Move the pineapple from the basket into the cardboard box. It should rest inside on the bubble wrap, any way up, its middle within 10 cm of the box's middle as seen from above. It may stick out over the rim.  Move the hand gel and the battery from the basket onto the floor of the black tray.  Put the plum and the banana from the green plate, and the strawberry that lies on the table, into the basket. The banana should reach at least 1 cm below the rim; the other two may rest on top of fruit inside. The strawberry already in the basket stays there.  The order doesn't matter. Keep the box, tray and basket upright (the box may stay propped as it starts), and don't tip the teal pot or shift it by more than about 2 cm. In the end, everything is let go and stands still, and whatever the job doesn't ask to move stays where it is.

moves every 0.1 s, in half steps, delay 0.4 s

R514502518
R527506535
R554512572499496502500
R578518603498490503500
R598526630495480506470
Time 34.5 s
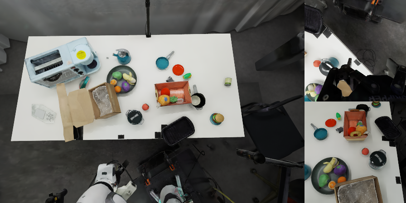C580 R456694190510599508434513426088e534586112

R610532644493474510470
R612536648490466513472
R611536649489460514482
R606534653489456514492
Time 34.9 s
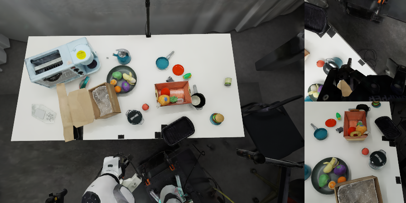C580 R462695199509599507434511425087e534585114

R599532655488454516500
R595532657488454516500
R595534660488456516500
R596538663488456516500
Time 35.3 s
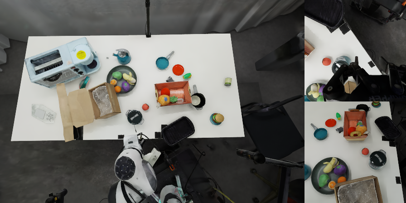C580 R481700220502600503446503416058e532584123

R599540663485454516500
R600540661484454515500
R600540661484454515500
R599542663482454517500
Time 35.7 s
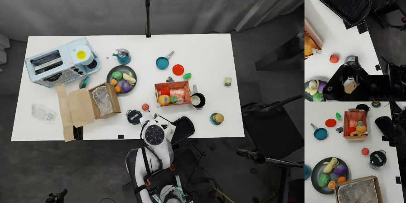C580 R497704241493600497465495406058e529585139

R599544665482452517500
R599548665484456515500
R596552666486460515500
R584554652488470513500
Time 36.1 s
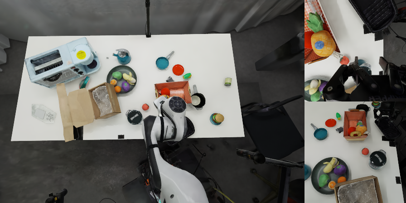C580 R513709261487599489486488402058e524592160

R572554638492476511500
R550550607494484508500
R532546581497488508500
R512530554498492506500
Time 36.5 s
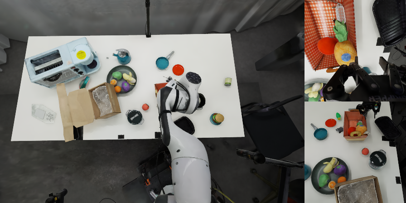C580 R530714282484597480506481402058e525608183

R501514533498494506500
R495500521498496506500
R493494512498496506500
R494494508500498507500
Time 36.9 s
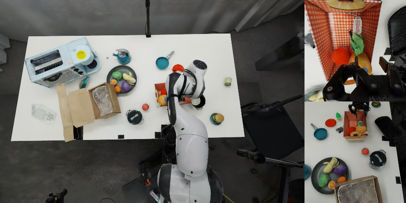C580 R539722296483596476513478403058e530625198

R496496505500498507500
hold
hold
hold
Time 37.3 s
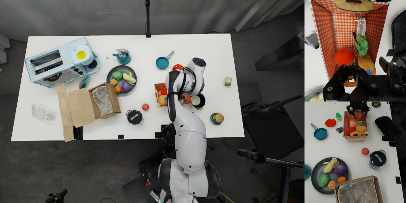C580 R539723299483595475514478404058e531631200

hold
hold
hold
hold
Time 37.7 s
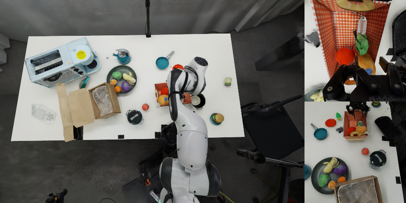C580 R539723299481595475515478404058e532632201

hold
hold
R502524494
R504548491
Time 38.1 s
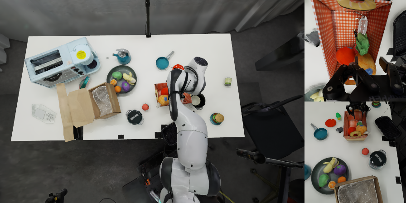C580 R539723299480595475516478404058e532633201

R504582485500498497500
R502608484
R498606486
R497592488
R496566492
R498546496
R500526497
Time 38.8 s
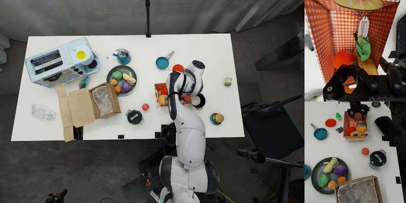C580 R539733297481594474517477404058e532635202

R501514498
R501508498
R500506500
R500502500506500499460
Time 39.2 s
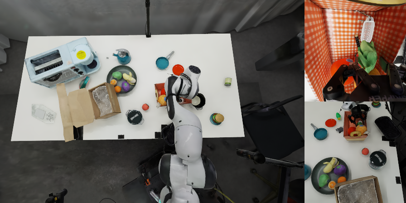C580 R538743296481594473517476404058e532638203

R501496498503500500460
R499492494503500500460
R498490496501500498460
R499490494501500498463
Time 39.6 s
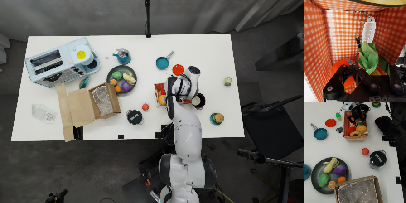C580 R539744297481595474517477404057e532638203

R499490494500500500465
R499490494500500500465
R499490494500500500465
R499492494
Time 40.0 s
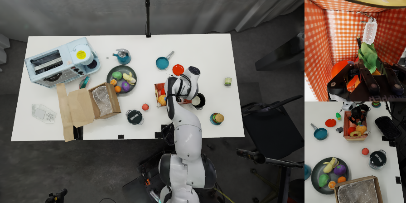C580 R539745297481595475517478404036e532638203

R499492494
R498496496
hold
hold
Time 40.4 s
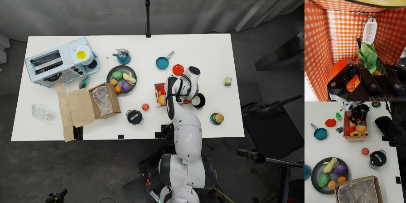C580 R539744297481595475517478404036e532638203

hold
hold
hold
hold
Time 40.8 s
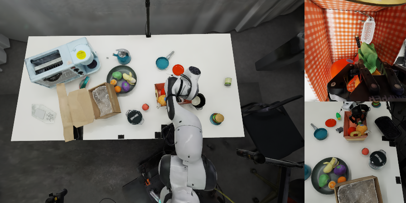C580 R538743296481595475517478404036e532637203

R503488502
R505476504
R505448506
R508424509
R491390506498504499490
R475364504498508499490
R432358497500518497490
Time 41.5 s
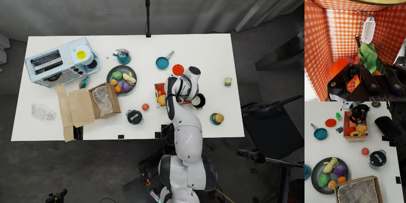C580 R538742297481595475517478404036e532636202

R396362490502528494490
R358388477503540492490
R337410464505550494490
R329436458508558493490
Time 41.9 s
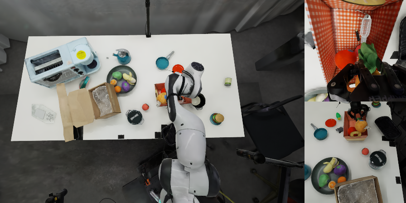C580 R536728299480596478516481403036e531630200

R329452455510562493490
R331466452512564494490
R333472453512566494490
R335480455512566494490
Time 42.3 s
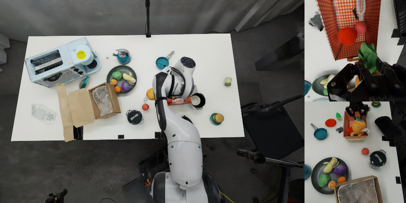C580 R516711299480597485500485401036e524618192

R339484458512566494490
R341492462513566492490
R342498468513566492490
R343506470513566492490
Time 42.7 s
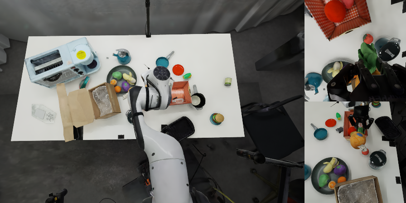C580 R487705294481598498471492405036e514607181

R343512476516566492490
R346522483516566492490
R344532489516566492490
R345550497516564492490
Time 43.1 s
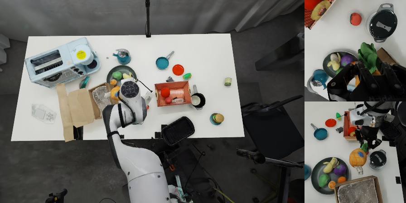C580 R460705287485598509444499417036e505603173

R342560508517564490490
R348578517517558490490
R350590521517552490490
R380600528514540491490
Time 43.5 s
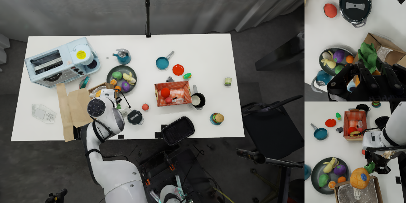C580 R434707279492598519423506437036e495605169

R406604533512530491490
R444592536507522490490
R467578538506516492490
R484556535505512494490
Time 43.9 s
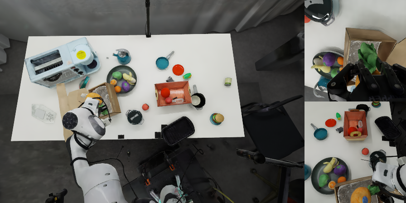C580 R412718274499597525410510458035e481615168

R490542530504510495490
R493524527504508495490
R491512526504508498490
R492506524504508498490
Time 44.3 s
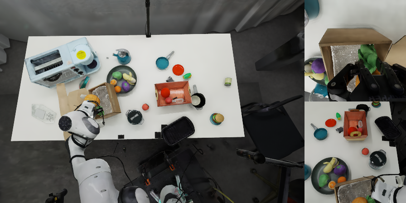C580 R403732274503596527407513465035e473627171

R493504522504508498490
R495504521504508498531
R495504521502508497531
R493504520502506497531
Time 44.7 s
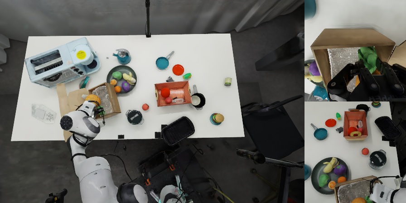C580 R403736275505596528407514466035e471631172

R491498516501504498523
R489492512503502500514
R492488507502500501505
R496488502
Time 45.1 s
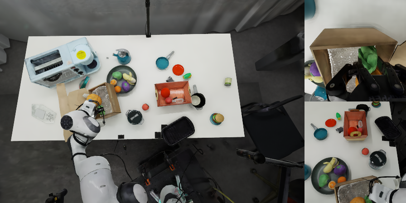C580 R403737276506596528406515468047e471632172

R498492499
R501496496
R502500494
R504500495
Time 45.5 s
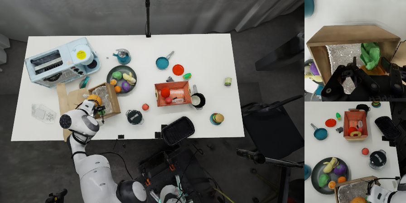C580 R402737278507595529406516469066e470634173

R504500495
R504500495
R502500494
R502500494
R502500494
R502500494
R504500495
R504500495
R501498496
R501496496
R500496497
hold
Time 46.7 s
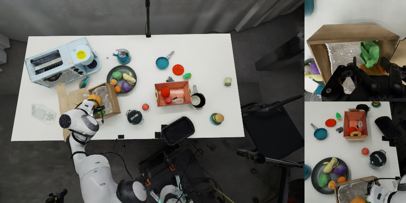C580 R402737279506595529406516470066e470634173

hold
hold
hold
hold
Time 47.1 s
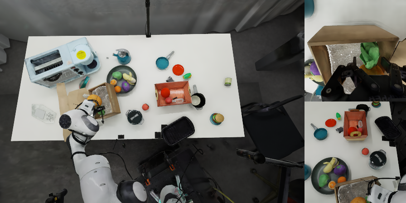C580 R402736278506596529406515470066e470634173

R499488502
R498474499
R508444499500502500500
R521422495
R567400500497514498500
R610390507495522496500
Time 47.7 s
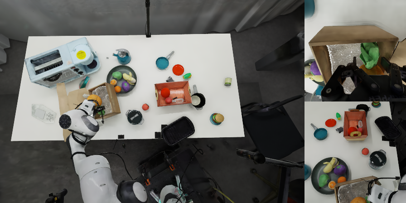C580 R402736278506596529406515469066e471633172

R654400514492538497476
R679416518491552498476
R690442519490566500479
R692462520490574500489
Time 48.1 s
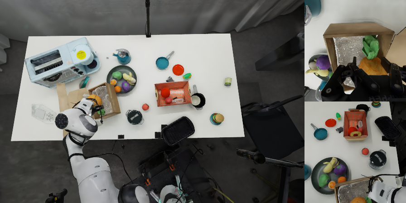C580 R405725279506595529405515471066e474627171

R686478521489578502500
R679488523490580503500
R674496527490580503500
R672500530490580503500
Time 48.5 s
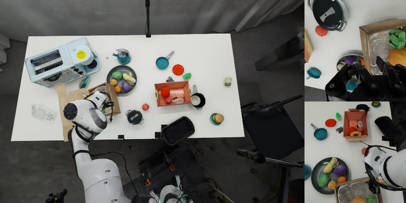C580 R431712284514596523401516493043e482616170

R671506532490580503500
R670510536493580502500
R666518541493580502500
R664526547493582500500
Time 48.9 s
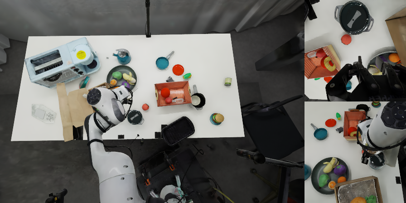C580 R461711288521597511406517529042e490612173

R661536552491580498500
R659544558492580497500
R655556563494580495500
R654564562494580495500
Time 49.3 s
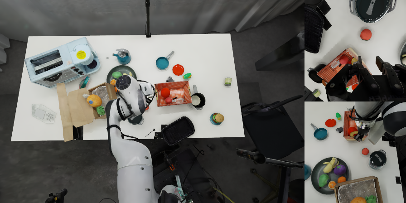C580 R491712291521598498423518561042e497613179

R649578561492574494500
R646590558492570494500
R632610553494558495500
R620630547495548496500
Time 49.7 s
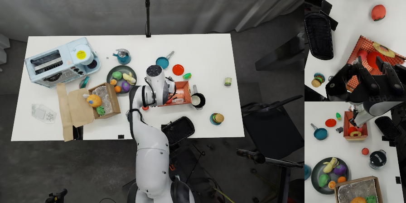C580 R519718295517597485452522585042e505619189

R579640534496534495500
R545640523498522496500
R510620517500512497500
R490598520502508497500
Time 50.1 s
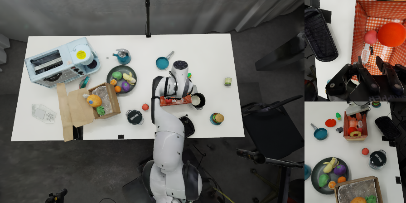C580 R545730298511596476482526595042e516633200

R483572522505506496500
R485552524507506498500
R488534526507506498500
R489522524507506498500
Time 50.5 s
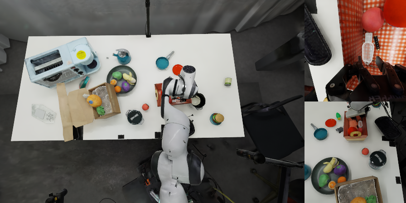C580 R556749297508595471491529595042e523645205

R489518524504504498500
R489516524
R486516532512490501500
R483514540519478504500
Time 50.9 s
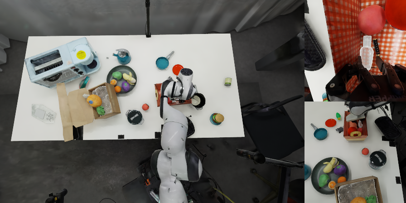C580 R555755297509595472492529595042e523648206

R481512543526466509500
R477508538526456512500
R475508531526454515500
R471508526527452517500
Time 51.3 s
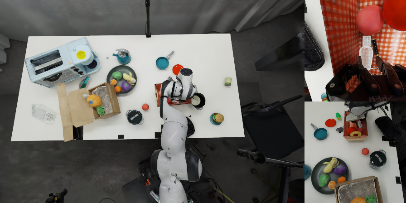C580 R555755299509596474490527596042e523648206

R471506519522460517500
R473504513518466516500
R476488505513478512500
R482470501508488509500
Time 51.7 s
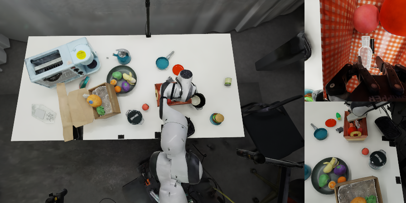C580 R554755305509599487470516594043e522644205

R490456487500494503506
R499444474494496498506
R502454474495496496500
R502466474495496496500
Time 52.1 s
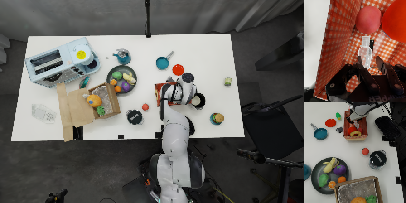C580 R552754307505600495455507589043e522639203

R499480477495496496500
R500488480495496496500
R501490486495496496500
R502490487495496496500
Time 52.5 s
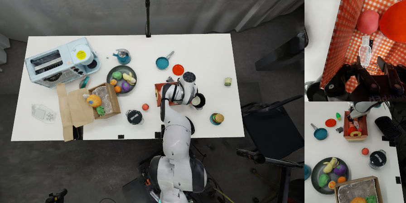C580 R552748306505600495455506589048e522636202

R500488490
R500490493
R500494497
hold
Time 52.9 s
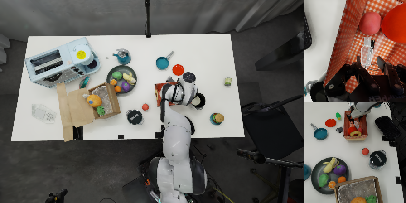C580 R552748305506600494454508589048e521634201

hold
hold
hold
hold
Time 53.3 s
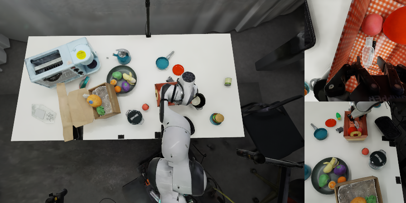C580 R552746304507600493453509588048e520633201

hold
R506518509507502500500
R514534515512502501500
R516548519514502501500
R513558520515502504500
R507558520512502504500
R505554521511502506500
R502546521509502504500
R502538521509502504500
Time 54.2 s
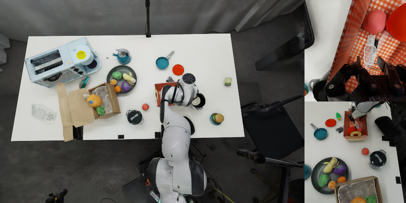C580 R554749303508600495453508588048e520634201

R499528522508502503500
R499522522508502503500
R499516522508502503500
R499514522508502503500
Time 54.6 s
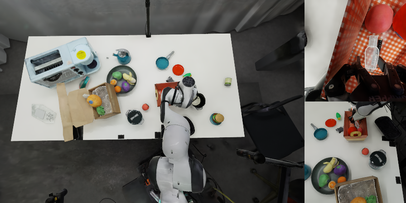C580 R554755303507600497453506588048e521636202

R499514522508502503460
R499514522508502503460
R500514520506502505460
R502510514505500504465
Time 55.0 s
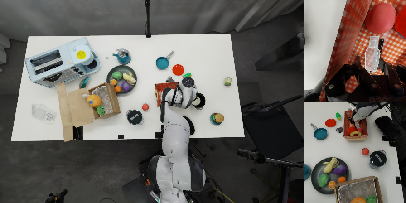C580 R554756303508600497453506588048e521637202

R503510510502500501471
R504510508502500501472
R502510507502500501472
R502510507
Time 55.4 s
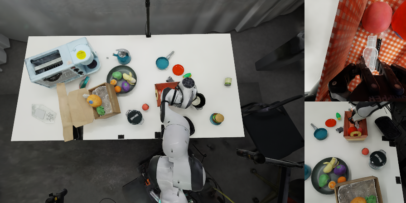C580 R554757305506600499454503589029e521637203

R502510507
R502510507
R502510507
R501498506
R500486507
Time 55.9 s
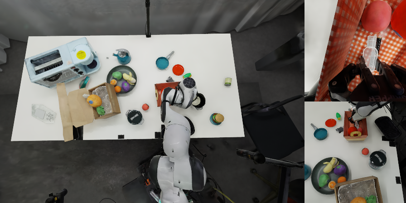C580 R554757305505600500454502589029e522637202

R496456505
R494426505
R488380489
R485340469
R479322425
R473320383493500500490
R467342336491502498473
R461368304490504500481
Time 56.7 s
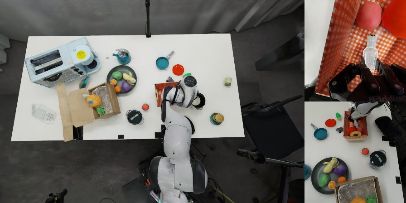C580 R554749308505600503454500589029e522633201

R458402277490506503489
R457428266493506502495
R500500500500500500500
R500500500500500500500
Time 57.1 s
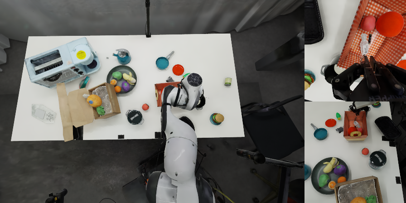C580 R552725300507600504452500588008e520616190

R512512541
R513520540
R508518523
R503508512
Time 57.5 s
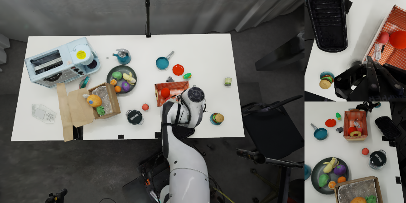C580 R549715280507600501452502588000e520600173

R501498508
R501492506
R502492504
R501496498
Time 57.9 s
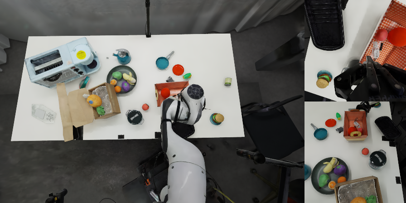C580 R550718284508600501452503588000e519602177

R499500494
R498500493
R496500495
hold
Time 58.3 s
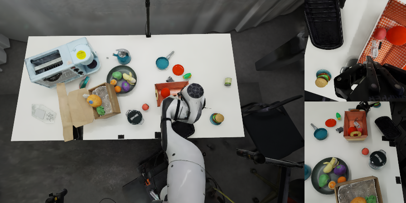C580 R550717285508600502452502588000e519603177

hold
hold
hold
hold
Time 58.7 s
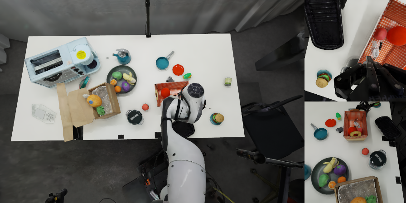C580 R550717285508600501452503588000e519603177

R496508515500500500540
R492516531500500500540
R483536560499508504540
R478556583498516506536
R478584601496526509500
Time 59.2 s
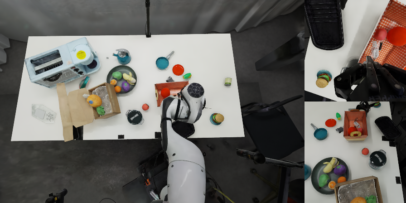C580 R550717285508600501452503588001e519603178

R479604612494534511494
R483612600496534509485
R490610587497530508480
R495590561498522503490
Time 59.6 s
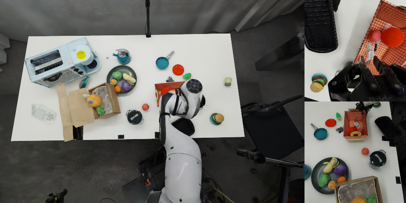C580 R546720291504600501455501589034e519608183

R498568543499518502500
R499536529500512500500
R499512519500510500500
R500498513500508500500
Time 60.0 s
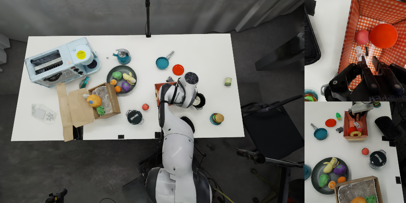C580 R543736303497600498467500594024e520623195

R501494508500508500500
R501498506500508497500
R502500504500508497500
R502502501500506497500
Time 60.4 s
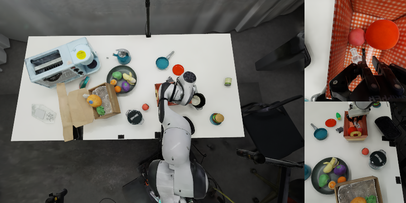C580 R543743307496600498469501595024e520631200

hold
R503502500
hold
hold
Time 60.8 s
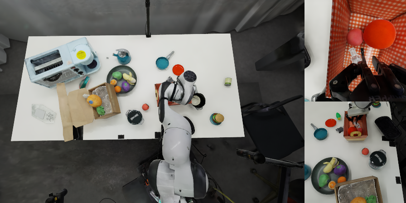C580 R542742308496600498472500596024e521631200

hold
hold
hold
hold
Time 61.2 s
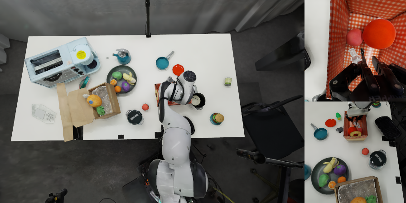C580 R542742308496600498473501596024e521631200

hold
R498518493498492506500
R495536486496484512500
R494554481494478518500
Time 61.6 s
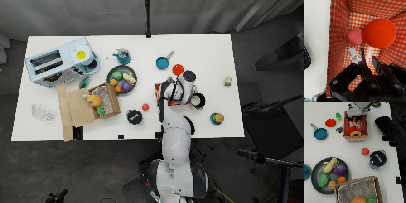C580 R543742308497600498473501596024e521631200

R498562483492474521500
R500558490494480518500
R497550500498486513500
R494540505500490510500
R488532506501492508500
R492532501502494507500
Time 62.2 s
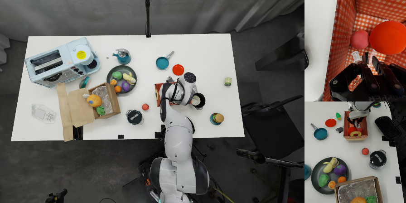C580 R542750304492599494465503594024e523634202

R497534498502494507500
R501532496501494506500
R504530495501494506500
R504530495501496506500
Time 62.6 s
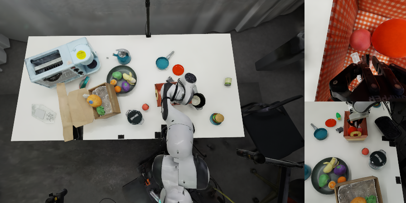C580 R542754305490599493463503593024e525638203

R505530494501496506500
R505528494501496506476
R505528494501496506476
R506528495501496506479
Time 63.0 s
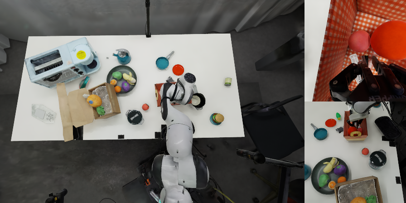C580 R541755305489599493462503593024e525638203

R505522496502496504489
R504520498502496504492
R504520498500496503492
R504520498500496503492
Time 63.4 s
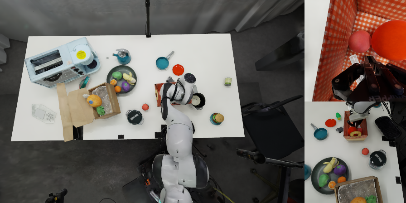C580 R541755305489599492462503593010e525639204

R504520498
R504520498
R504520498
R504518498503498500514
R503518500505498496508
R503518500505498496508
R501514498505498496500
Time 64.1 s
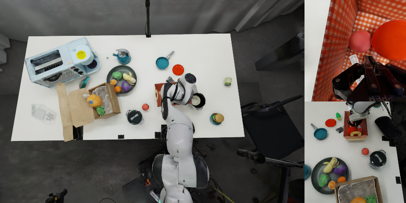C580 R541756305488599493462502592009e525639204

R500508497
R501508496
R501508496504498498484
R501508496504498498484
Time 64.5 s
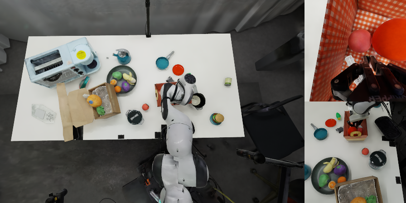C580 R541757305489599493462502592016e525639204

R501508496502498497486
R500508493502498497491
R500508493501498498491
R500508493501498498491
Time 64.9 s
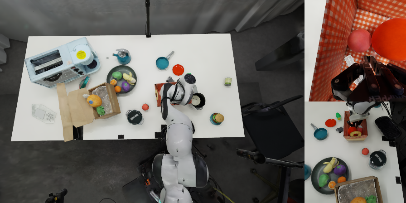C580 R541757306489599494462502592012e525639204

R500506493
R500508493
R500508493
R500506493
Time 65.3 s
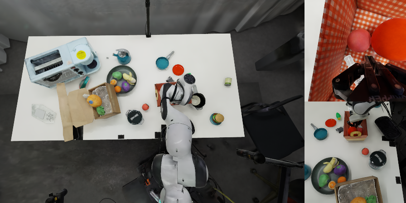C580 R541757306490599494462501592009e525639203

R500494493
R500482493
R503454492
R503424492
R506376482
R508336466
R513320422
R519320384496496502491
R525358339495496504491
R528394304495494504491
R528442284495494504491
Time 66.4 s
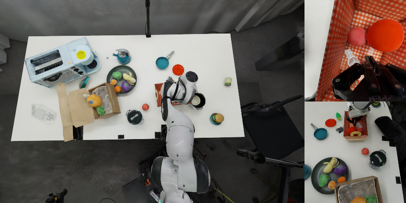C580 R543745307491600497461500592009e524632200

R527478279498494503491
R524516283499492504491
R522542292502492504491
R517570319503492502491
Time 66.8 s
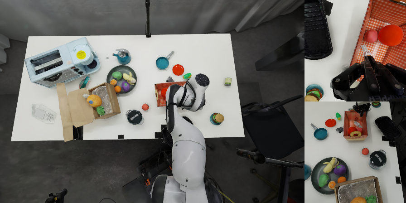C580 R549726291492600495461501592009e525613188

R517590343503494502491
R507596390505494504491
R502596434505496504491
R499580472505498504491
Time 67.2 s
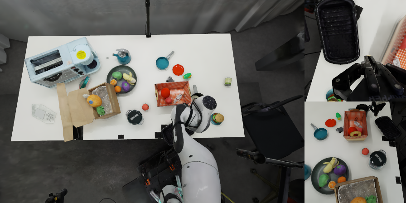C580 R556731263491599493459503591009e527600175

R500568497
R501550508
R502536514
R502516517
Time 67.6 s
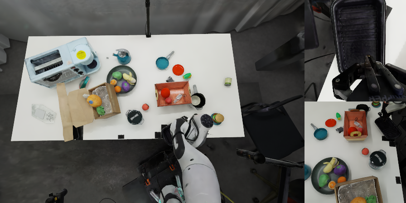C580 R557747245491599492457503590009e528599174

R503502522505500504491
R503492522505500504491
R502488521505500504491
R500488520505500504517
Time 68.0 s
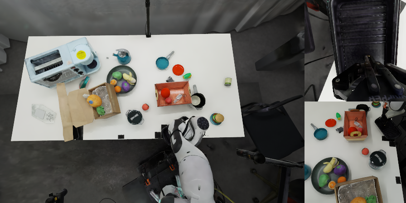C580 R557757243492599492457504590009e527603179

R501488518505500504517
R501490516505500504517
R500492510503500502508
R498494503
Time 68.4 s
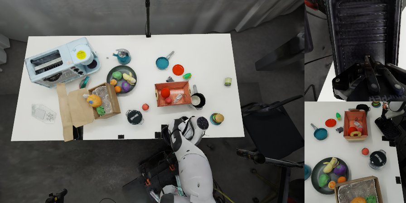C580 R557757244492599492457504590009e527604180

R496496499
R495496496
R497496498
R498496496
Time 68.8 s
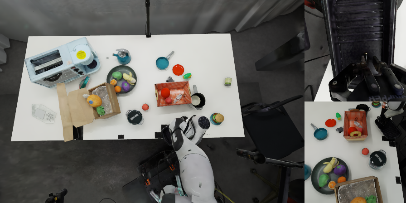C580 R558757246491599494457501590026e528604180

R498496496
R498496496
R498496496
R498498496
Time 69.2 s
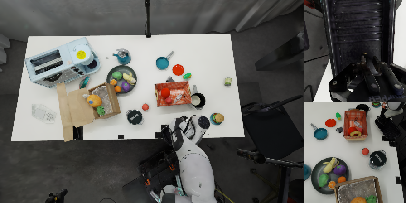C580 R557756246491599494456501590026e528604180

R499498494
R499500494
R499500494
R499500494
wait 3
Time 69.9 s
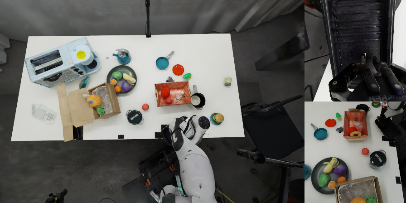C580 R557756246490599495456501590026e528604180

hold
hold
R502476501
R502454504
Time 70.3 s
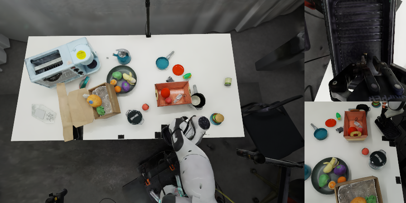C580 R557756246490599494457501590026e528603179

R502408517498494499500
R501370528497490498500
R494346562496486495525
R488338593496482495525
R485360628495478494523
R487388652494476491513
R490436674491474488500
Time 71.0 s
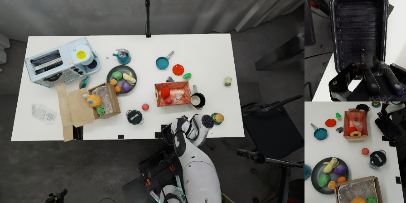C580 R558745248490599494452500588027e529599174

R490478692491472486500
R491538697489470484500
R495584695489470484500
R503626661488474486500
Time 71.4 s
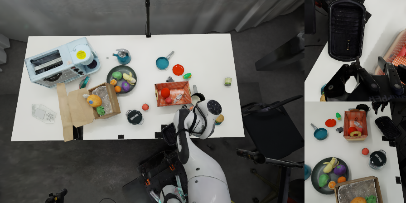C580 R554720264489599494442498581051e529597170

R506648629488478489500
R508638586490486493500
R507618558494490495500
R503576537497494498500
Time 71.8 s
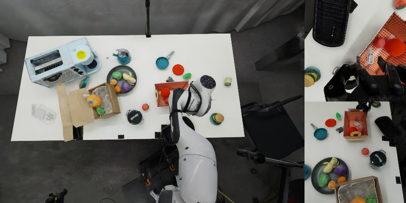C580 R550717289494600492432502573051e527608184

R500544527
R495524524
R495518521
R492520517
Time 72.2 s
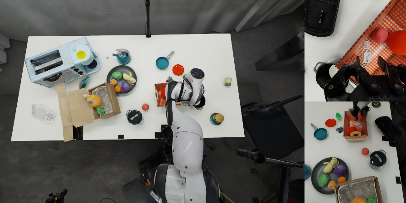C580 R552735299499599488427507568051e527625197

R493524512
R496524509
R498520506
R499512504
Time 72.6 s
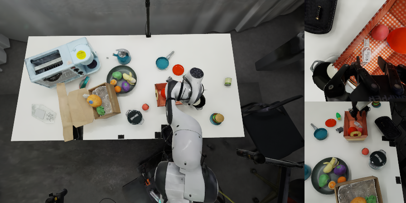C580 R552736301499599489427507568051e527628199

hold
R499496502
R500492500
R500494497
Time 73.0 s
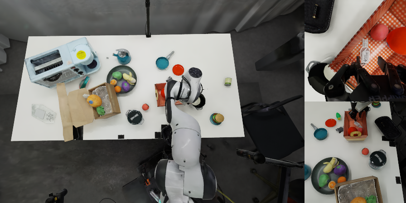C580 R551739302499599488426507567051e528630200

R501496496
R499498494
R499498494
R499498494
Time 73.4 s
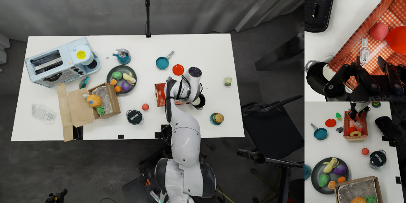C580 R551739303499599488426508567051e528631201

R499498494
R499498494
R499498494
R499498494
R499498494
R499498494
R498498496
R498498496
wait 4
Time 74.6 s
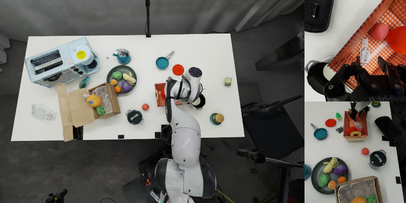C580 R551739302499599488426508567051e528631200

hold
hold
hold
R503522502501498498500
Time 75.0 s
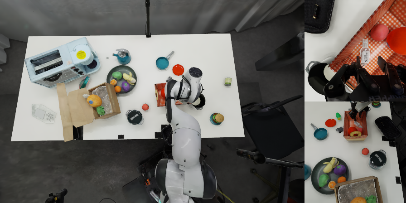C580 R551739302498599487426508567051e528630200

R506544502501496498500
R507566500501494498500
R509582504501494498500
R510584507
R510578510
R510564513
R509552514
R508540516
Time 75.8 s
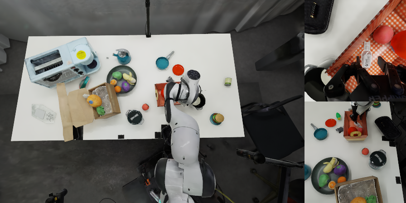C580 R551746300499599486425508565051e527632201

R510536517
R510528517
R509522519
R509516519
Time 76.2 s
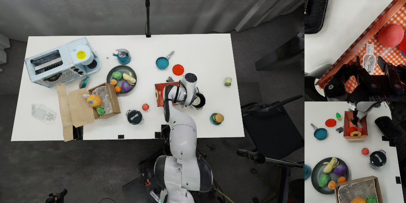C580 R551754299500599486424509565051e527636203

R506514519
R506514519504500501460
R506514519504500501460
R507512518502500501460
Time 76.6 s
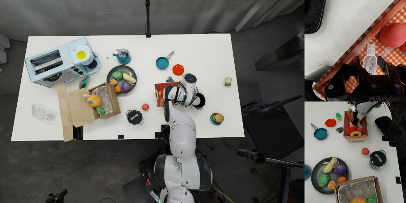C580 R551756299500599486424509565051e527637203

R508510513502500501462
R507508510500500500467
R506508505500500500467
R504508501498500499467
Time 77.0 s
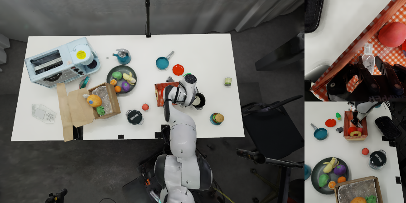C580 R551756300500599487424508565036e528637203

R502508497
R501508496
R501508496
R501496496
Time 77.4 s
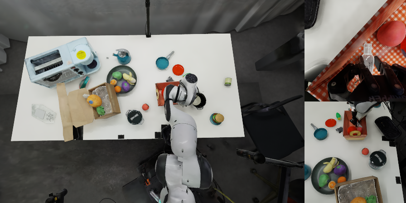C580 R552757302499599488424507565033e528639204

R500482497
R500454497
R498426499
R495380494
R494338485
R489320457494504498490
R485320429494506498490
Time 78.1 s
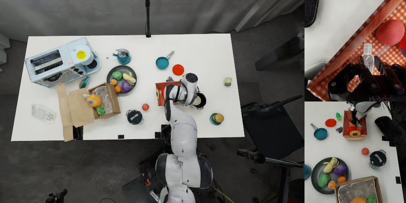C580 R552755303499599489424506565033e529638203

R477356376492512497490
R469392330492516497490
R462442290492520497490
R457476269494522498490
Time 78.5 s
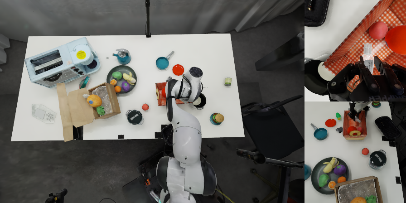C580 R552737305498600491424505565033e529631200

R455512258497522498490
R457532256497522498490
R457552262498522499490
R459564270498522499490
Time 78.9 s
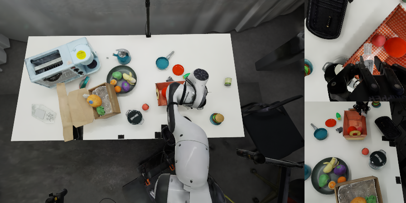C580 R550723291498599489428506569033e527614189

R463578288500520500490
R464586304501520498490
R467588339501516498490
R466586371502514501490
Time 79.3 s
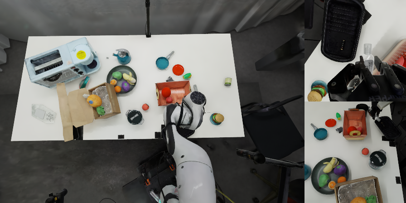C580 R547730264497599488434508575033e525600175

R469570410503512502490
R476560438502508501490
R485546459
R491536471
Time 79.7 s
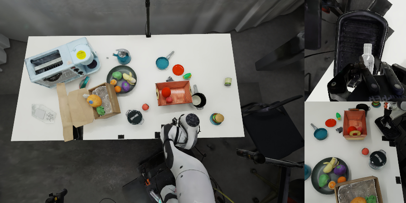C580 R544746240498599487440509580033e525596169

R494520478
R496506482
R495496484
R494492485
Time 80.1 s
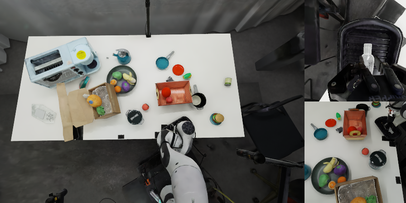C580 R542756233497599488444509582033e524598172

R494492485502500501518
R494492485502500501518
R494492485502500501518
R495492484500500503511
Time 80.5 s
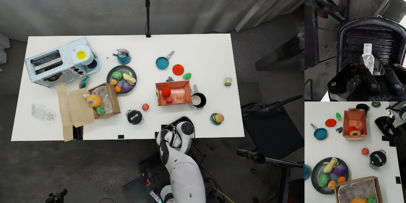C580 R542758232497599488444509582033e523600175

R494492485
R496490489
R496490495
R498492499
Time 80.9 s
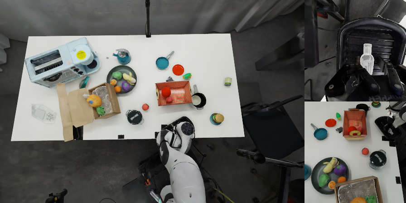C580 R542758232497599488444509582050e523600174

hold
hold
hold
R500504500
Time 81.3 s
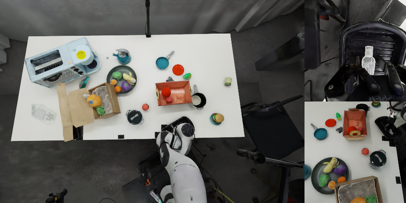C580 R541757231496599488444508582051e524599173

R500504500
R500504500
R503504500
R503504500
R503504500
R502504501
R500504500
R500504500
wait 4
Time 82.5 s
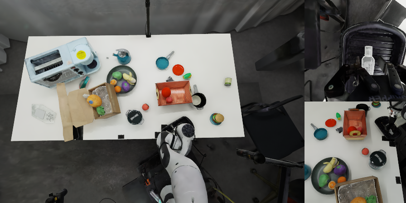C580 R541757231496599488444507582051e524598172

hold
R500500503
R502500504
R501476506
R498454509
R481414526503494500500
R461380539504494501500
R424366566509486502527
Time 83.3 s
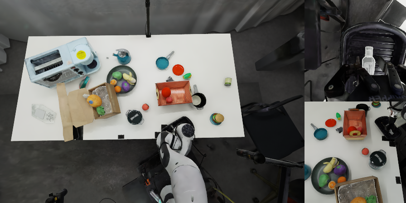C580 R541757230496599488444508582051e524598172

R396366583512478504527
R379388597516470505525
R370412605518464503515
R366440610519460501506
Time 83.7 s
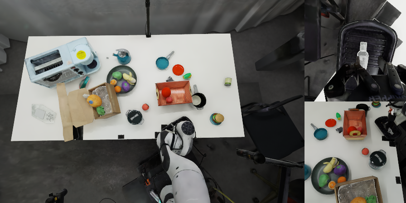C580 R539749236497599490439507579052e524596168

R368456614519456501500
R371474621517454500500
R372486629519454501500
R370498635519454501500
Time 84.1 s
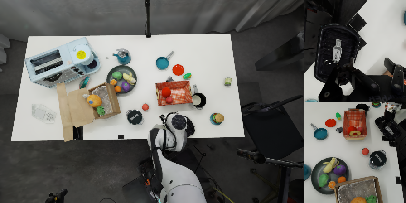C580 R521732252495600500427497568079e523592161

R365504642520454503500
R361510644523454502500
R359514647523454502500
R358520648523454502500
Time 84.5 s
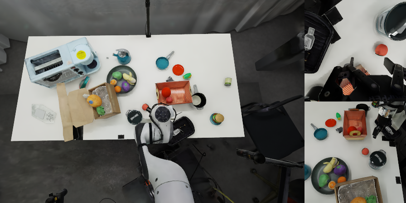C580 R501725269493599509413490548078e518595166

R356522650524454505500
R356528650522458504500
R358532651521462505500
R372538639515470504500
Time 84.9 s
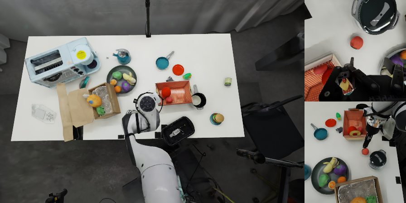C580 R481724287489598518404485524078e511603176

R386542627510478503500
R415544601504486501500
R436544580503492500500
R459532552
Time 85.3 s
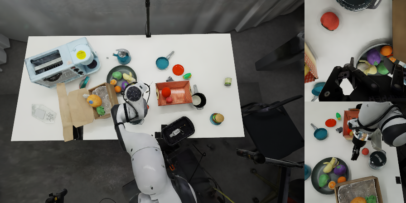C580 R460726306482595525402481502078e505617187

R475522531
R482510517
R487504508
R490502503
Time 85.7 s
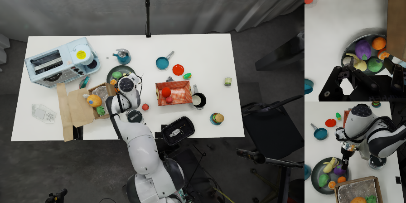C580 R449731319479594527402480494078e501633196

R493504500
R494506498
R494506498
R494504498
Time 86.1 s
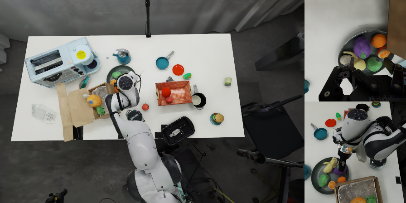C580 R447732322478594527402479494078e500638198

R497502498
hold
hold
hold
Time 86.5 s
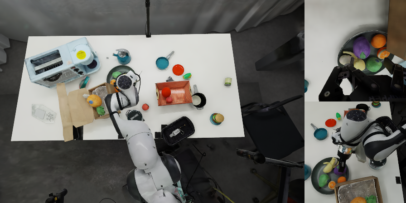C580 R446733323479594527402480493078e500639198

hold
hold
hold
hold
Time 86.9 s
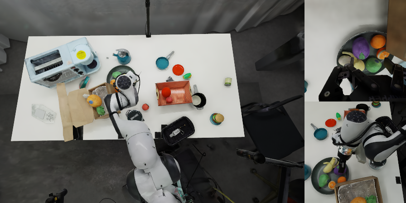C580 R445733322479594527402480493078e500640198

hold
R503520502499510502500
R504542505496520505500
R501568508495526506500
R496588512496530509500
R491584518500522507500
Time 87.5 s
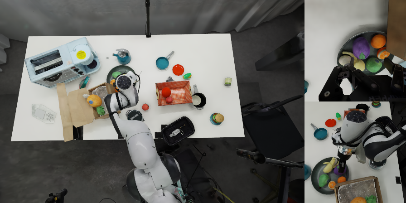C580 R446733322479594527402480494078e499640198

R486574522502512507500
R483554522505506506500
R483538522505504506500
R485520521505502506500
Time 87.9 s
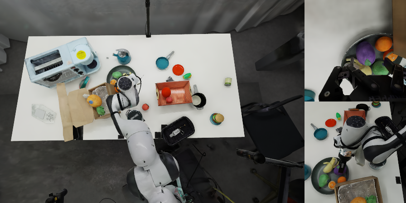C580 R448742322482595525402479507078e499644199

R487510518505502506500
R489508514504502505500
R492504511504502505500
R493500510504502505460
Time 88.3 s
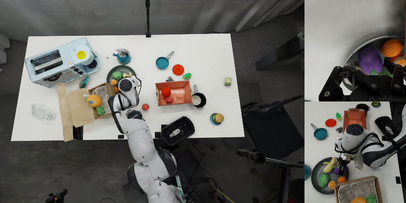C580 R447750323482595525403479510078e498651200

R495496506504502505460
R495498506502502504460
R496498505502500504460
R498502503502500504460
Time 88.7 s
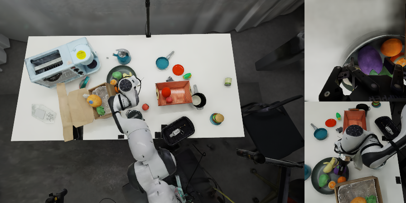C580 R446751323482595526403479510077e498653201

R498502503500500503460
R498502503500500503460
R499502502500500503460
hold
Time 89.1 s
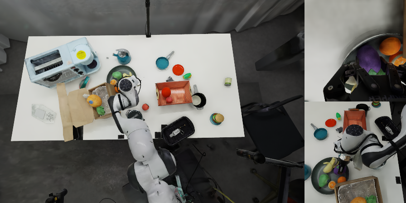C580 R446750324481595526403478510054e498653201

hold
hold
hold
hold
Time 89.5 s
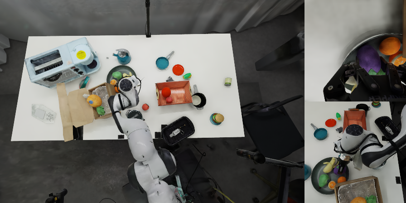C580 R446750324481595526403477511054e498653201

R502490501
R503478500
R505450494
R508424489
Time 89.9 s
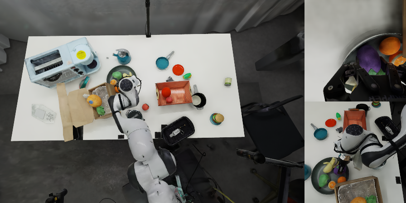C580 R446750324480594526403477511054e498653201

R522384477498494499490
R537354463495486496490
R568340441488472493490
R594336423480458490490
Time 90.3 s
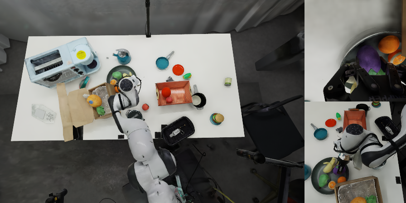C580 R446748325480594528403476510054e498651200

R621348408477446488490
R634362400477440488490
R646384397477436488490
R650402395478436486490
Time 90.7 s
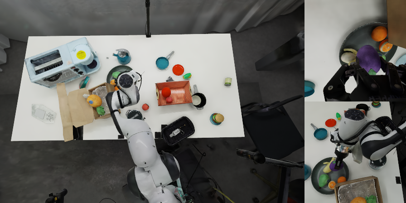C580 R449729327479593528403477502054e501641198

R657422395480434487490
R662436396481434486490
R666456397481434486490
R669470399481434486490
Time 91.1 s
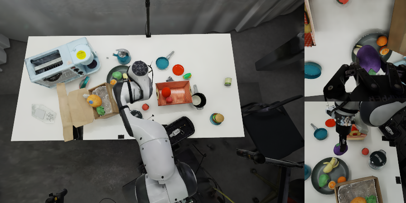C580 R468709319478596514405481476054e511625195

R663498404482440487490
R657520410484444488490
R621554421486458489490
R591578431489470492490
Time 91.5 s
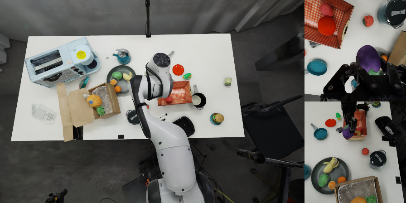C580 R493700310481598500416484448054e521617192

R550608443492480491490
R524630461498488493490
R507630473499492494490
R504622478499494494490
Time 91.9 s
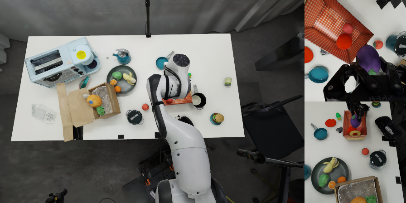C580 R516705302486598490431483430054e528615191

R505592484499496494490
R505566486
R504540488
R501528488
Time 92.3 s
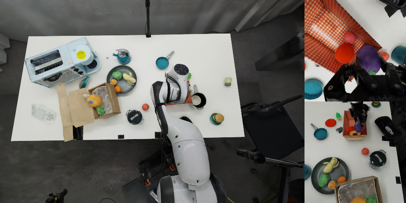C580 R520724298487598487434482427054e530618193

R502514487
R501508486
R501502486
R501500486
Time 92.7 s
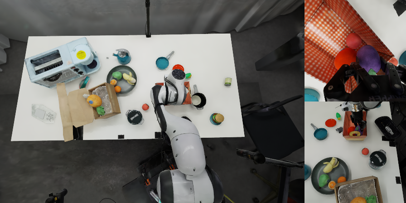C580 R520735297488598487434482427054e530622196

R501500486500496497520
R501500486500496497520
R500498487500496497520
R501496488498498499513
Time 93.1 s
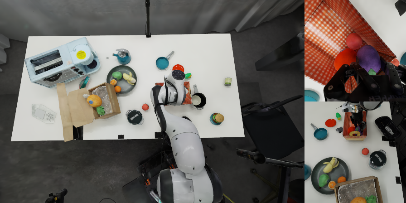C580 R520737297488598487434482427053e530623196

R503490492500500500505
R506488495
R505488496
R502492497
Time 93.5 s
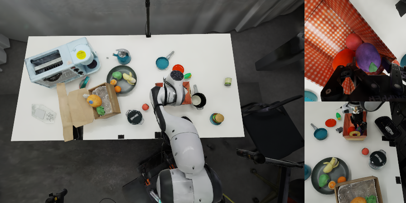C580 R520738297489599487435483426071e530623196

R500496497
hold
hold
R499504502
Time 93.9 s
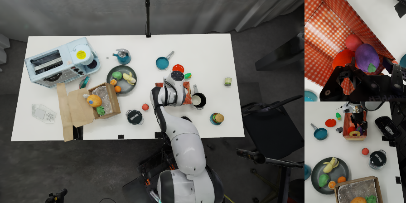C580 R520737296489599487435483426073e530622195

R500502503
R500502503
R500502503
hold
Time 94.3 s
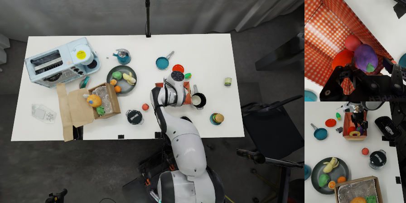C580 R520737295489599487435483426073e530621195

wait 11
R499480504
R501458506500504500500
R489422514496526505500
R480390517492546507500
R463386520488568513500
R455396521487580518500
R445422521486586519500
R440444520483588520500
R435460521480588520500
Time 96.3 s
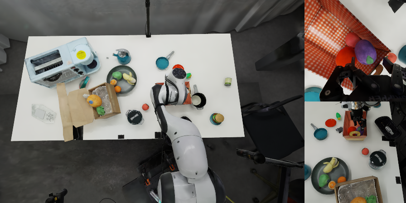C580 R519729299486598489426482435073e530620194

R432466524482590521500
R429474529483590520500
R427478535484590518500
R426486532485590516500
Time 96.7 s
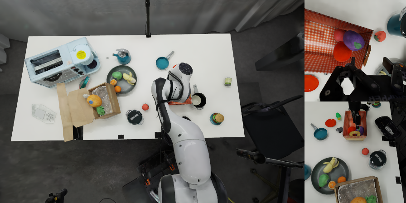C580 R512718303473596493408472474073e530618193

R426494530485590516500
R428500526485592516500
R429502522486592519500
R431502519486592519500
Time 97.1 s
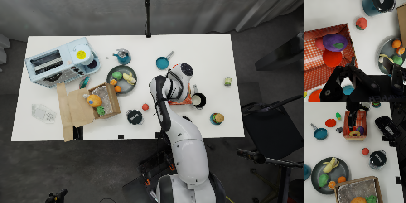C580 R503714309462593501409463520073e528618193

R434502516484592518500
R438502514484592518500
R435502514484592518500
R435506514486592519500
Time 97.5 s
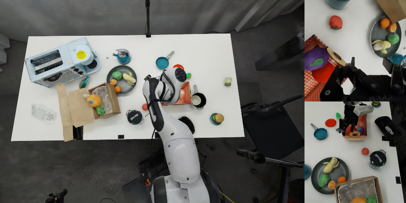C580 R492716316458589515432458560073e524618193

R436510515486592519500
R437516518486592519500
R439522522486592519500
R437530528486592519500
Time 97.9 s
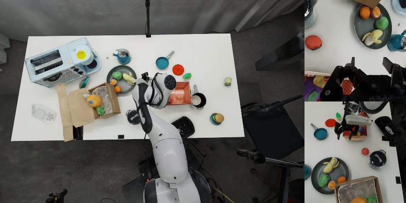C580 R483718321461587529471458586073e517618192

R433534533487592520500
R424542546490584517500
R414550556491576516500
R427552555494554511500
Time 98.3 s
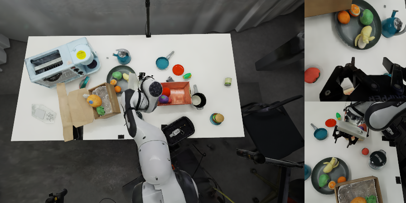C580 R474719323470587540517464592073e507620190

R440554550496532505500
R464540538498516503500
R483524527497508500500
R491508518
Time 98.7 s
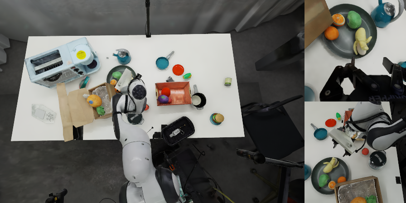C580 R463725327480587546556472578073e495628190

R490500510
R488498506
R487502500494500501500
R490504500
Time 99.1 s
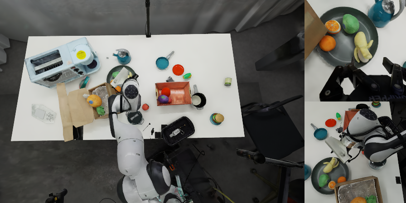C580 R459731331484586548564472571073e490638192

R494506501
R497506500
hold
hold
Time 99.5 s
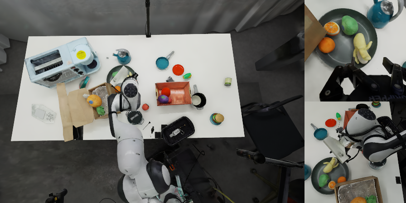C580 R458730332484587547565473571073e490639193

hold
R501496498
R501496498
hold
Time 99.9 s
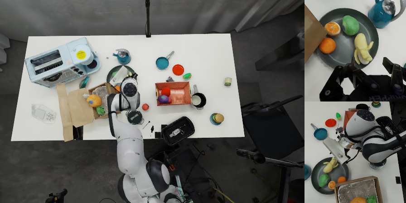C580 R457731332484587547565474571073e489640193

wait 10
R504524505499498502500
R506550512499496502500
R505582521500494500500
R501610533500490500500
R493608540503490500500
R487600540506492499500
R485576536506492499500
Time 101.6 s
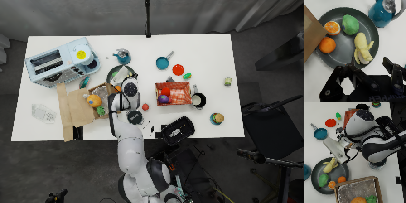C580 R458733332484587546565475571073e490642194

R481556533507494500500
R483534527506494502500
R486520522506496502500
R490514517
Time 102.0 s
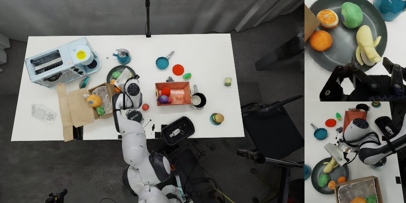C580 R459747334484588544564476573073e492652198

R492512514
R494508511502498501460
R495506506502498501460
R496508505502498501460
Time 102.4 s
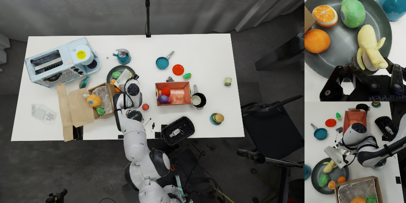C580 R457751336483588545563474574073e492658199

R498508503502498501460
R498508503502498501460
R497512500500498500460
R494514498500498500467
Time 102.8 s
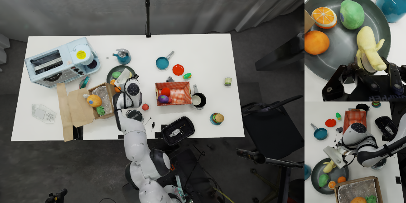C580 R457750337483587545563474574057e493659199

R494514498500498500470
R494514498500498500470
R494512498500498500470
R494510498
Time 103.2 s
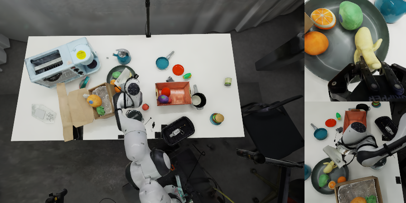C580 R458750338483587546563474573031e493659199

R494510498
R497510498
R497510498
R499498494
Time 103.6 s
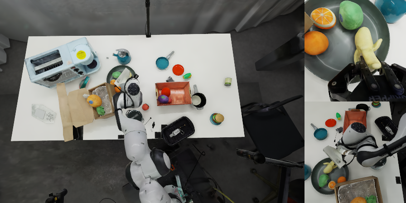C580 R457750338483587546563474573031e493659199

R502486491
R510458483
R519432474500500500490
R549394457497506498490
R577364443495512496490
R613352425493522492490
R641356408492528491490
R663376391487534490490
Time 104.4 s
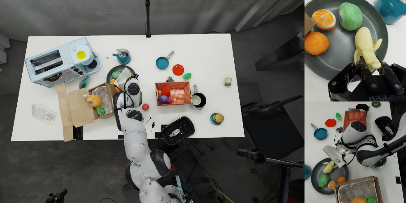C580 R458747338482587546563474573031e493656199

R675396381486538492490
R685418378483540492490
R687434379484540495490
R687450382485542496490
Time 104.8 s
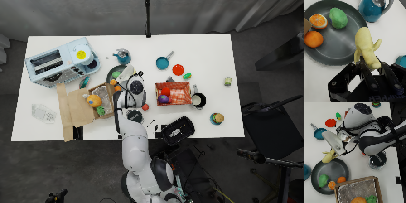C580 R471728335489587548567471568031e493638194

R686460387487542498490
R684478390487540498490
R680492392488540499490
R674516400490540497490
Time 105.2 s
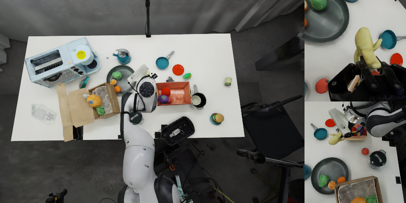C580 R497717325502590544576470557031e495622186

R667536405491540498490
R642572419494534498490
R623598434497530498490
R588610458501522498490
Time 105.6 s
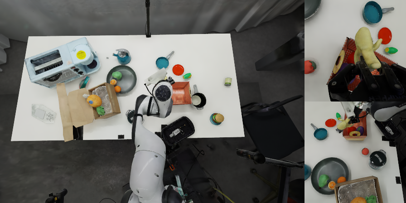C580 R525716314514592537584469544031e498615182

R557616477504518501490
R532596491507512500490
R518572499507508500490
R514542505509506502490
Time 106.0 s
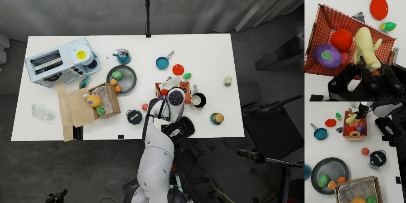C580 R546727303521593529589469534031e501616184

R513520512509504502490
R515500514510504503490
R513490512508504503490
R514490511508504503490
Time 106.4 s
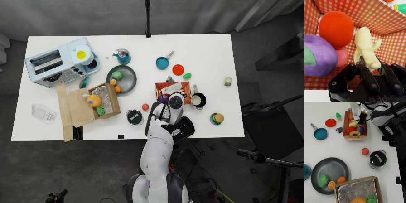C580 R549745299523594526590469531031e501623190

R514490508506502502490
R514490508506502502540
R514488508506502502540
R514488505506502502540
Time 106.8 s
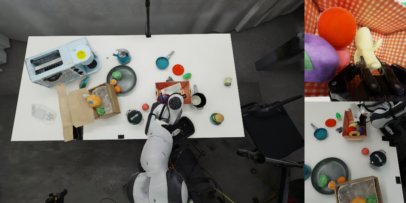C580 R549748300523593527590469530031e501625192

R512490504504500501533
R504492501503500500524
R498494499500500500515
R494496498500500500506
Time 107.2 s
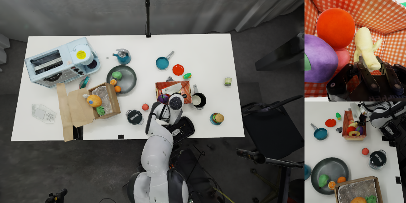C580 R550748301523593528591469528043e502625192

R495496496
R495496496
R495496496
R495496496
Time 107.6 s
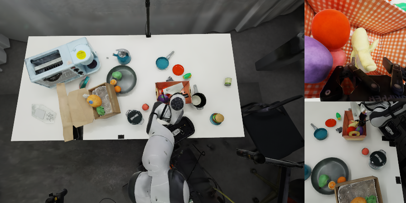C580 R552747301523593530591469528072e503625192

R498496496
R501496496
R501496496
R501496496
R501496496
R501498496
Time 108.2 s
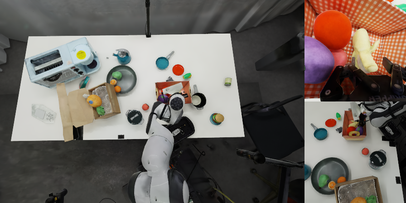C580 R551747302523593530591469528072e502625192

R500500493
R500502493
R500502493
R501502496
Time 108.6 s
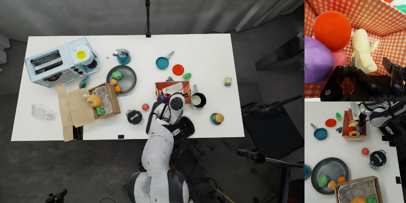C580 R551747302523593530591468528072e502625192

hold
hold
hold
hold
R495478496
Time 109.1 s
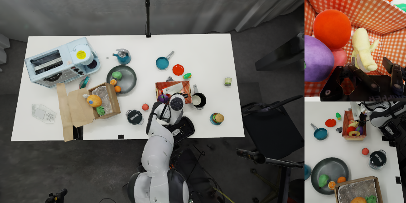C580 R551747301523593530591469528072e502625192

R493458492
R476418485496486499500
R459388475490472500500
R432376464483448500500
R413376456477430501500
R395392450476418499500
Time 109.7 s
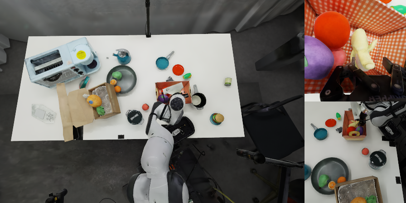C580 R551744301523592530590468528072e502623190

R385408447474412498500
R374432449474408498500
R367450451475406497500
R365472457476406495500
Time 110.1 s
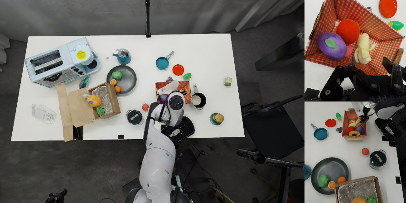C580 R541727298518594528581470550072e503612181

R367486461476406495500
R369508465476406492500
R373522473476406492500
R383546483479408492500
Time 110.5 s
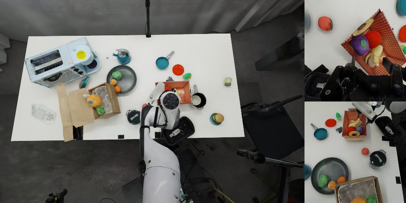C580 R522716291506598521551479583072e507602172

R392568492479410492500
R424594506482428491500
R448614516486444492500
R478610526492464491500
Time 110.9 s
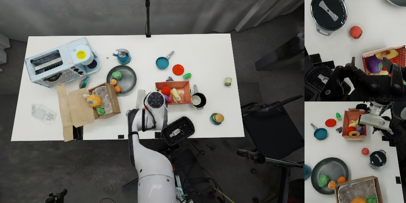C580 R499717283499599510508490599072e506600170

R496598529495476494500
R504564535498486496500
R504538538501492498500
R504520538504494501500
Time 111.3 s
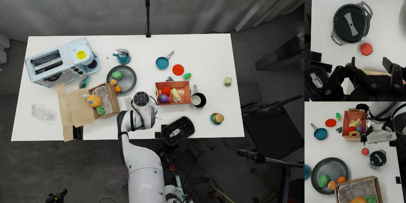C580 R485727278499600501473499596072e502605173

R501514536
R502514531
R502516531
R503516527
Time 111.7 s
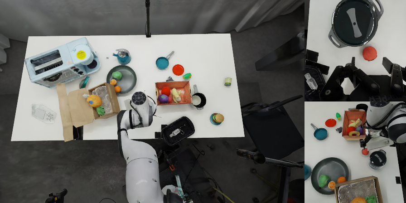C580 R484736278502600498467502594072e500609178

R503516520
R500512513
R498506506
R497500500
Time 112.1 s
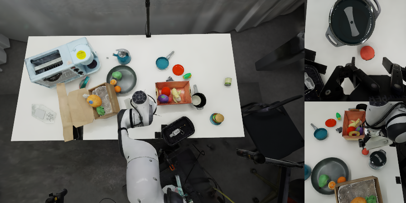C580 R484736280501600499466501594072e500610178

R497496498
R501494496
R501494496
R502496494
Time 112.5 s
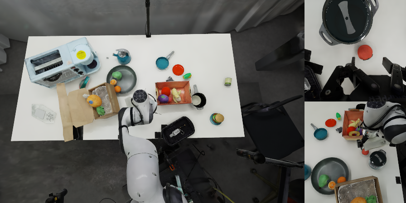C580 R485738283501600500465500594072e499612180

R502496494
R502496494
R502496494
R502496494
R502496494
R502496494
R502496494
R502498494
R502500494
R502500494
hold
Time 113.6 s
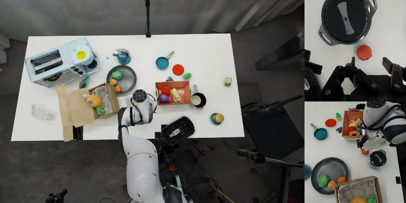C580 R484738283501600500465500594072e499612180

hold
hold
hold
hold
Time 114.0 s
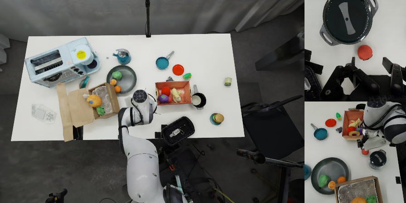C580 R484738282501600500465500594072e500612180

R503522502
R508544503
R508572506
R507594510
R505598514
R502592517
R501572518
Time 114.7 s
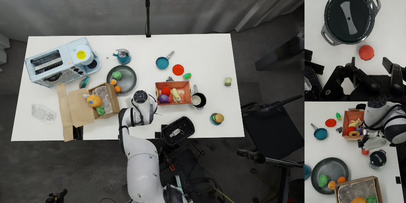C580 R485739281501600500466501594072e499612181

R497554520
R495536524
R492524524
R492518524
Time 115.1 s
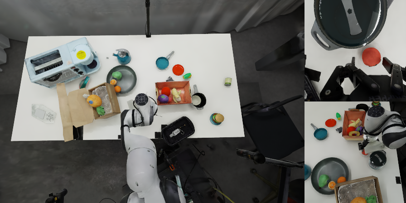C580 R487751280502600499466501594072e498617184

R493516522
R493514522500498503460
R493510522500498503460
R496510519500498503460
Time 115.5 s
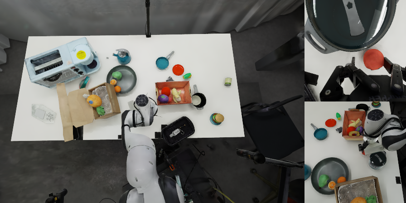C580 R487754280502600500466501594072e497619185

R496510515499498502460
R497512510499500502460
R498514509499500502460
R497512510499500502460
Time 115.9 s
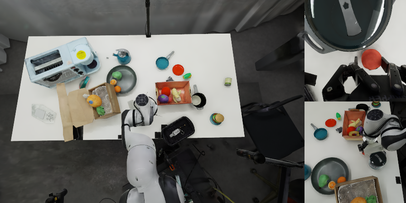C580 R486754281502600500466500594055e497619185

R497512510497498500460
R497510510
R498508506
R499506504
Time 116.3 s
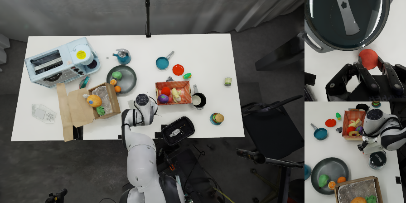C580 R486754281501600500466500594042e497619186

R499506504
R499506502
R499506502
R499506502
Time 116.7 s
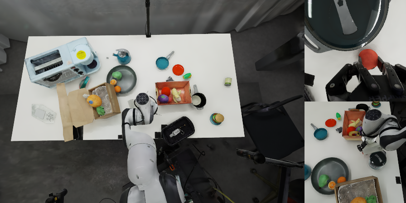C580 R486755282501600500465501594042e498620187

R499506502
R499492502
R499480502
R499454502
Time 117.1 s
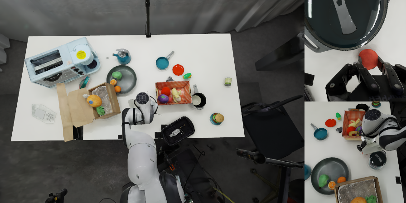C580 R486755282501600499465501594042e498621187

R501428498
R515384496500500497490
R532346494
R566326499500502490490
R592326501500502487490
R623352509499504484490
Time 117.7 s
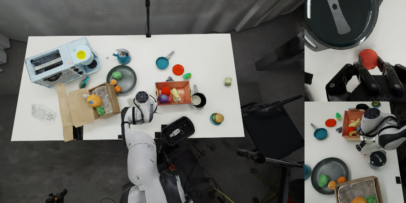C580 R485751285500600500465500594042e498619186

R644384514498504483490
R659422523498504483490
R669448531498502483490
R675476535498500483490
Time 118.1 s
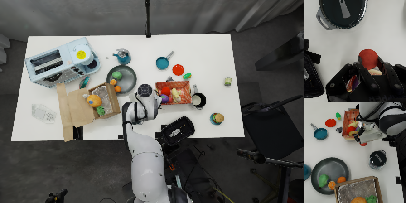C580 R494729289503600501464500593042e503611182

R676494541498500483490
R670522546497498480490
R666542548497498480490
R647572547497498480490
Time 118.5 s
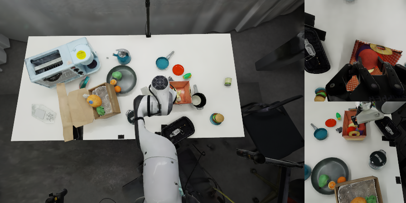C580 R517717295509600502466501594042e509609181

R633594546498498483490
R592606541501498486490
R557610534503498490490
R521592525504498495490
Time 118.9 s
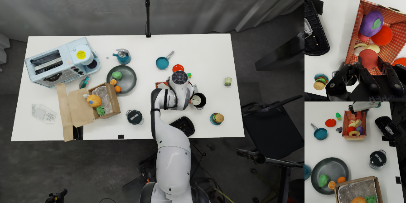C580 R543720301515599501466504594042e516614188

R503572520
R497544518
R498526516
R496512512
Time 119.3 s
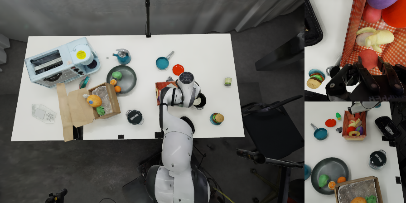C580 R559737304521598499467508594042e519625197

R493508510
R492504507
R491500506
R491500506504500501520
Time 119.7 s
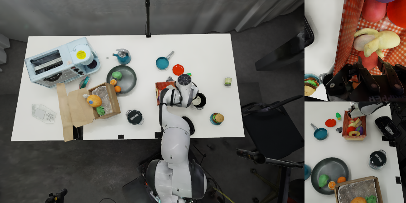C580 R559745305522598499466508594042e519631200

R491500506504500501520
R492500504503500500520
R497498500503500500514
R504496498
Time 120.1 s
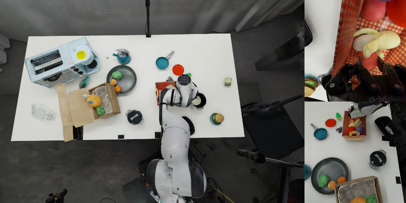C580 R560745306522598499466508594042e519632200

R505494496
R505494494
R506494492
R506494492
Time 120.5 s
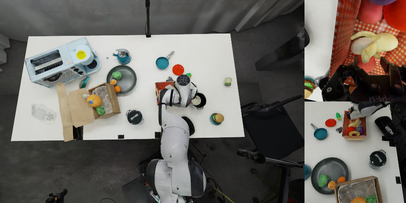C580 R558746307521598501466506594062e519632200

R503494492
R499494494
R496494495
R495494496
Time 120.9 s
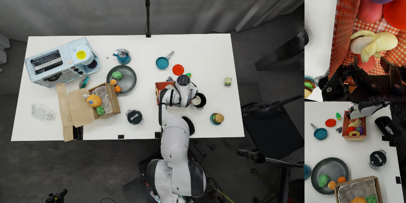C580 R558746307521598502466506594062e519632200

R495494496
R495496496
hold
hold
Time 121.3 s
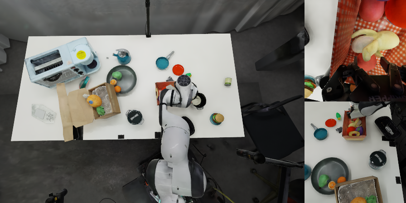C580 R559746307522598502466506594062e519632200

hold
hold
R504502501
hold
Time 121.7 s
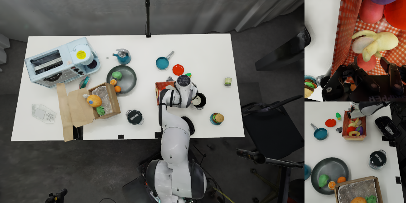C580 R558745306521598502466506594062e519631200

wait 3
R499484502
R498468503
R493432502
R488402499
R485376494
R482362487494500501500
R483372482493502502500
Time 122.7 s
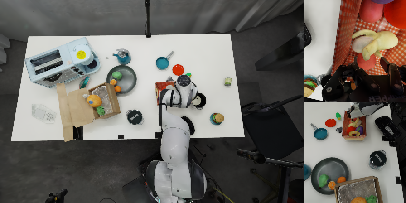C580 R559744307522598502466505594062e519630199

R485390484493502502500
R489420484494500501500
R493444490
R496470492494500498500
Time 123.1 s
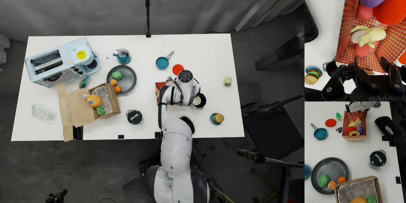C580 R557727308522597504466504594062e518623195

R496488492494500498500
R498496493494500498500
R499496494
R499496494
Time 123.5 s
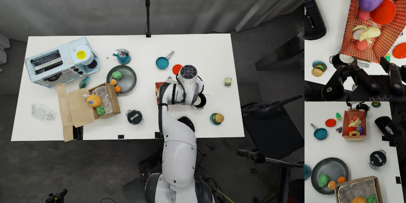C580 R556714307521598504466504594062e519617191

R499496494
R500496497
R499494502
R499494504
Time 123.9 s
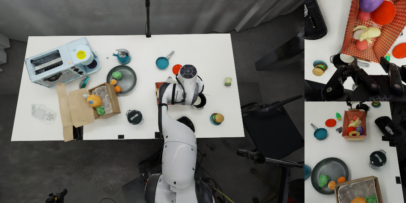C580 R555714307522598503466505594062e519617191

R501498506
R502500504
R502504504
R503504502
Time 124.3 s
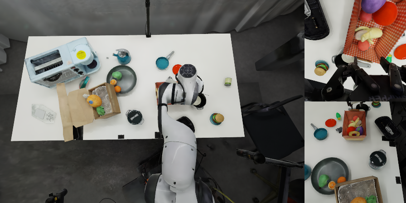C580 R555713306522598501466507594062e519617191

R502504504
R502504504
R502504504
R500504503
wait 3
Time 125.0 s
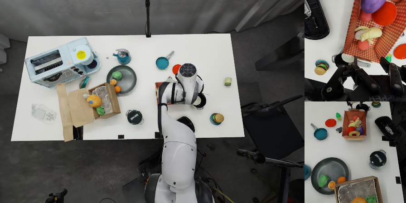C580 R555713306522598501466507594062e519617191

hold
hold
hold
hold
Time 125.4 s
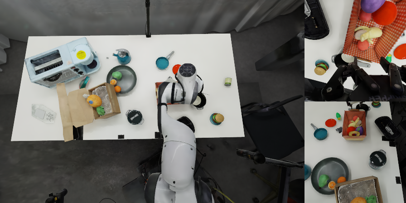C580 R555713306522597501466507594062e519617191

hold
hold
hold
hold
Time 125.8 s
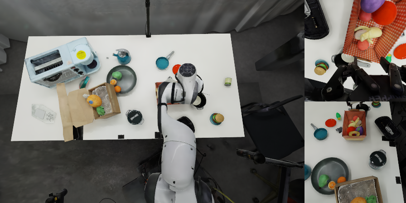C580 R555713306522597501466507594062e519617191

hold
hold
hold
hold
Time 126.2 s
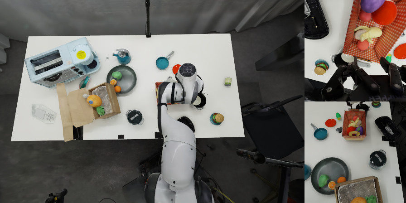C580 R555713306522597501466507594062e519617191

done
